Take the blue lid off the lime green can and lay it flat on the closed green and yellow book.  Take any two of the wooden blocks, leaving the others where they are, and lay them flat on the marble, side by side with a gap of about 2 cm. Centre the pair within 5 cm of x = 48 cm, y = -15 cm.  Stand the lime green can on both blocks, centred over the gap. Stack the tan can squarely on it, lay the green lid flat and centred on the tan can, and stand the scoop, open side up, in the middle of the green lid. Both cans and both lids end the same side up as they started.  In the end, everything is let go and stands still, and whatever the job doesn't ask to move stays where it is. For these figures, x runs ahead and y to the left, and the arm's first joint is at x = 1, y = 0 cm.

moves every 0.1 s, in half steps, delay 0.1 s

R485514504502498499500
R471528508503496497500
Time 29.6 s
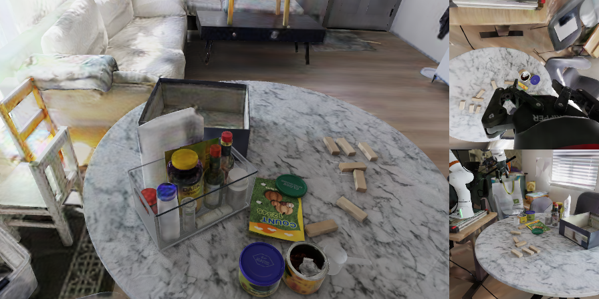C540 R578567314476596486418473450090e660484225

R435560519505488493500
R405586529508482491500
R380610536510478487500
R368622543510474487500
R361624551511472486500
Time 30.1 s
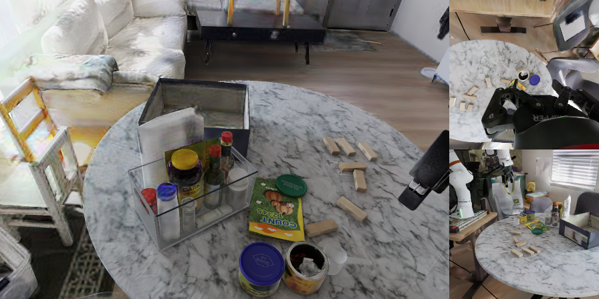C540 R566579316481598489420478443090e652481234

R359624558511472486500
R357626559511472486500
R357628559510472484500
R363634557511472486500
R366638554511474486500
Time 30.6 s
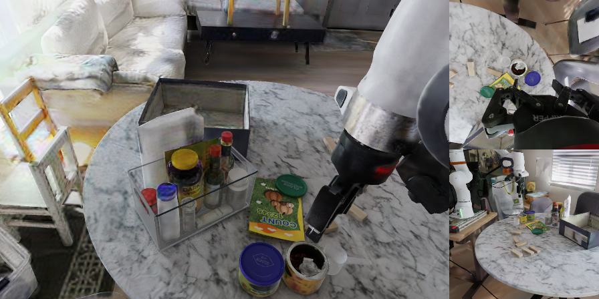C540 R543603322492599494430490429090e628482255

R384636548510478487500
R399632544510480490500
R418624541508488494500
R429616540506492495500
R456580528
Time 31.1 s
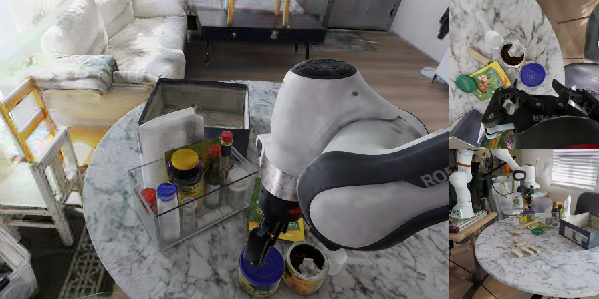C540 R527627327500600498441498419090e607493271

R477548519
R486518514
R490498513
R490492513
R490492513
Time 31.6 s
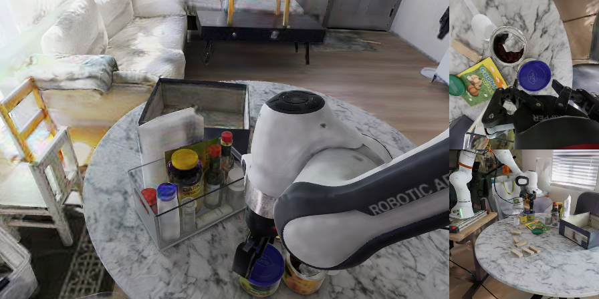C540 R524637328501600498442499419090e601499276

R492492512
R492492512
R493494511
R495496507
hold
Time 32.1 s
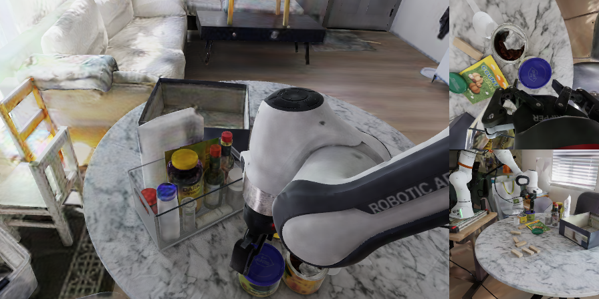C540 R524636329501600499442500419090e601499276

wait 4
R500502497
R499502496
hold
hold
hold
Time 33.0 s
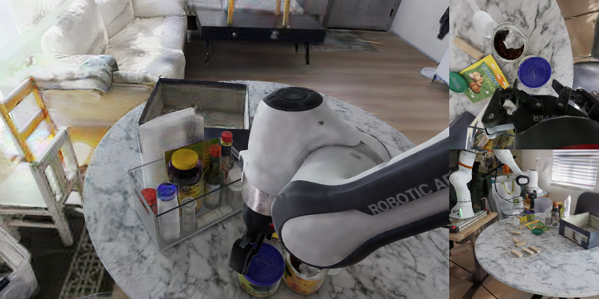C540 R523636330501600500442500419090e600499276

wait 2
R500508500
R498514501
R497518503
R497520503
R498520501
R498520501
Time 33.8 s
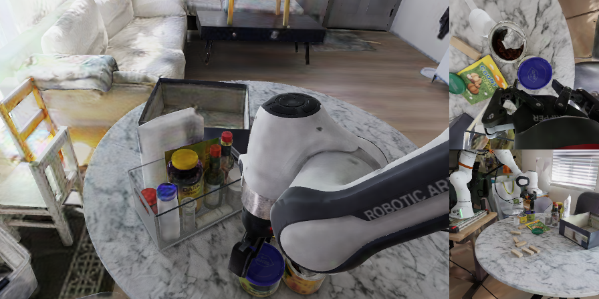C540 R523638329501600500442500419090e600500276

R497514503
R497508503
R497504503
R497504503
R497504503
R497504503
R497504503
hold
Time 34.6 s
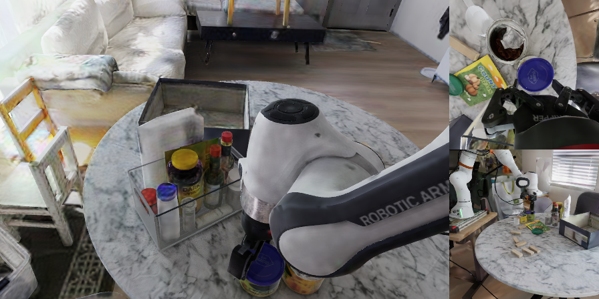C540 R523640329501600500441500419090e599501277

hold
hold
hold
R500500500
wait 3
R502500499500500500460
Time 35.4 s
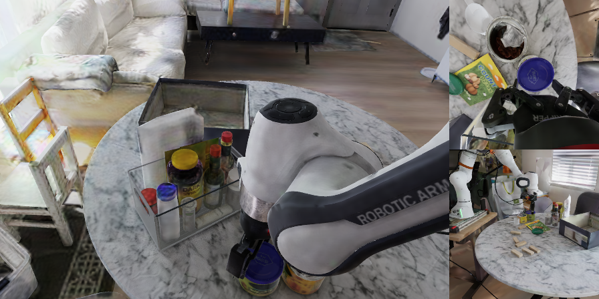C540 R522640330500600500441501419090e599501277

R502500499500500500460
R502500499500500500460
R502502496500500500460
R502502496500500500460
R502502496500500500460
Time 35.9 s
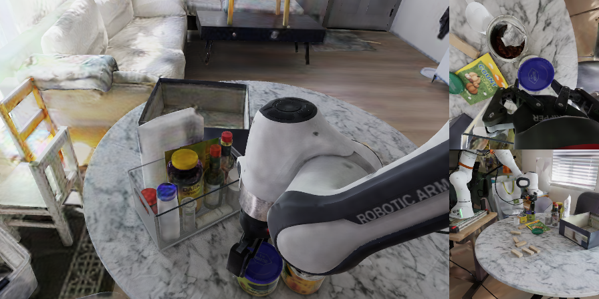C540 R522640330500600501441501419086e599501277

R502502496
R502502496
R502502496
R502502496
R503480497
R504460499
R518446532498504501490
R532432562497508503490
R555434605494516505490
R569442635491520508490
R574468648489522509490
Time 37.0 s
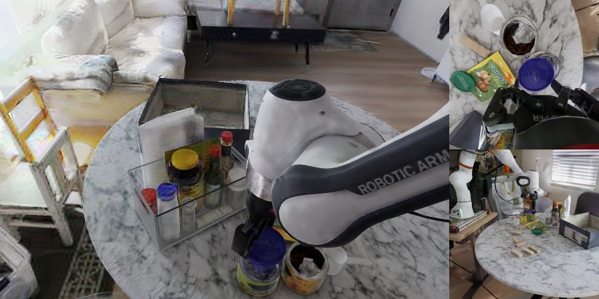C540 R526635340499600501437500423086e601501279

R571490648489522509490
R554528624489520509490
R535558600489518509490
R508580571491512508490
R487592554491510508490
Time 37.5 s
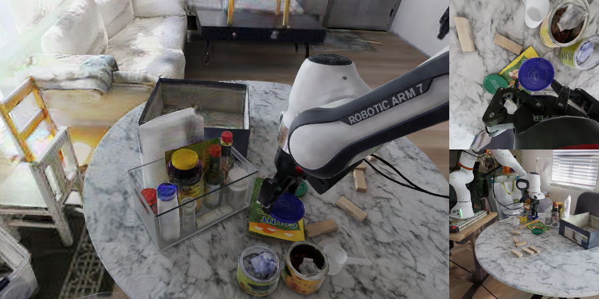C540 R540637363495600498426495433086e605504289

R482566532495506507490
R487536516496502508490
R489504509499500508490
R491486508499500508490
R491486508501500507490
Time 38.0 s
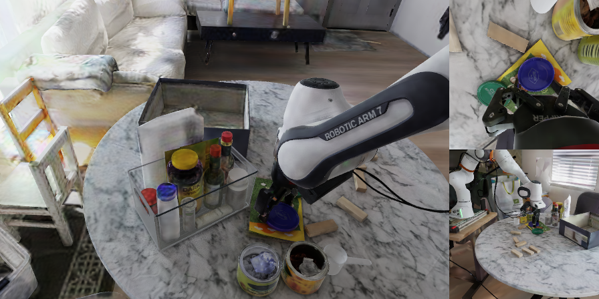C540 R541651368495600494423492437086e601514296

R491486508501498507490
R491486508501498507490
R492486506501498507490
R494488505499498506490
R497488503
R498490501
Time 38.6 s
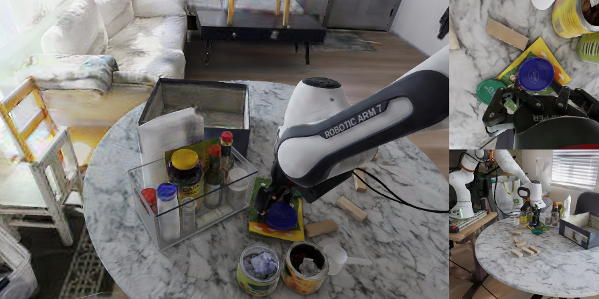C540 R540650368493600495423491437086e601514296

R499490498
R499492498
R500494497
R502496496
R502496496
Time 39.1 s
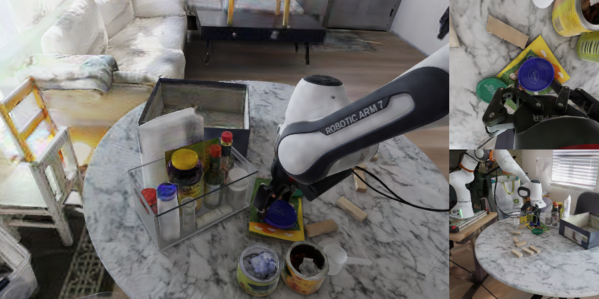C540 R539649369491599495424490436086e602514296

R503498495
R503500495
R503500495
R503500495
R503500495
R503500495
R503500495
R503500497
hold
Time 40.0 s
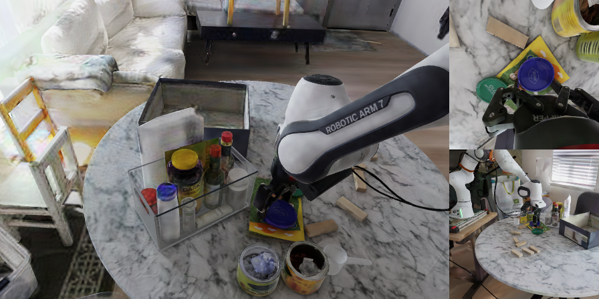C540 R539649369491599495424490436086e602514296

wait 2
R501504502
R498508504
R498514504
R499518506
R498516504
R500512503
R499512506500502500514
R498510507
R498510507
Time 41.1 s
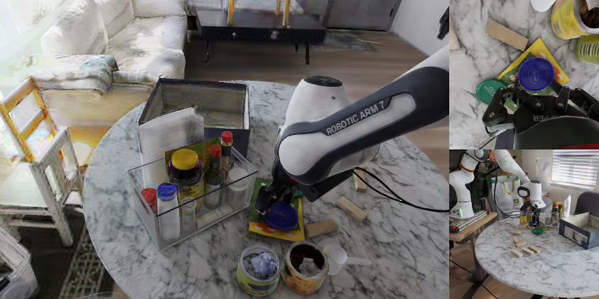C540 R540650368492599494424490436087e602513296

R498510507
R498510507
R498510507
R498510507
R498510507
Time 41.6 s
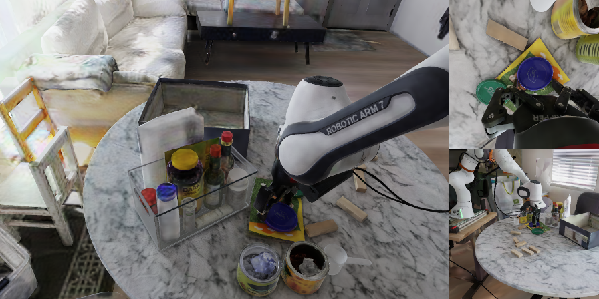C540 R540650368492599494423490437089e602514296

R496508508
R495504509
R495502509
R495482509
R495464507
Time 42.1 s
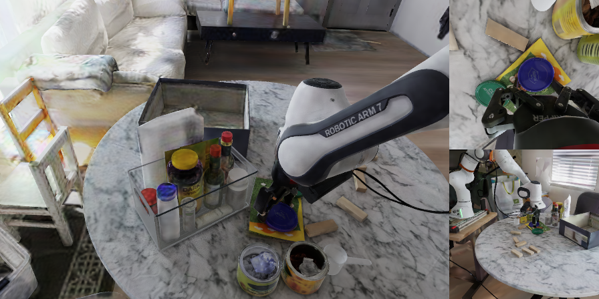C540 R540651368492599494423490437089e602514297

R513442507
R534422501502500499500
R582422500501502494487
R623428496501502492487
R659446489502500490478
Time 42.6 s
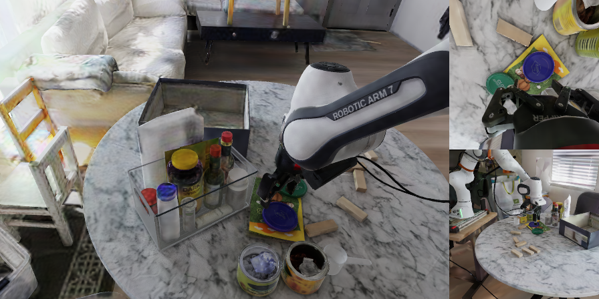C540 R543643373491600496422491438083e605510295

R676458485501498489487
R679472483503496487471
R675478484504496489479
R654490483505496491483
R635500483506496492489
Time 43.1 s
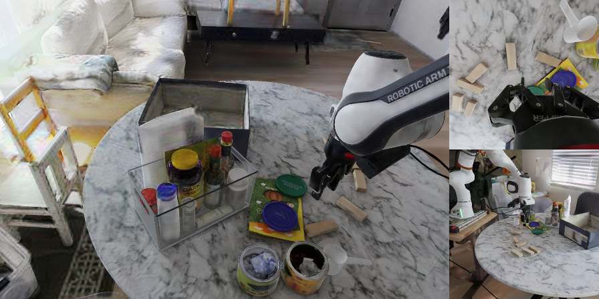C540 R573638376497600497419496441055e614502292

R601524488506494495500
R573544495505494496500
R545538486503494497500
R528528480503494497500
R515514480503492500500
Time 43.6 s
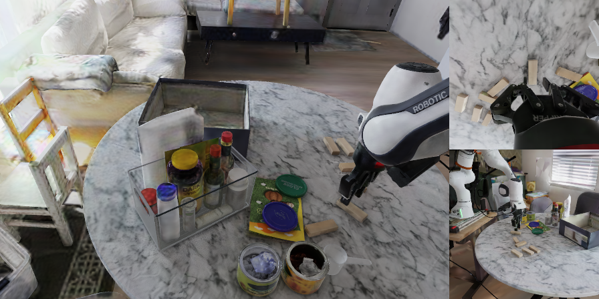C540 R589643376500600498419499442048e618501293

R509504482503492500500
R507498487503494500500
R506496488503494500500
R506496488503494500500
R506496488503494500500
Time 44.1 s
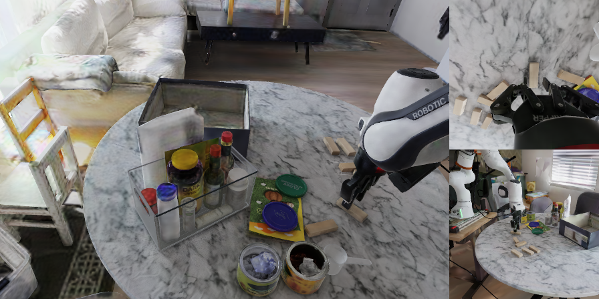C540 R590645376500600499419499442048e618501294

R506496488
R504492489
R502490493
R499490496
R499494498
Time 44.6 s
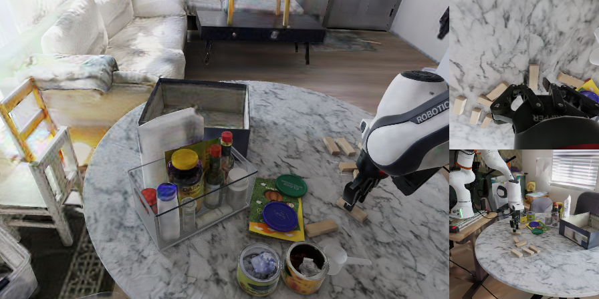C540 R591645374500600500420500440048e618501293

hold
hold
R501504502
R501504502
R500504503
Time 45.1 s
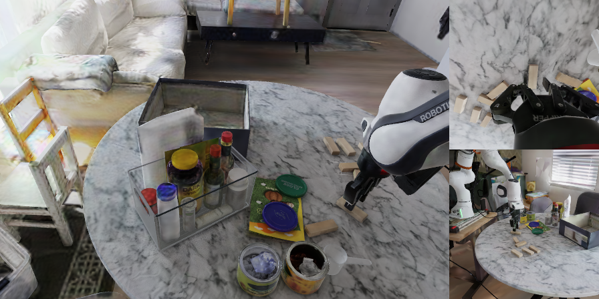C540 R591644374500600500421500439048e619500292

R498504501
R498504501
R498504501
R498504501
R500504503
R500504503
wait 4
R498500504
R498500504
R498512507
R496524511500498500500
R497532513
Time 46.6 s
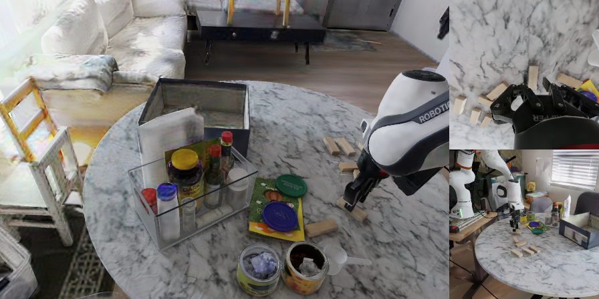C540 R591645374500600500421500439048e618500293

R496536514
R498528507500498500492
R500516500500498500492
R499506498501498502485
R499500498501498502492
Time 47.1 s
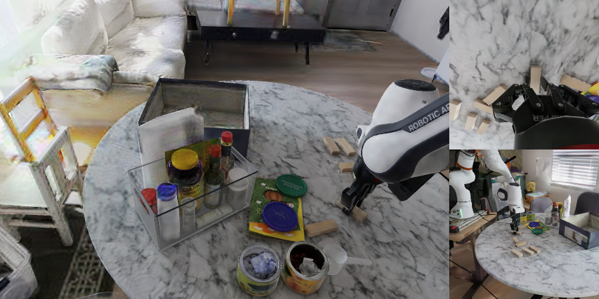C540 R591650374501600499421500439039e617503296

R499498498501498502493
hold
hold
hold
hold
hold
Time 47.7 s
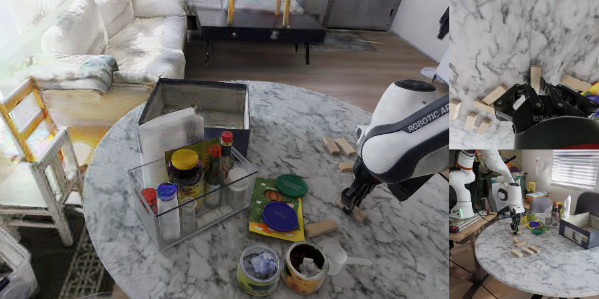C540 R591650375501600500421500439031e617504296

R502498496
R502498496
R502498496500500500468
R502498496500500500468
R500498497500500500470
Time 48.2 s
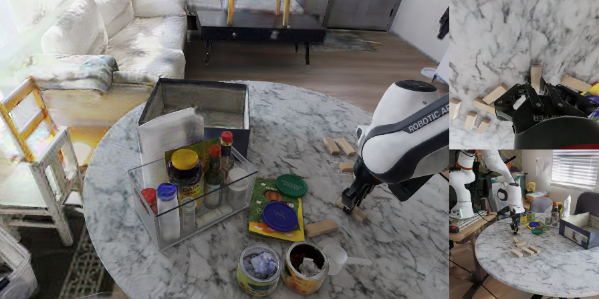C540 R591650375500600500421500438027e617503296

R500498497500500500476
R500498497500500500476
R500498497500500500476
R500498497
R500498497
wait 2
R499480498
R499462498
R504444479500510500490
R510432458499518498490
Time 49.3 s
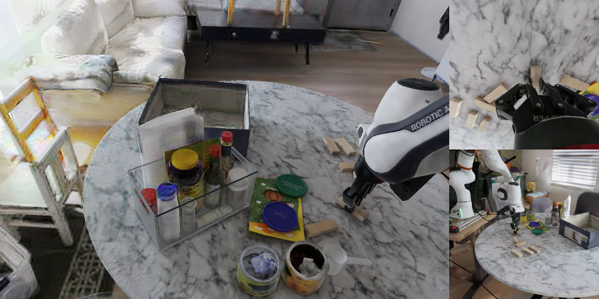C540 R591648375500600501421500438024e618502294

R519450425496534498490
R525470400496548498490
R520510414496548498490
R514540437499544498490
R511540463502532499490
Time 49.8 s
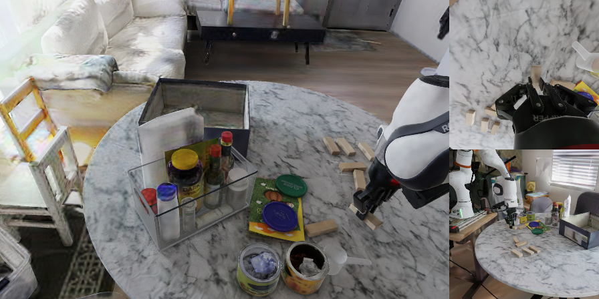C540 R593643363500600499411499455024e620495286

R511532478502520499490
R508518494500512497490
R505510503500510497490
R500506510502508499490
R499506511502506499490
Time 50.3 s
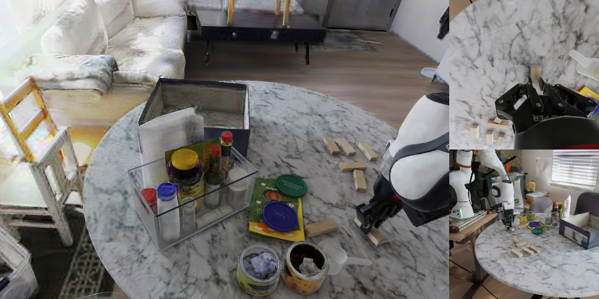C540 R595647357500600499407499463024e619495286

R498506510502506499490
R499506508
R499506508
R498506507
R498506507
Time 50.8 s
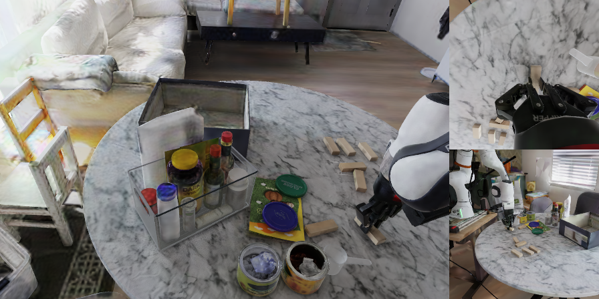C540 R595647358500600500406500465024e619495286

R498504507
R498502507
R498500507
R498500504
hold
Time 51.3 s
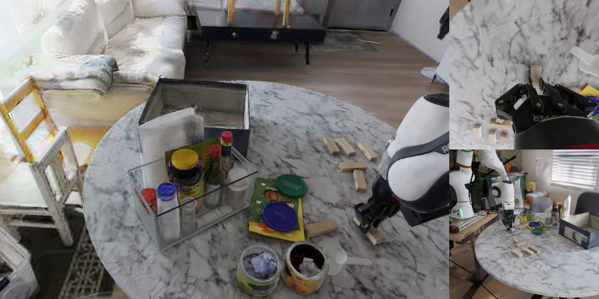C540 R595648358500600500406500466024e618496286

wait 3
R498504501
R497510505
R497514505
R497518505
R498514501
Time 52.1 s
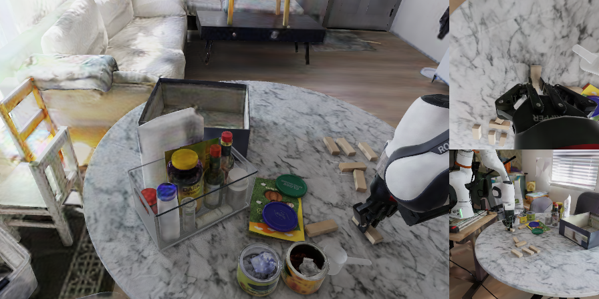C540 R594649359500600500406500466024e618497287

R499506498
R499502498500498500516
R497498500500498500516
R497498500500498500516
R497498500500498500510
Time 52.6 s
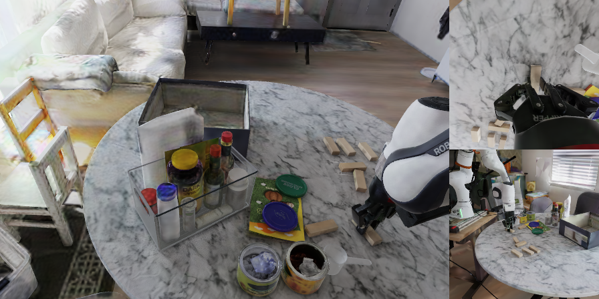C540 R594650359501600499406500466034e617497288

hold
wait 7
R500482497
R500462497
R505442516500506500508
R512424534498514501508
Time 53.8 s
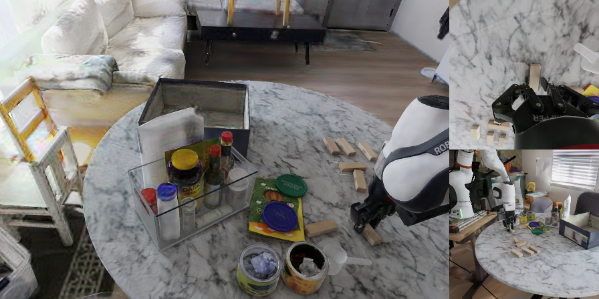C540 R594650360501600500406501465040e617497288

R528430575498534501507
R539444608497548500500
R545468631497558500500
R545490644497564500500
R540514641497562500500
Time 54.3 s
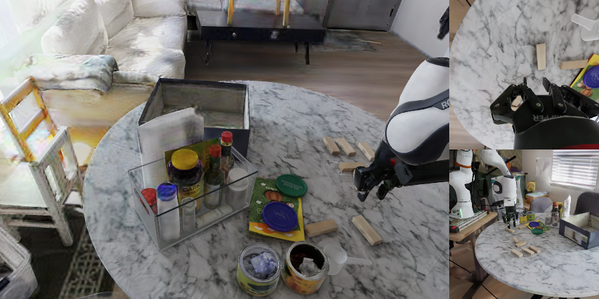C540 R599637376500600501401500486048e620497288

R532528631496556498500
R521548617496544498500
R513560608496534501500
R508552571496522501500
R507540538496514501500
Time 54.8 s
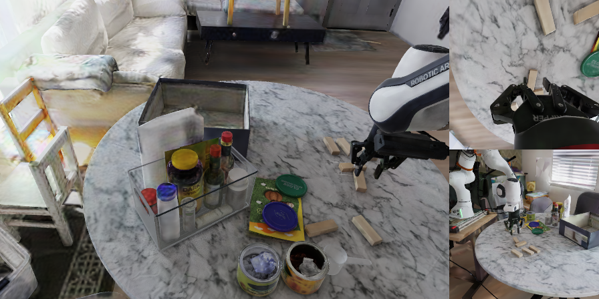C540 R605641397501600501401501514048e617507299

R504524515496510501500
R500508503497508503500
R498500501497506503500
R498498501497506503500
R500498500497506503500
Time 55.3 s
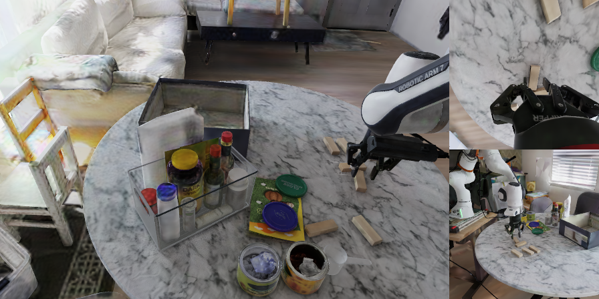C540 R605645400501600501401501517048e616512303

R500498500497506503500
hold
hold
hold
hold
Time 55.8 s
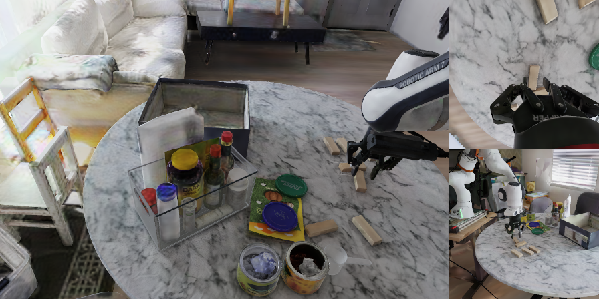C540 R605645400500600499402500519048e617512303

hold
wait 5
R497512503500506500500
R495524507500512500500
R495532509500510500500
R494536512
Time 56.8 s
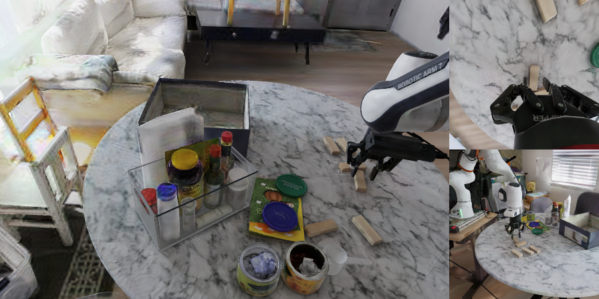C540 R605646400500600499402500522048e616512304

R497526505503502500491
R497516500503500500491
R497506500503500500485
R497500503504500502493
R497498503504500502494
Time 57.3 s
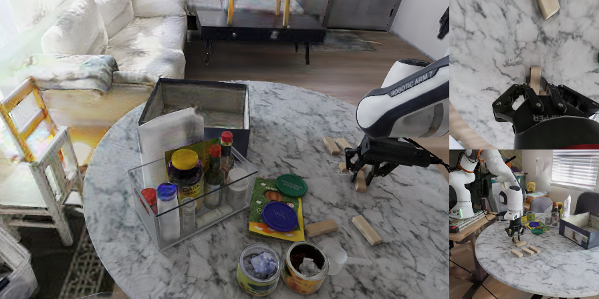C540 R605650400500600497403501524035e615515306

R497498503
R497498503
R497498503
R497498503
hold
hold
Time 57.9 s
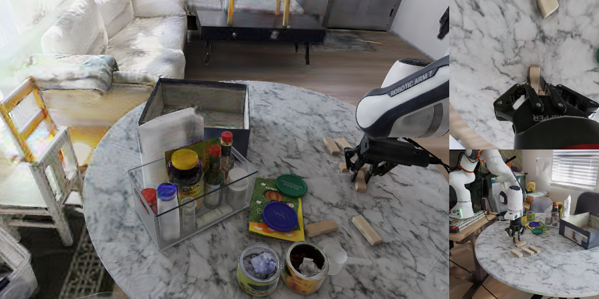C540 R605650401500600499403500524032e615515306

R502500496
R503500495500500500468
R503500495500500500468
R502498496500500500470
R502498496500500500476
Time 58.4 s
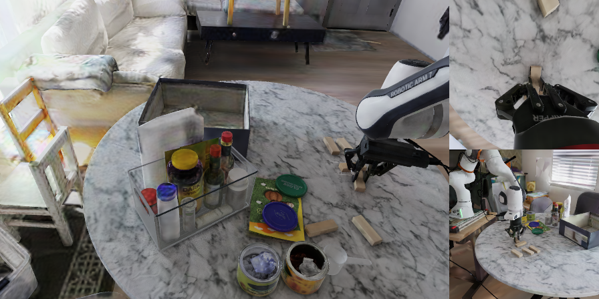C540 R605650401500600499403500524024e615515306

R502498496500500500476
R502498496500500500476
R500498497
hold
hold
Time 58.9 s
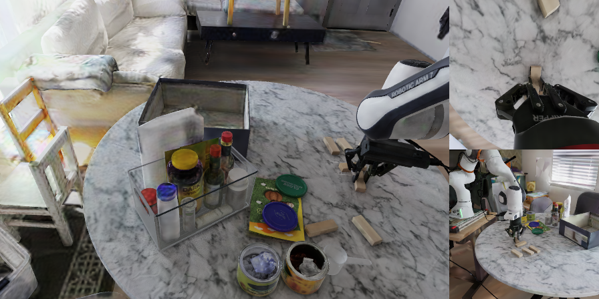C540 R605650401500600499403500524024e616515305

hold
R500480500
R500462500
R500444477500490500490
R501430453499482498490
R503442405497462497490
R502456367497446497490
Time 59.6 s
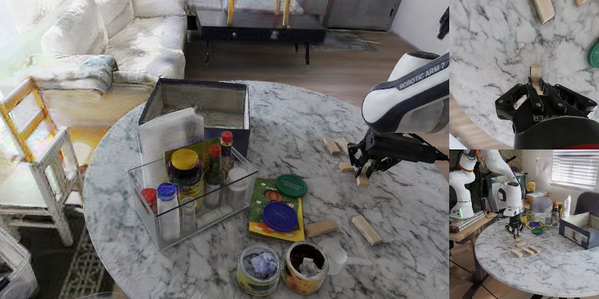C540 R605644399499600501402499520024e617510302

R503472343497436497490
R504482334499432498490
R506492346502434499490
R507500363502440499490
R505524408502454499490
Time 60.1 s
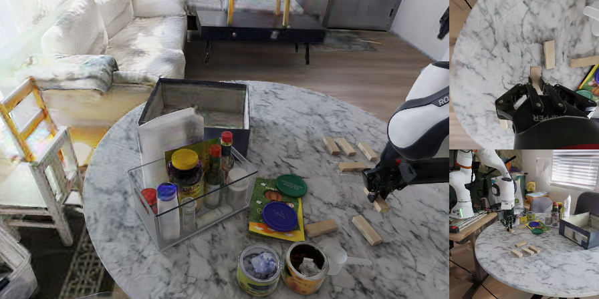C540 R604641376499600498401499487024e621498290

R504548451502468499490
R505544478503480497490
R510534490502488499490
R510522500502494499490
R506514508
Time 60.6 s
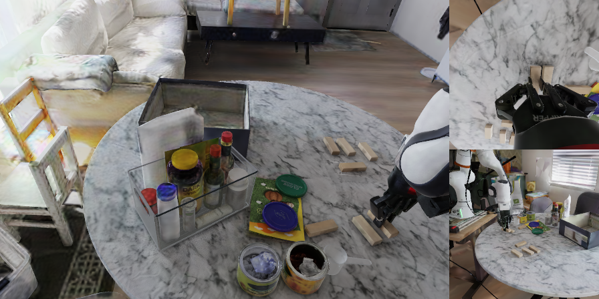C540 R604646361500600499406499467024e622495287

R504508512
R503508513
R503508513
R503508513
R503508513
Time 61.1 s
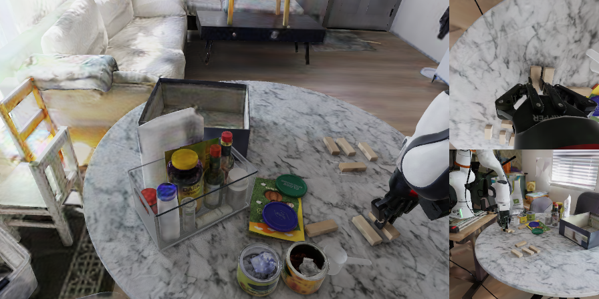C540 R605647361500600499406499467024e622495287

R502508512
R499506511
R498504510
R496500508
R497500505
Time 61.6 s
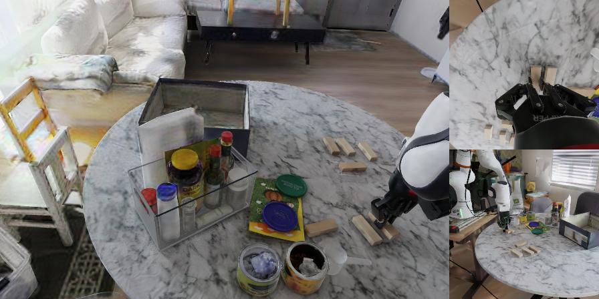C540 R605648362500600499406500466024e622496288

hold
hold
hold
R500498497
R500498497
R500498497
R500498497
R500498497
R500498497
R500498497
R500498497
R500498497
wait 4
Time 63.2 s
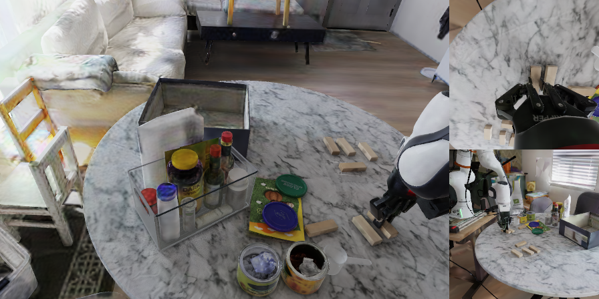C540 R605648363500600499406500466024e621496288

R500502503
R499508506
R499514506
R501520507
R501518504
R500514503
R501512504502500499514
R501510504502500499510
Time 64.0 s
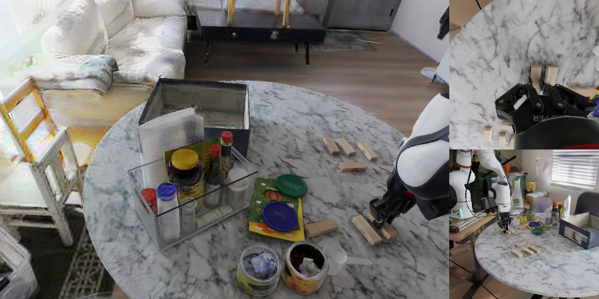C540 R605649362500600499406499466024e621497289

R499508506502500499510
R499508506
R499508506
R501510504
R501508504
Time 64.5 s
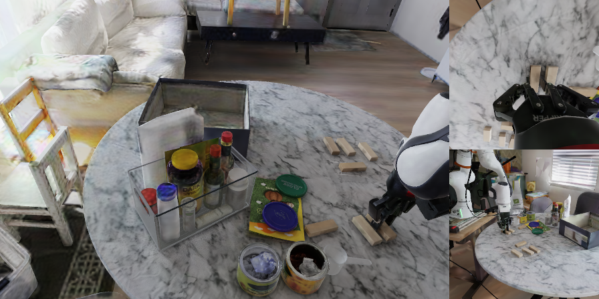C540 R605649362500600499406499466034e621497289

R501506504
R501502504
R500500503
hold
R500480500
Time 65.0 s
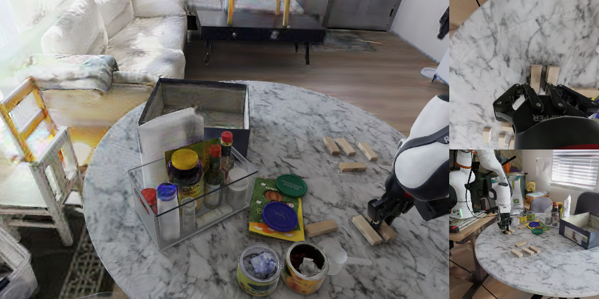C540 R605650363500600499406500466034e621497290

R502462499
R491426495500496500500
R480394488500492500500
R441384465497486500511
R407386446496480501511
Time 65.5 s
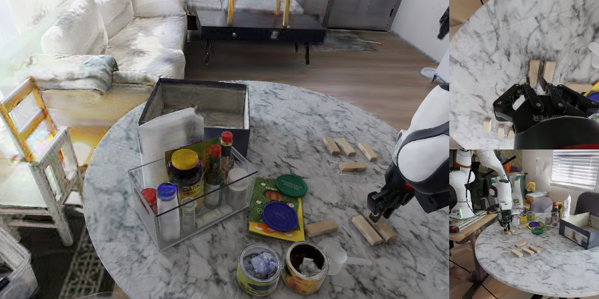C540 R603645365500600501407501464034e621495287

R378414429496476501517
R363442418494472499508
R358466414496472498515
R361480417495472497508
R361484425495472497515
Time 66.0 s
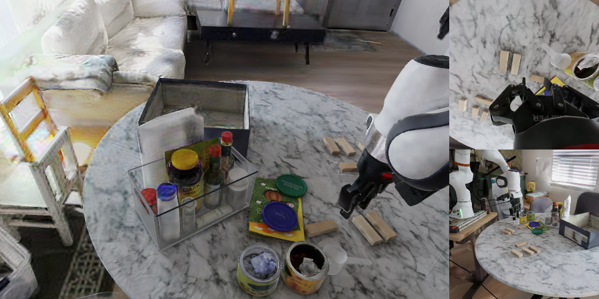C540 R579631356499600502414500449054e621489276

R360484433495472497508
R361486440496472495514
R358492443496472495507
R358498446496472495520
R359504447496472495513
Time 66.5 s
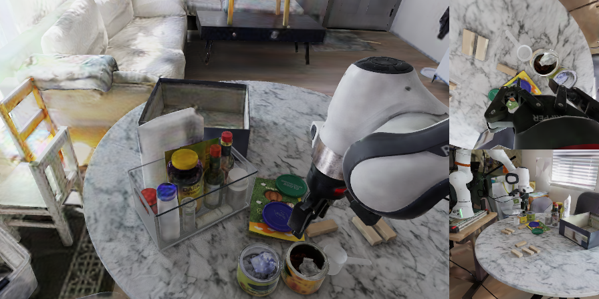C540 R550628343498600501426499432076e614490273

R374514456497476493512
R386522461497478493500
R408544479497484493500
R424560492498488494500
R462552497498494494500
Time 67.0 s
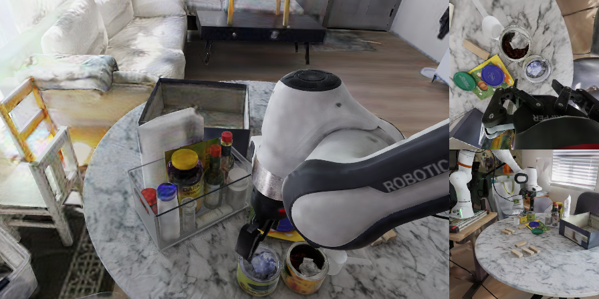C540 R524631333498600501440499420089e603497275

R487536497
R500516500
hold
R500492503
R500492503
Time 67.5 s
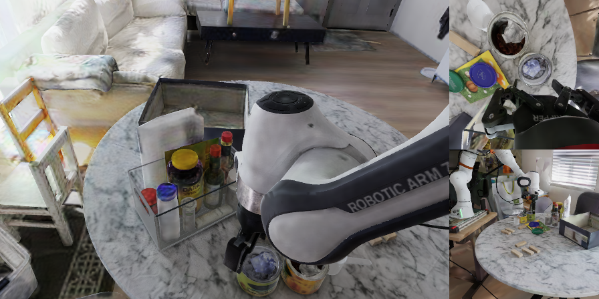C540 R521638332500600499441500419089e598501277

R501492502
R503494500
R504494499
R503496497
R503496497
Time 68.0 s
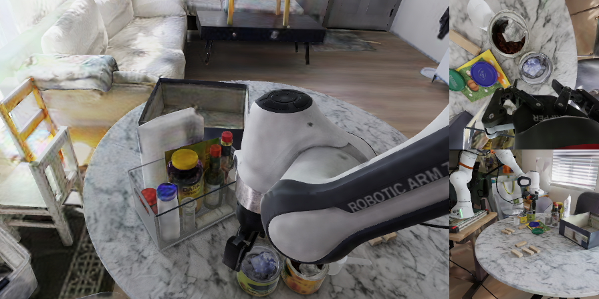C540 R520638332500600500441500419089e598501277

R503496497
R504496499
R504496499
R504496499
R505498496
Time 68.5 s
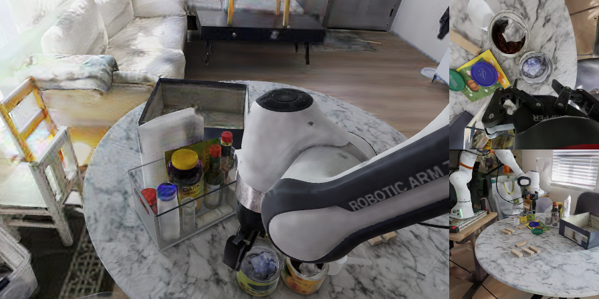C540 R520638332500600500441500419089e598501278

R505498496
R503500497
hold
hold
hold
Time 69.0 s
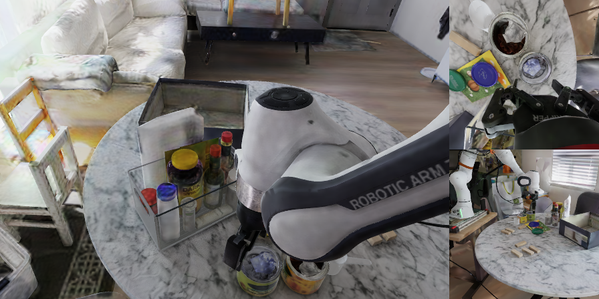C540 R521637332500600500441500419089e598501278

R500512500
R498524501
R496538501
R494550502
R500552500
R503548497
R509536492
R517524486
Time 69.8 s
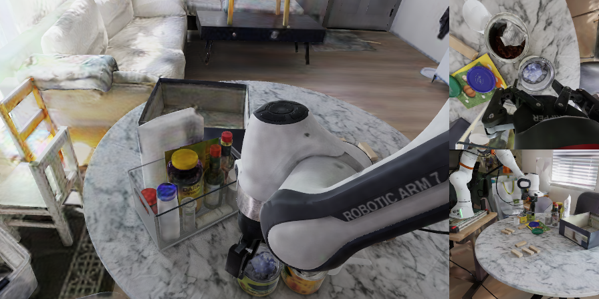C540 R522642331502600498441500419089e597503279

R523516484
R525508483
R517496489
R509486495504500505500
R503486500504500505500
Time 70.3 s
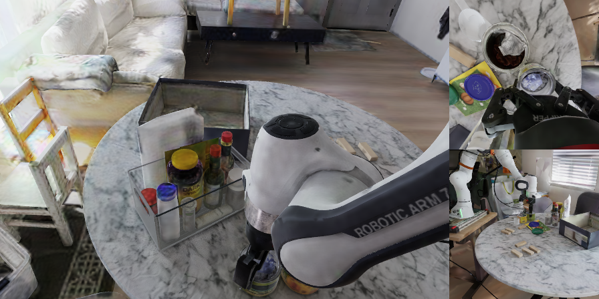C540 R526645328502600498441500419089e597502278

R500490503504500505500
R501496502503500503460
R501500502503500503460
R501502502503500503460
R501506502503500503460
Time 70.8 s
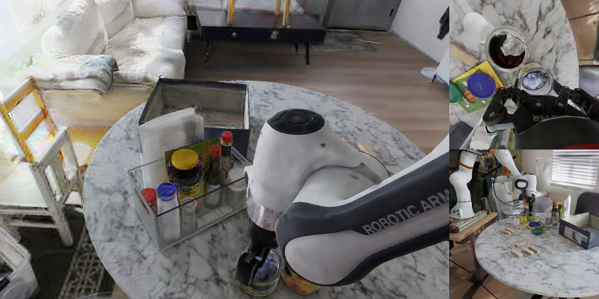C540 R526643328502600499441500419085e599501277

R500504503501500502460
R500504503501500502460
hold
hold
hold
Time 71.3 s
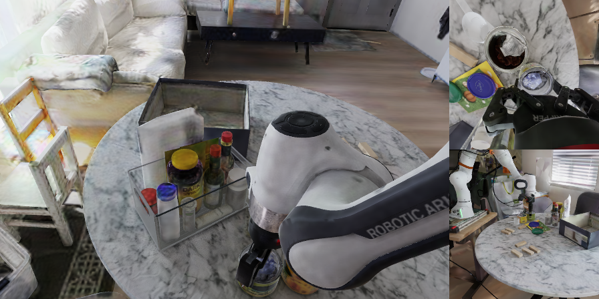C540 R526643328500600500441500419085e599500277

hold
R501484502
R501466502
R501422502500506500490
R500382500499512498490
R527362504497518497490
R550358511496522498490
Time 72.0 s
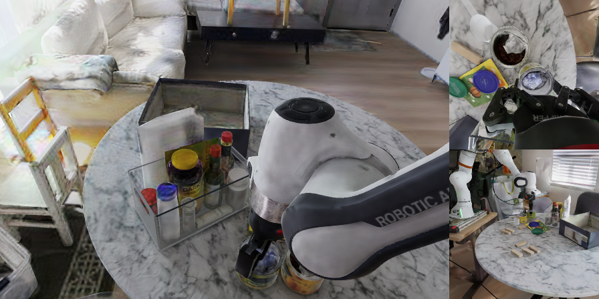C540 R526636329499600501439500421085e602498275

R594390524496526498490
R630424533496530498490
R655462542493532498490
R663486542493532498490
R659498543494532499490
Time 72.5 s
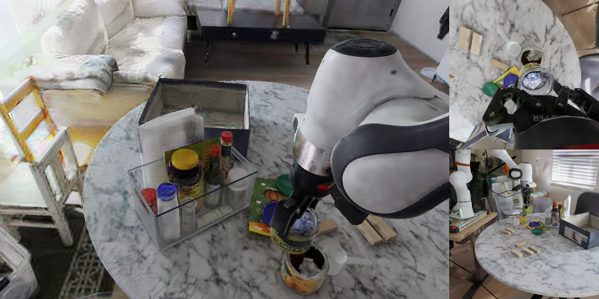C540 R541621338500600502428501430085e614489270

R652502544496530501490
R646502546498528504490
R643502549497526505490
R638506550497526505490
R634510551498526504490
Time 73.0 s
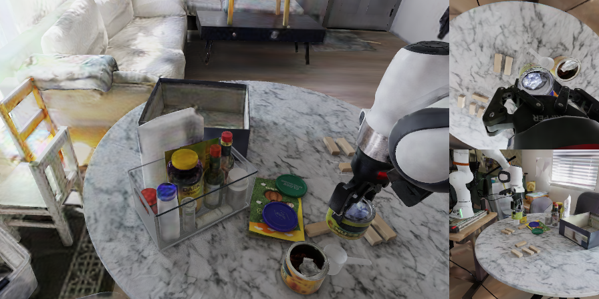C540 R573624349502600500415502447085e622487270

R616520547499524506490
R599528543499522506490
R566550539499516506490
R538570541498512504490
R515560524498506501490
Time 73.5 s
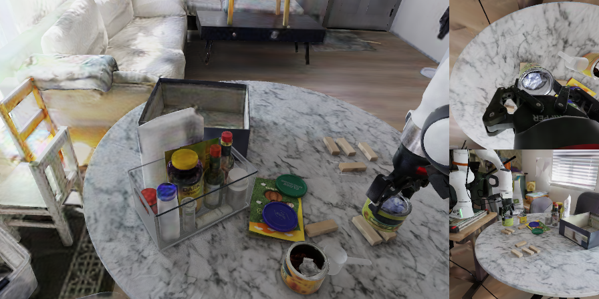C540 R599630358501600500407501463085e626487274

R502544509
R491520508
R486502509
R483494511
R483494511
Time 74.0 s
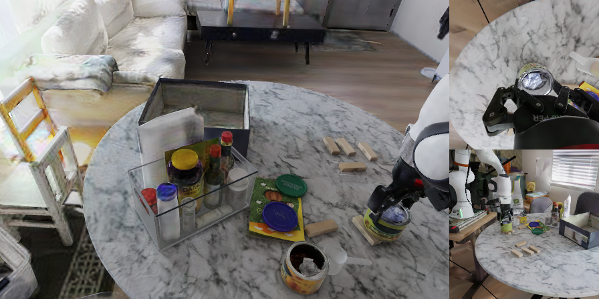C540 R602637359502600500406502465085e624490279

R483494511
R483494511
R485494510
R488496507
R494500502
hold
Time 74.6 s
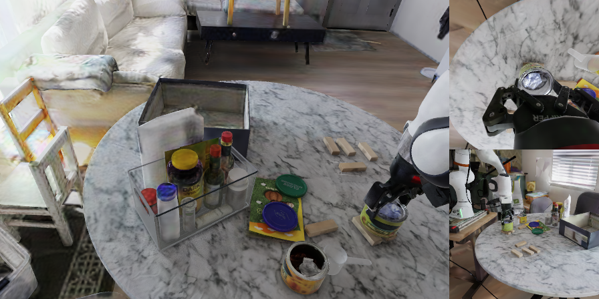C540 R600636360500600501406501465085e624490279

R500504497
R502502496
hold
hold
hold
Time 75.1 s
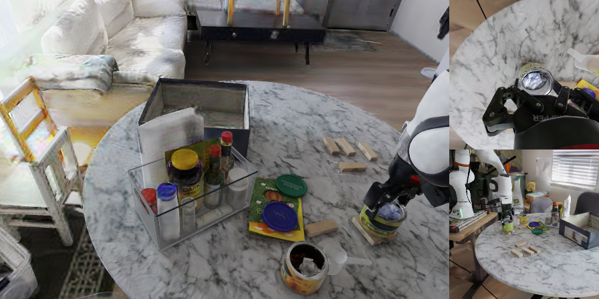C540 R600637360500600500406500465085e623490280

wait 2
R500504500
R498510501
R498516501
R498520501
R498516504
R499510506
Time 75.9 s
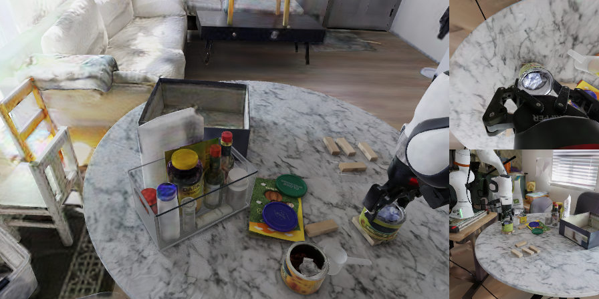C540 R600638359501600498406500465085e623491280

R499506508
R499504508
R499502506
R499502506
R499502506
R499502506
R501502504
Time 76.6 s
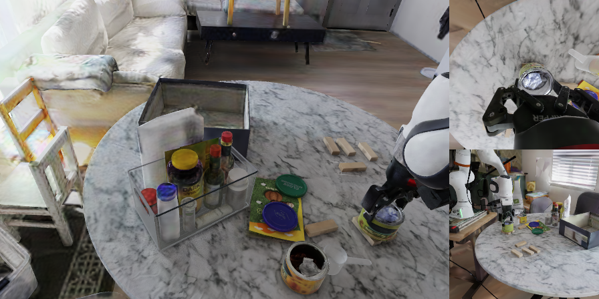C540 R600639360501600499406500465085e622491281

hold
hold
hold
hold
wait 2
R500500497500502500514
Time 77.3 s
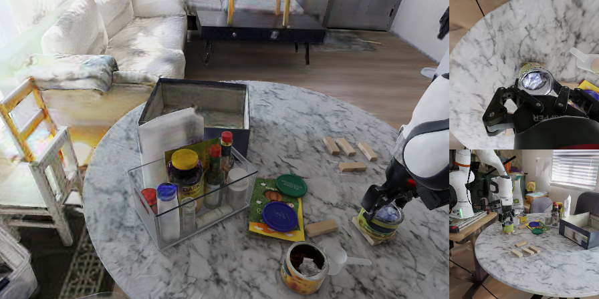C540 R600639361501600499406500465085e622492281

R500500497500502500505
R500500497500502500505
hold
hold
hold
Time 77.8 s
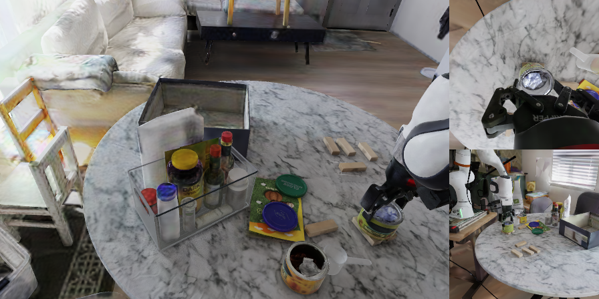C540 R600639360500600499406500465089e622492281

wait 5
R500480500
R500460500
R493432495500496500500
R488408489500494500500
R458416467497478500500
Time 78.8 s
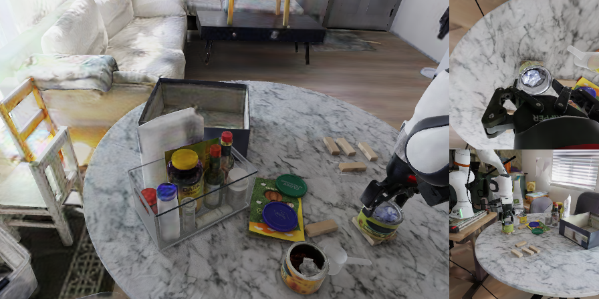C540 R599636361499600501406500466089e623490279

R427434448496464498500
R394464427497448497500
R374488414496436495500
R367504412496428495500
R368512417496426495500
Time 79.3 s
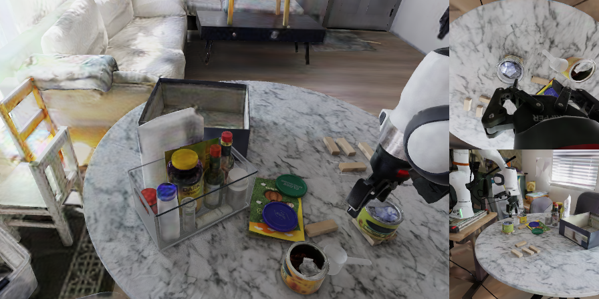C540 R580627352498600501417499444089e624487271

R373516426499426496500
R375522434499426496500
R382526449501432494500
R386530461502438496500
R400544481502452496500
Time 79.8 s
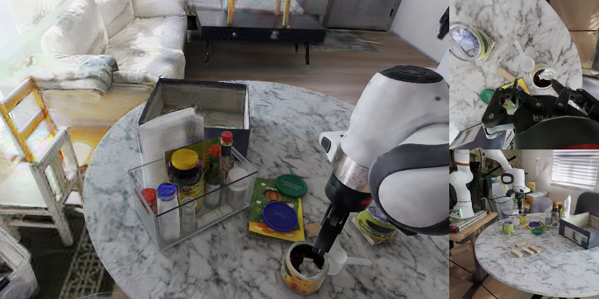C540 R556629335498600499448499415089e617488270

R411558495500462497500
R444552504500476497500
R472540507500484497500
R489524512502488496500
R493510513503490497500
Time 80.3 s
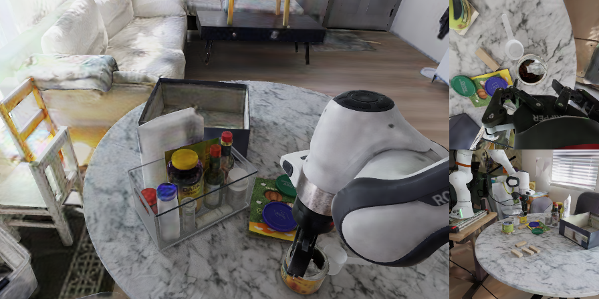C540 R544636330499600499462498408089e610492273

R493502513503492497500
R493500513502492499500
R493500513502492499500
R493500513502492499500
R494502512502494499500
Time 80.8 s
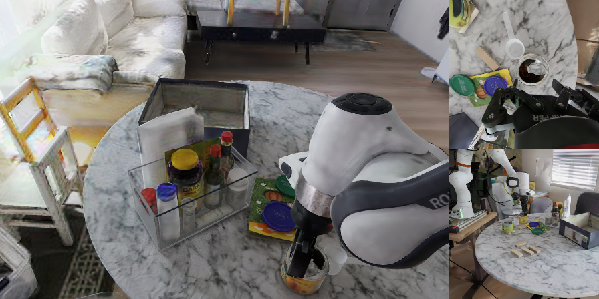C540 R544637331499600499464499407089e609493274

R498504510
R501504504
R503504503
R504502502
hold
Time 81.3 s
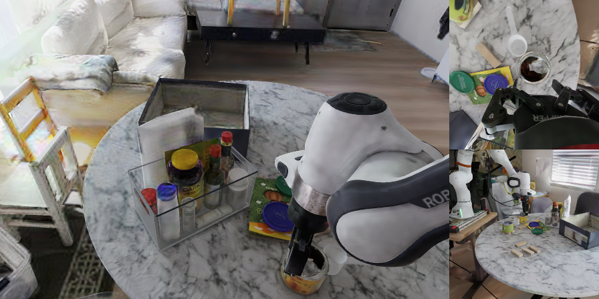C540 R543637332499600500466500406089e609494275

hold
hold
R500496497
R500496497
R500498497
R502498496
R503498497
R503498497
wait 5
R498510501
R497524505
R501536504
R505546503
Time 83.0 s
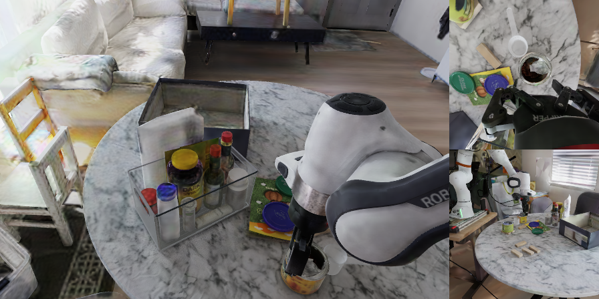C540 R543638332500600499466499406090e608494275

R516542500
R525532495
R531522493
R534514488
R525502493
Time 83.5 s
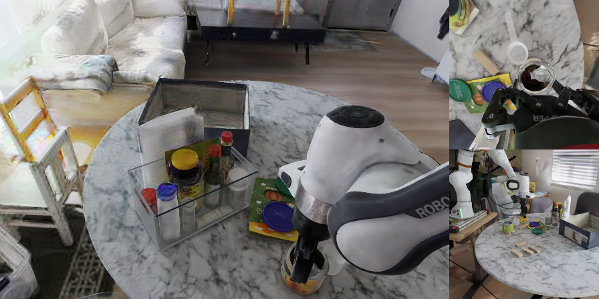C540 R547643331502600498465499406090e607495276

R515490496
R507488499504500505500
R506490501504500505500
R507496499504500505460
R509498498503500503460
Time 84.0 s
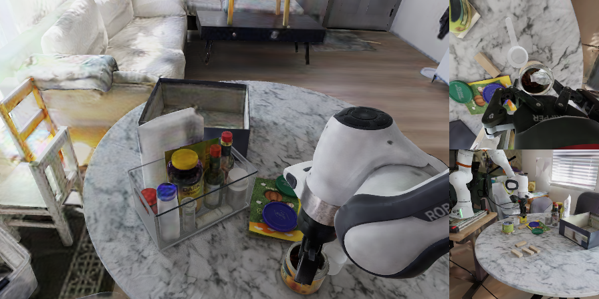C540 R549642331501600499465499406089e608494275

R507500497503500503460
R506500498503500503460
R504500499503498503460
R503502500501498502460
hold
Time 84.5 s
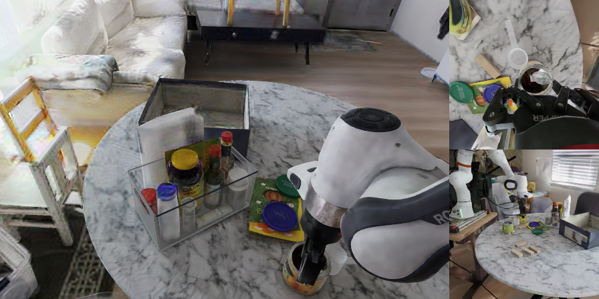C540 R550642330500600500465500406085e609494275

hold
hold
hold
R494482499
R493462501
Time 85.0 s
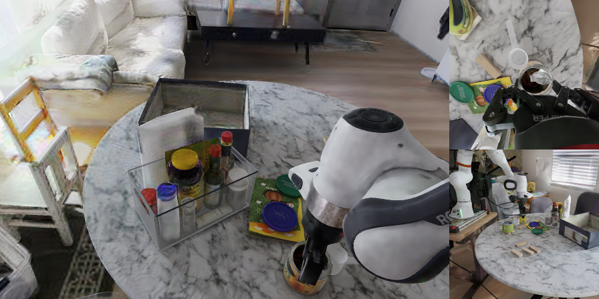C540 R550642330500600500466500406085e610493274

R488418502500512500490
R488378502499524498490
R510358512497538500490
R532354523497546500490
R578382545496554498490
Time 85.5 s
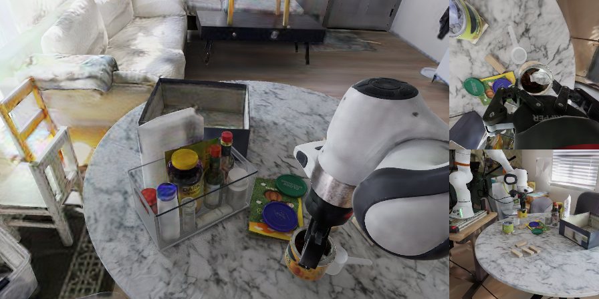C540 R549628332499600501457501410085e616489269

R615412562496560498490
R641448569496564498490
R652470570494566499490
R651484565494566499490
R644488563494564499490
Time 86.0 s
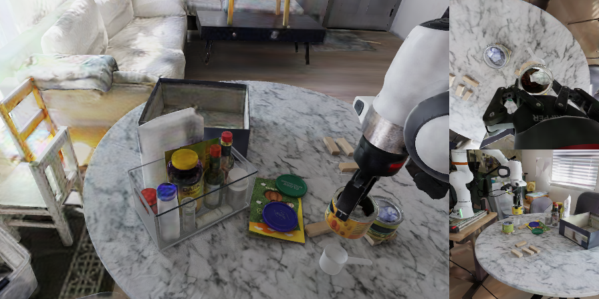C540 R572615347500600502429501430085e627484264

R628492556494560499490
R614496552494556502490
R585514547494546502490
R562534548494538502490
R531534526496528501490
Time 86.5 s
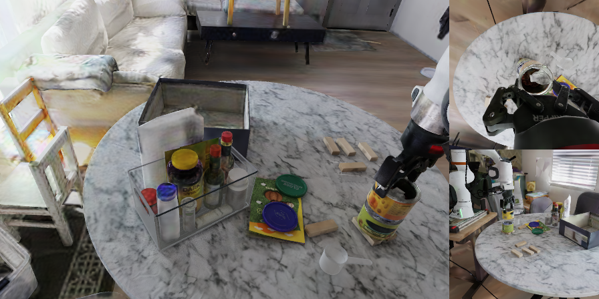C540 R595615358500600502411501454085e632483265

R510530512497520500490
R495518509498514501490
R489508509498510501490
R486502509500508503490
R486500509500508503490
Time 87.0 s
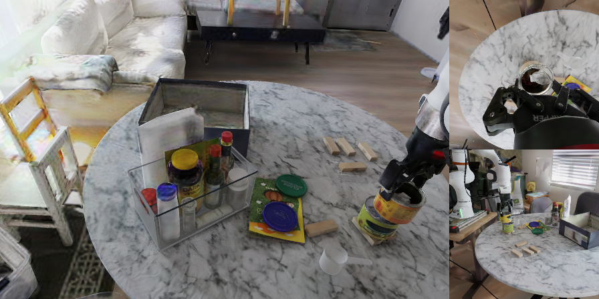C540 R601620359501600500407501462085e631484269

R486500509500508503490
R486500509500508503490
R489500509498506501490
R492500509
R495500509
R498500507
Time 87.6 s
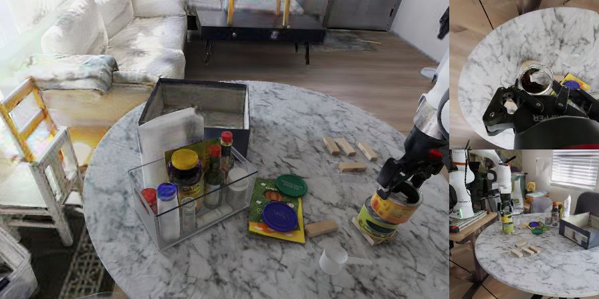C540 R600620360500600500406500465085e631484269

hold
hold
R502498496
R502498496
R501498494
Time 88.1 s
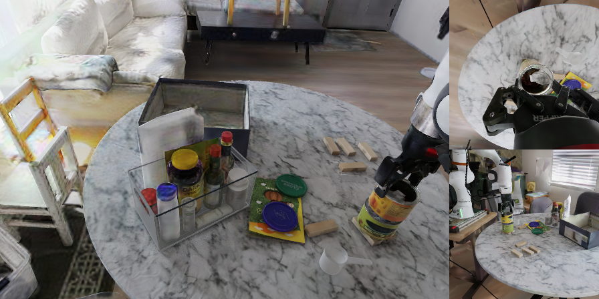C540 R600620361500600500406500466085e630485270

R502498496
R502498496
hold
hold
hold
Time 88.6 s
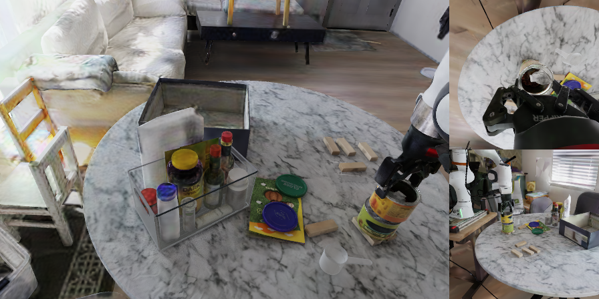C540 R600620361500600499406500466085e630485270

hold
R498502504
R496508511
R496514511
R498520510
R498520507
R496516508
R496512508
R495508509
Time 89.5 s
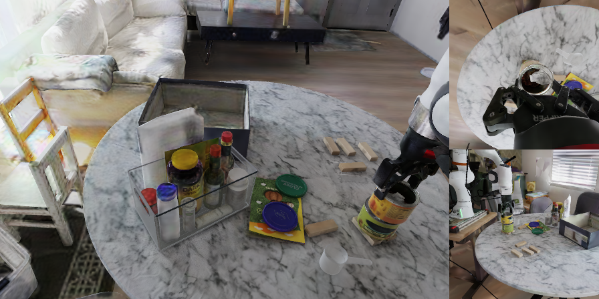C540 R600622361500600498406500466085e629485271

R496508508
R496508508
R496508508
R496506508
R497504505
R498502504
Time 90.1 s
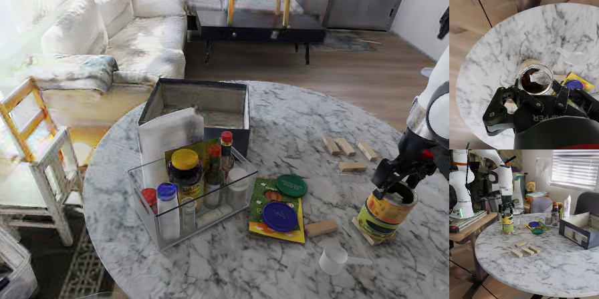C540 R599623362500600499406500466085e628486272

hold
hold
hold
hold
R499500498500500500514
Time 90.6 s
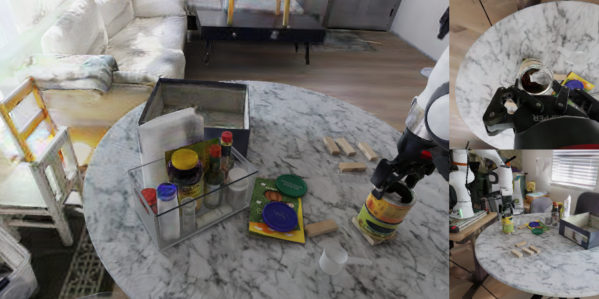C540 R599623362500600499406500465085e628486272

R500500497500500500505
R502500499500500500505
R502498499500500500505
hold
hold
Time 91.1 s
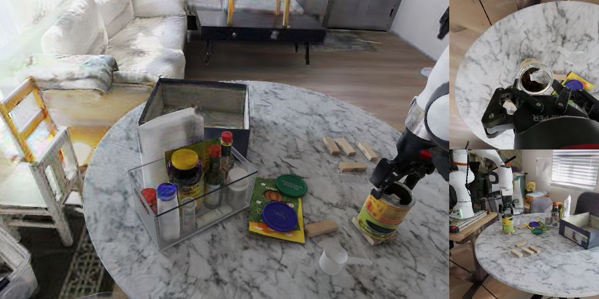C540 R599623362500600499406500465090e628486272

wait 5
R502478499
R502456499
R486436509
R473424517497498500500
R436444545497494500500
R403470568496492501500
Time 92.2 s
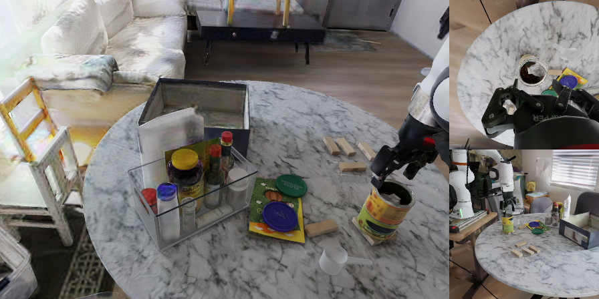C540 R597616364498600501406499465090e630485270

R377504590493490501500
R360534604491488502500
R355562613490488500500
R354578619490486500500
R368604613490486500500
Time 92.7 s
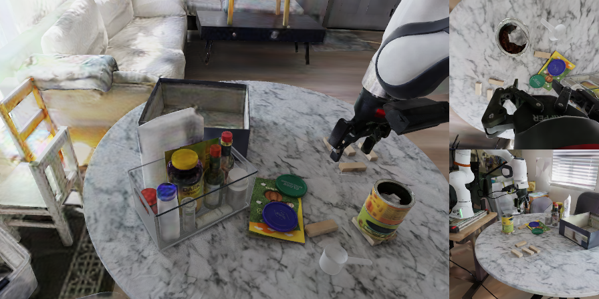C540 R574613379494600500409495459090e620493281

R377624605490486500500
R406642584491486502500
R431650567491488502500
R453646553491490502500
R464636550494492502500
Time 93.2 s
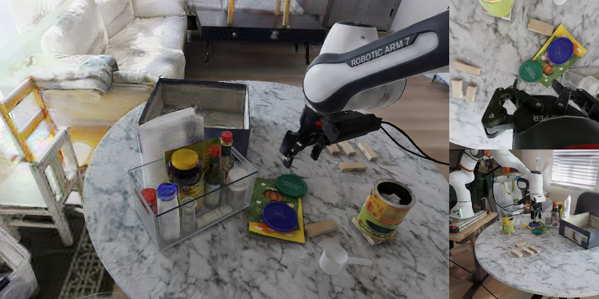C540 R556634393492600496413491452090e607513299

R477596532497496503500
R487562516
R491530508
R491510505
R491504505
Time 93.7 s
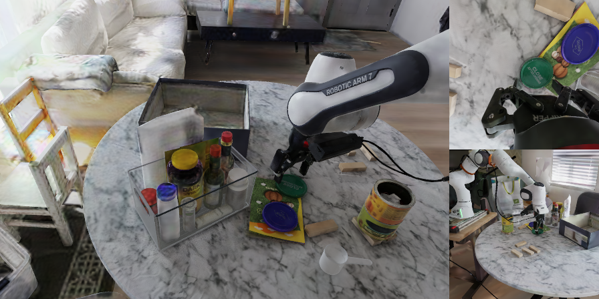C540 R554649396492599493414490450090e604525306

R491504505
R494506502
R497508503
R498508501
R498508501
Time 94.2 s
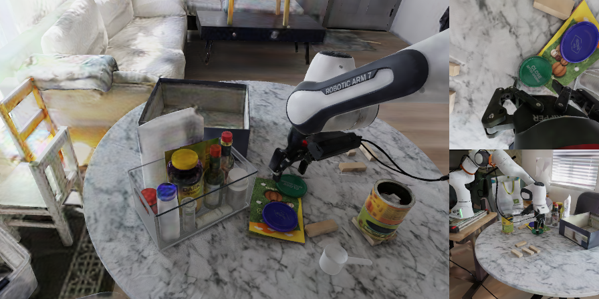C540 R553648397491599493414489450090e604525306

R498504501
hold
hold
hold
hold
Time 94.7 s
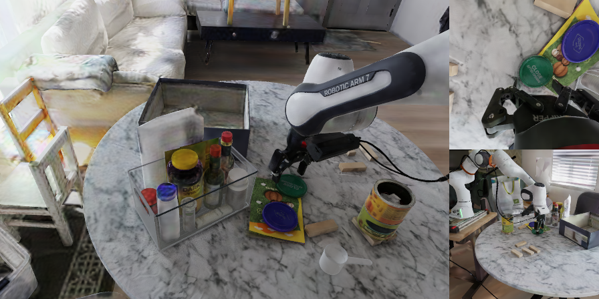C540 R553649397491599493414489450090e604526307

hold
hold
R497500497
R496500495
R496500495
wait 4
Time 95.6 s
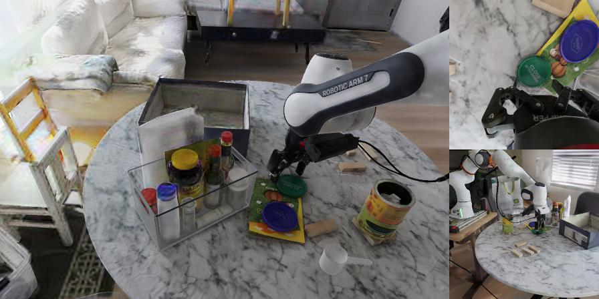C540 R552649396491599493414489449090e604526306

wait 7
R501504502
R497510503
R497510503
R495514504
R494518505
R494516505
R491518505
R491518505
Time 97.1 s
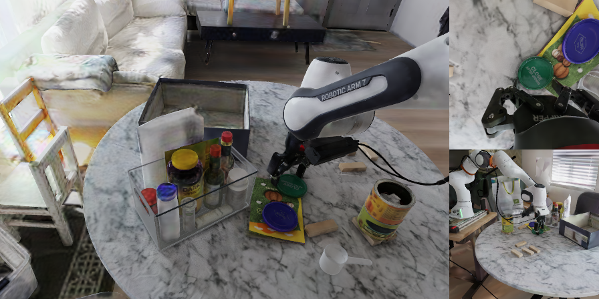C540 R552651396492599493414489450090e603527307

R489516506
R489516506
R491518508
R491518508
R491518508
R500500500
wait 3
R502500499500500500460
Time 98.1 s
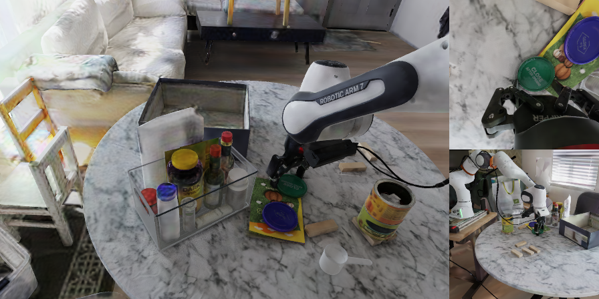C540 R552653396492599494414490450090e603528307

R502500499500500500460
R500500497500500500460
R499502496500500500460
R499502496500500500460
R499502496500500500460
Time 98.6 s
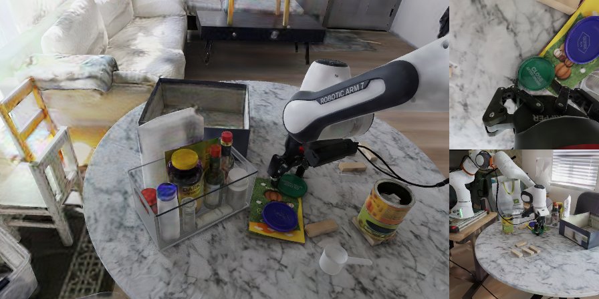C540 R552653396492599494414490451086e603528307

R499502496
R499502496
R499502496
R499502496
R499482496
R499462496
R502414493499502498490
R506366492500504497490
R523324481499508496490
R543300467498510491490
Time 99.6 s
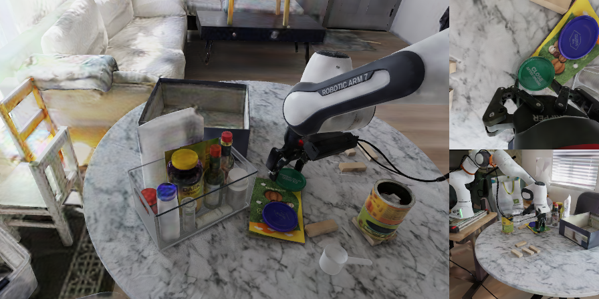C540 R550645398490599496413490451086e604524305

R575306444497510490490
R600322424498512488490
R633368400498512488490
R654408382498512488490
R667448369497512490490
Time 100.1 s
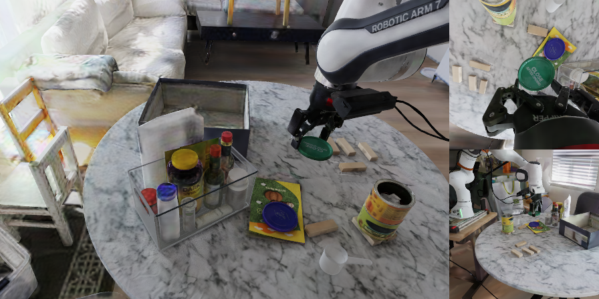C540 R561616392493600498410492457086e612504293

R669472365500512490490
R655488374502510493490
R641494382503508495490
R612512409505506496490
R586526435505506496490
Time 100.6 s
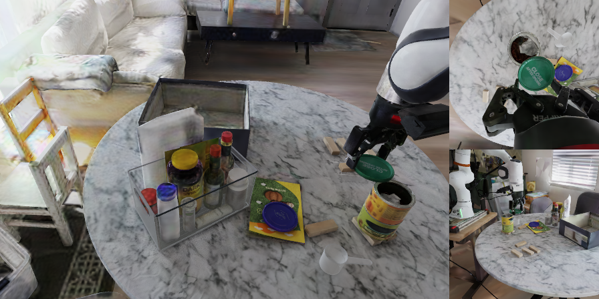C540 R586614375497600497407496463086e623490279

R559520452
R539512463
R525496477
R517484486
R513478494
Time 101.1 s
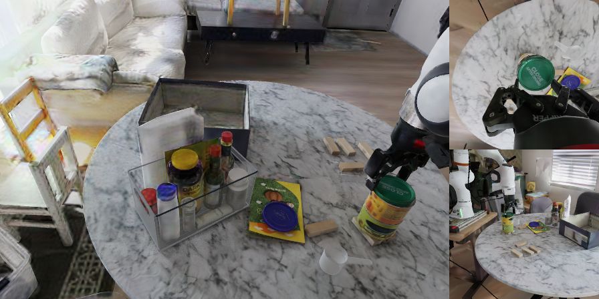C540 R596621366498600498406497466086e627487274

R513478497
R513480497
R513482497
R510484497
R507488497
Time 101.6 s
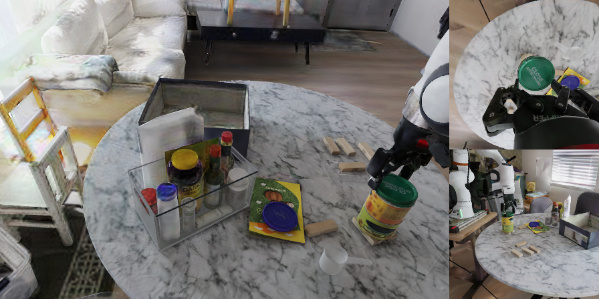C540 R597619365498600499406498465086e628486273

R505494496
R503498497
hold
hold
hold
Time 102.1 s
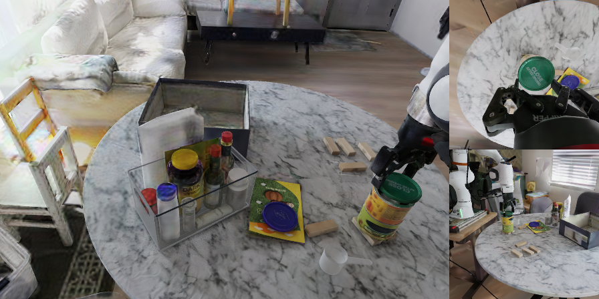C540 R598618365498600500406498465086e629486272

hold
R498508501
R497516503
R497522503
R497528503
R495524504
R495518507
R494514508
R492510509
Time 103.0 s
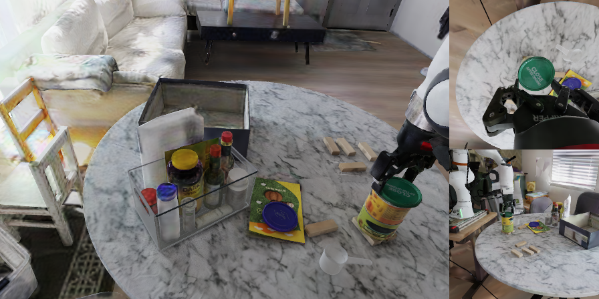C540 R599620364499600498406499465086e628486273

R492508509
R492508509
R492508509
R492508509
R492506506
R494502505
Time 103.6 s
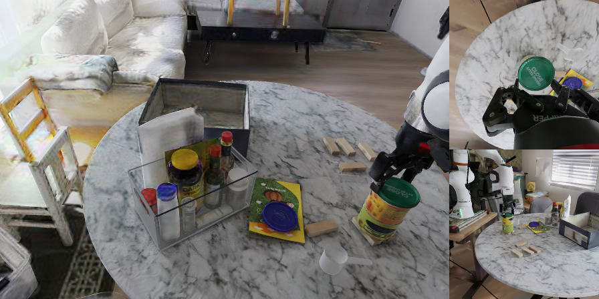C540 R599621365499600499406499465086e628486273

R495500504
R497500503
hold
hold
hold
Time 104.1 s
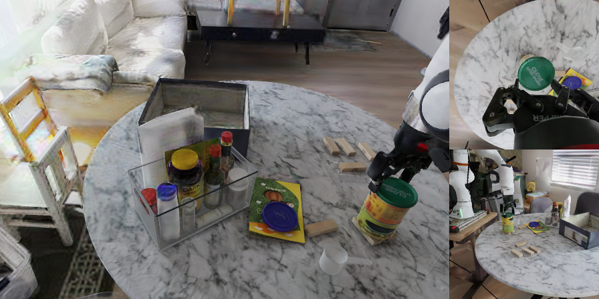C540 R598621365499600499406498466086e627487274

hold
hold
hold
hold
hold
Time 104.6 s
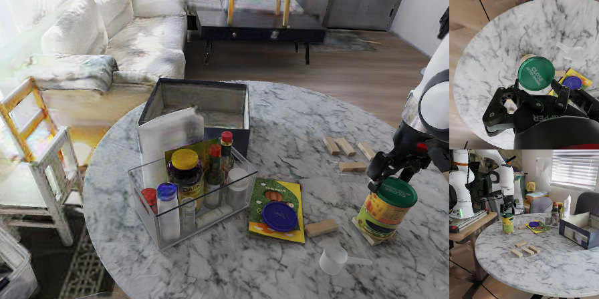C540 R598621365499600499406498465086e627487274

hold
hold
hold
R502498499500500500514
hold
hold
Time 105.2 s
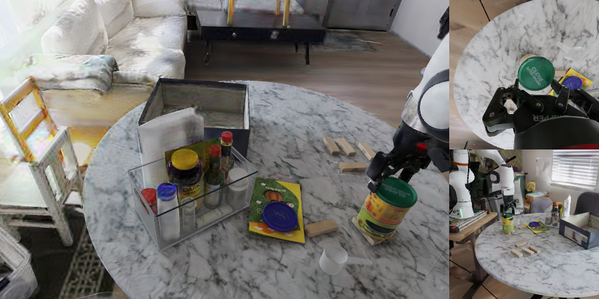C540 R598622365499600499406498465087e627487274

hold
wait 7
R502478499
R502458499
R487436484500494500500
R476422471499490498500
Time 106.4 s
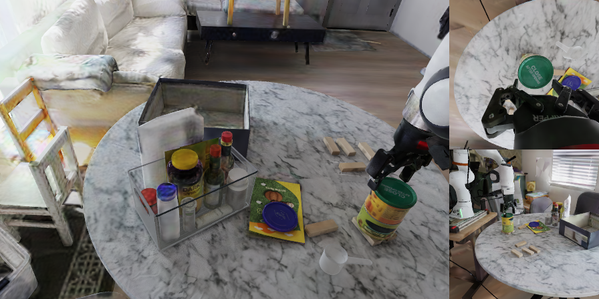C540 R597619366498600499406498465090e628486273

R442436439499478498486
R414458410499466496486
R394490385499458496488
R387514370499454496500
R398548374501452494500
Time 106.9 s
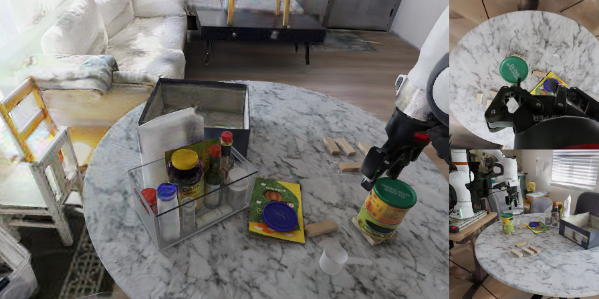C540 R585610357498600499412497452076e630483265

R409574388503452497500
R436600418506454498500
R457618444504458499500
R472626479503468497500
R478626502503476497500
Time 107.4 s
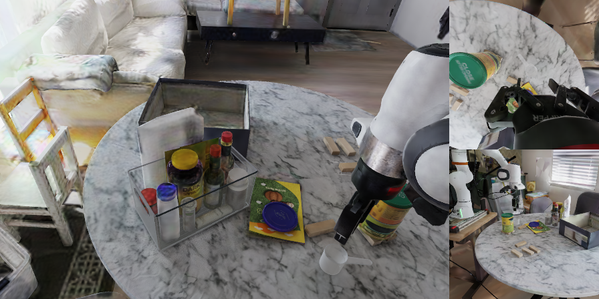C540 R567623336499600498432498427076e625484264

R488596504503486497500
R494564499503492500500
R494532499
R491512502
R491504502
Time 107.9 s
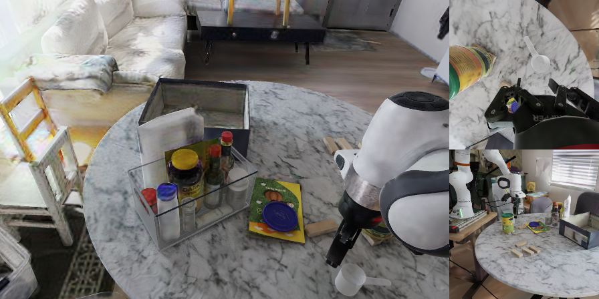C540 R566637335501600498438499422076e617489272

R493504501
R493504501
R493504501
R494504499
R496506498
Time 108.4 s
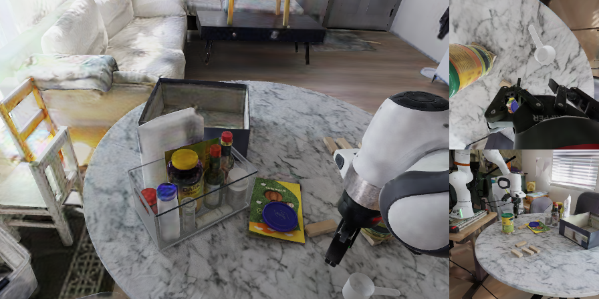C540 R566637335500600499438499421076e617489272

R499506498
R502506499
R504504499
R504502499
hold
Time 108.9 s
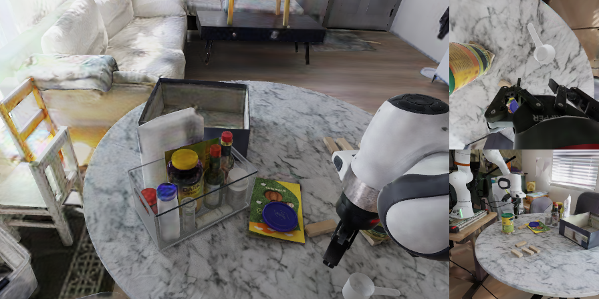C540 R565638335500600499438499421076e616489272

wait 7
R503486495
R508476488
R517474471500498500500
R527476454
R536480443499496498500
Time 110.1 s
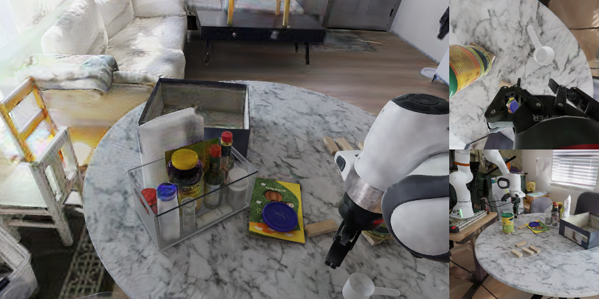C540 R566637333500600499438499421076e618488271

R539484437
R534496444
R529506450503496500500
R526508459
R525506464
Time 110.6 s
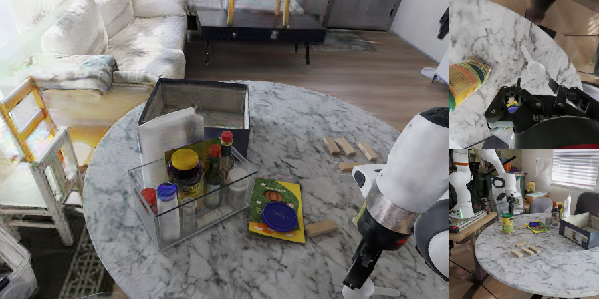C540 R572637323500600499440499420076e621485266

R517500476
R510494487
R503490495
R502490499
R500490500
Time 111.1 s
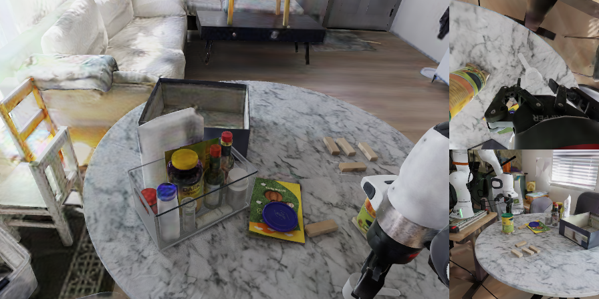C540 R574639320500600499440499420076e622485265

R502492499
R502494499
hold
hold
hold
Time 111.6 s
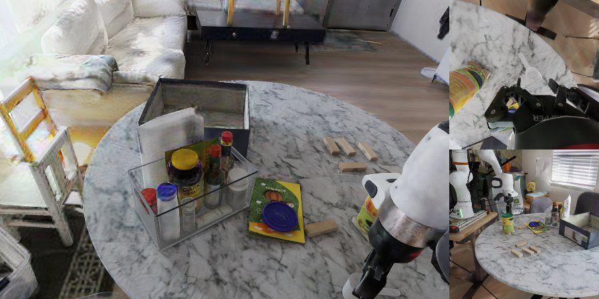C540 R574637320500600500441500419076e623484264

hold
hold
R498514501
R497526503
R495540504
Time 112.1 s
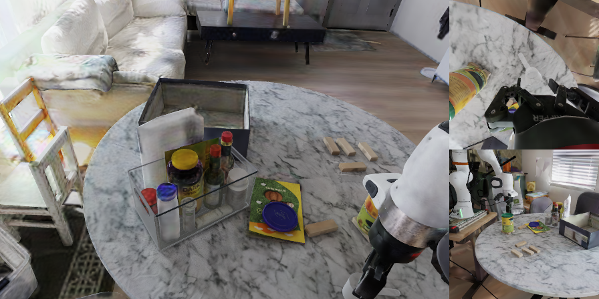C540 R574637320500600500440500420076e623484264

R494550508
R490554510
R487554513
R490538510500500500489
R492522509500500500489
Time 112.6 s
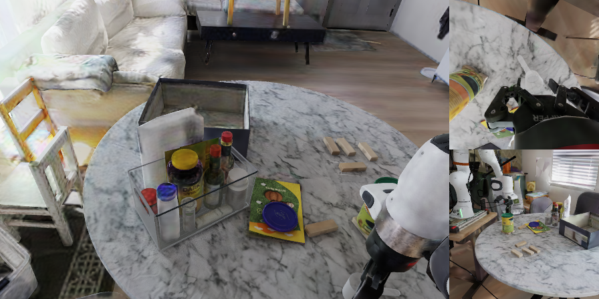C540 R575643319501600499441500420075e620486267

R492512509500500500481
R489508512501500502490
R489506512501500502491
R489506512
R489506512
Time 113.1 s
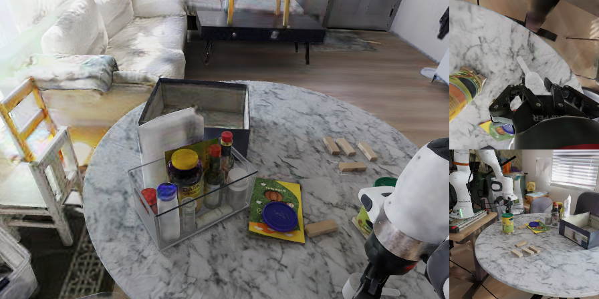C540 R575644319501600499441500420055e619487268

R489506512
R490508510
R494508508
R495510504
R498508501
R498504501498500501460
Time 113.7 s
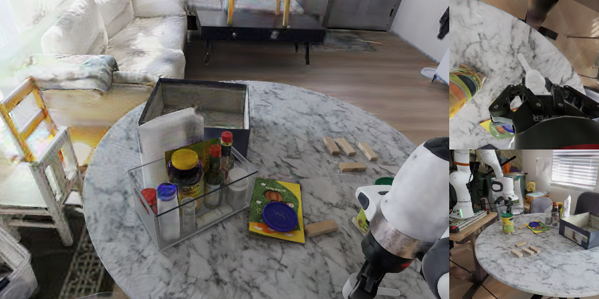C540 R574645320501600500440500420055e618487269

R499500498498500501460
R499498498500498500460
R500498497500498500460
R500498497500498500460
R502498499500498500460
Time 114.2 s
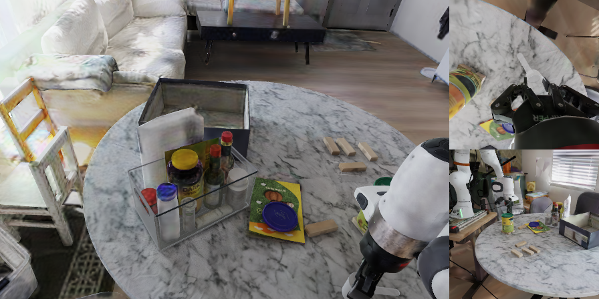C540 R574645320500600499440500420046e617488270

hold
hold
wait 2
R502478499
R502458499
R503412500
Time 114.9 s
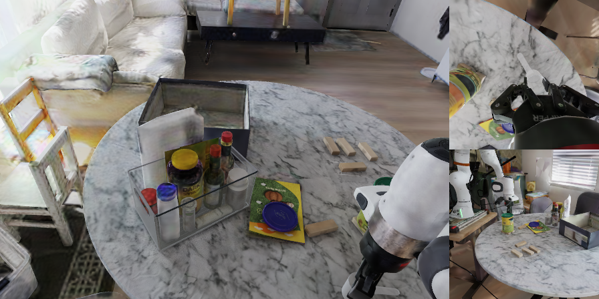C540 R574645320500600500441500420046e619487269

R507372499
R515336509499502498490
R524314517500504497490
R540312537500508497490
R553320552500508497490
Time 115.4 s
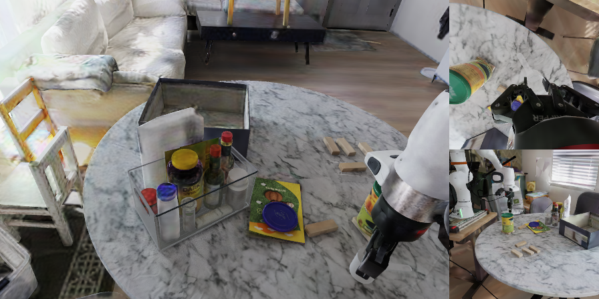C540 R572623323499600499441499419046e630482257

R574358582500510497490
R586394606500508497490
R597444625499506496490
R599482638498504494490
R593508633497504493490
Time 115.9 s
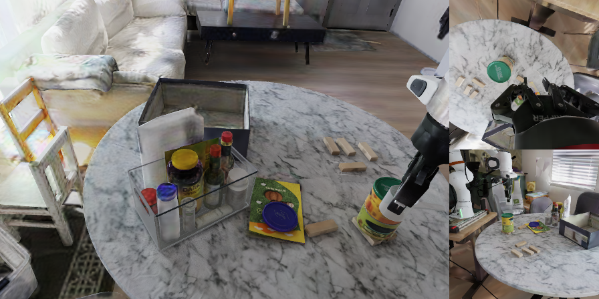C540 R582601337497600501437499422046e643480247

R583524628495504491490
R558548610495504491490
R538566598495502491490
R521558560495502494490
R514544533
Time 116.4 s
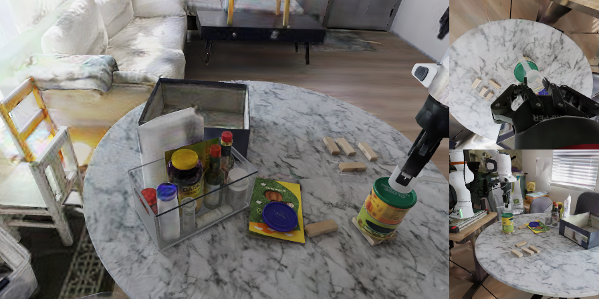C540 R596604357499600500435500424046e637481259

R510522515
R509506511
R506496511
R506496511
R506496511
R506496511
R508496509
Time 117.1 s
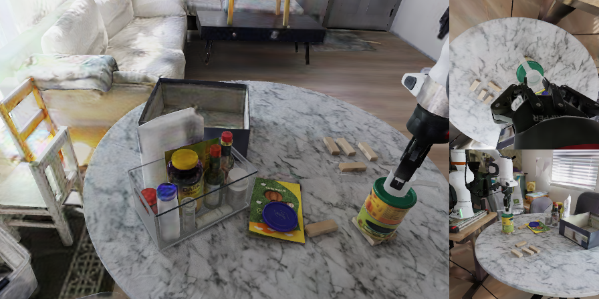C540 R597609360501600499435499424046e633483265

R506498508
R504500505
hold
hold
hold
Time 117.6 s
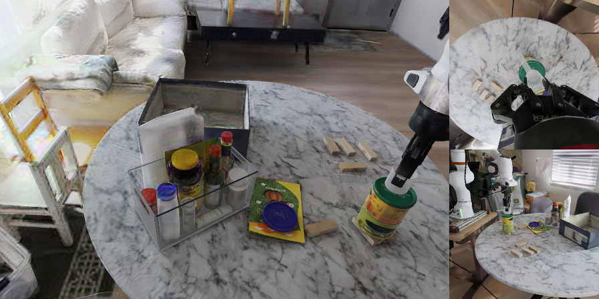C540 R598609361501600499435500424046e633483265

R499506498
R499510496
R500514497
R500518497
R499514498
R500510497
R499506496
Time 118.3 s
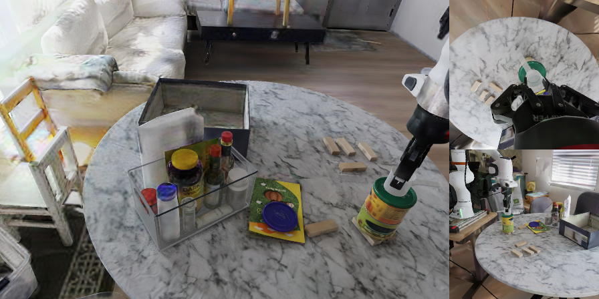C540 R598611361501600499435500424046e632483266

R499504496
R499502496
R499502496
R499502496
R499502496
R499504496
R499502496
R499502496
hold
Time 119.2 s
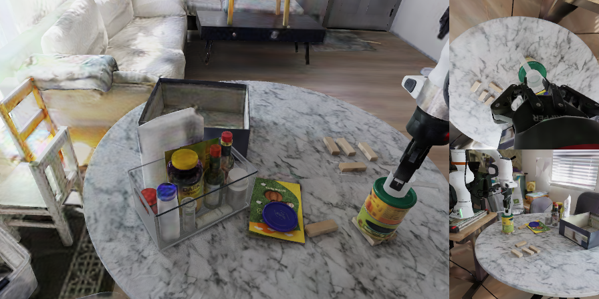C540 R598611361501600499435500424046e632483266

hold
hold
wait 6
R500498500501500502522
R500498500501500502522
R502498499500500500522
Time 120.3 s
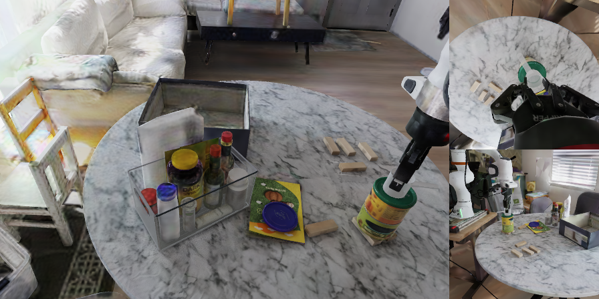C540 R598612361501600499435500424049e632483266

R500498497500500500516
R500498497500500500508
hold
hold
hold
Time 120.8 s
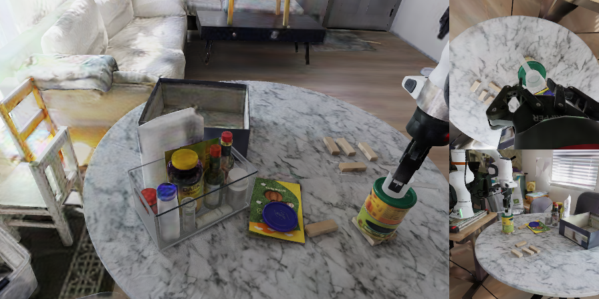C540 R598611361500600499435500424068e633483265

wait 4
R501478502
R501454502
R503416497500500500521
R508384491499500498521
R512376483497500497520
R517382476499502496511
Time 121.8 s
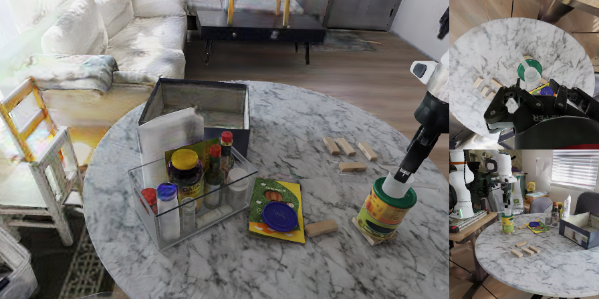C540 R597601360498600500436499423083e636481260

R518410475498504494500
R519434476498504494500
R516464485498504494500
R515484493497504493500
R513496497497504493500
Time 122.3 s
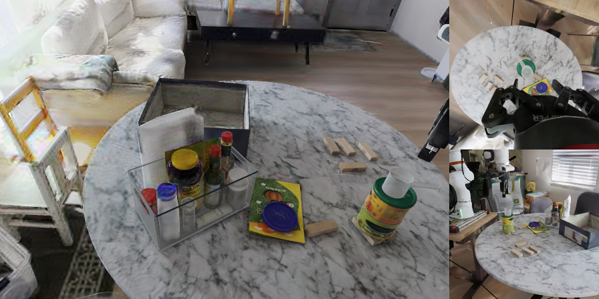C540 R599586356497600501436499423089e643480251

R512500498497504493500
R510500500497504493500
R511500501497504493500
R510500502498504494500
R505498506
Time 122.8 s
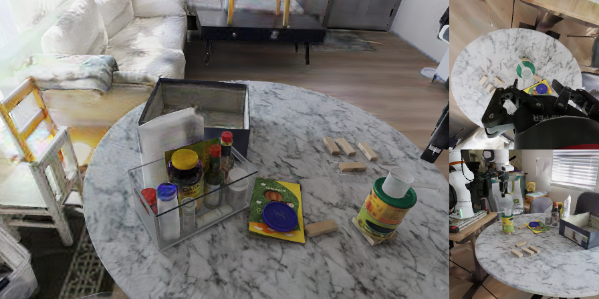C540 R599586355499600500436499423089e643480250

R503498507
R501498507
R499500506
R499502506
R498502504
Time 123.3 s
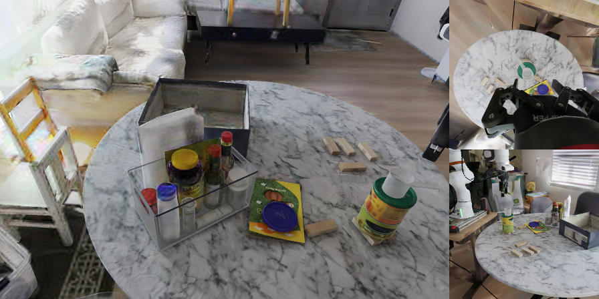C540 R600586355500600499435500424089e643480250

hold
hold
hold
hold
hold
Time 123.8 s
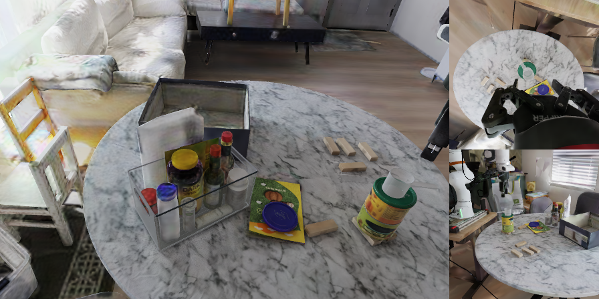C540 R600586356501600499435500424089e643480251

hold
hold
hold
hold
hold
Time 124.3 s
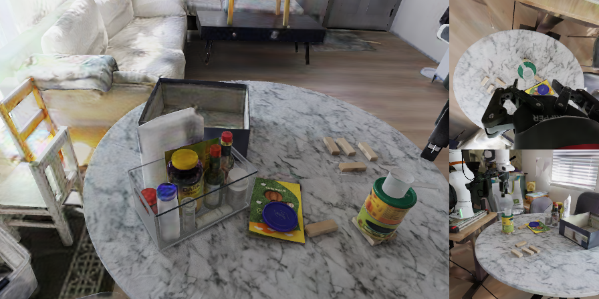C540 R600586356501600499435500424089e643480251

hold
hold
hold
hold
hold
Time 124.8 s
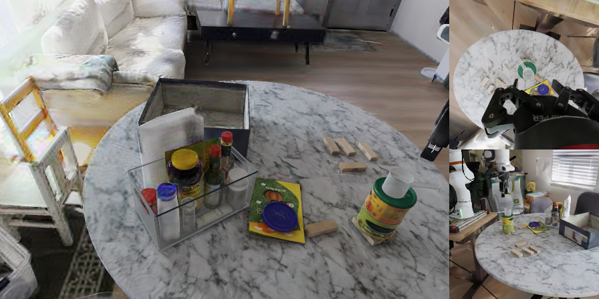C540 R600586356501600499435500424089e643480251

done
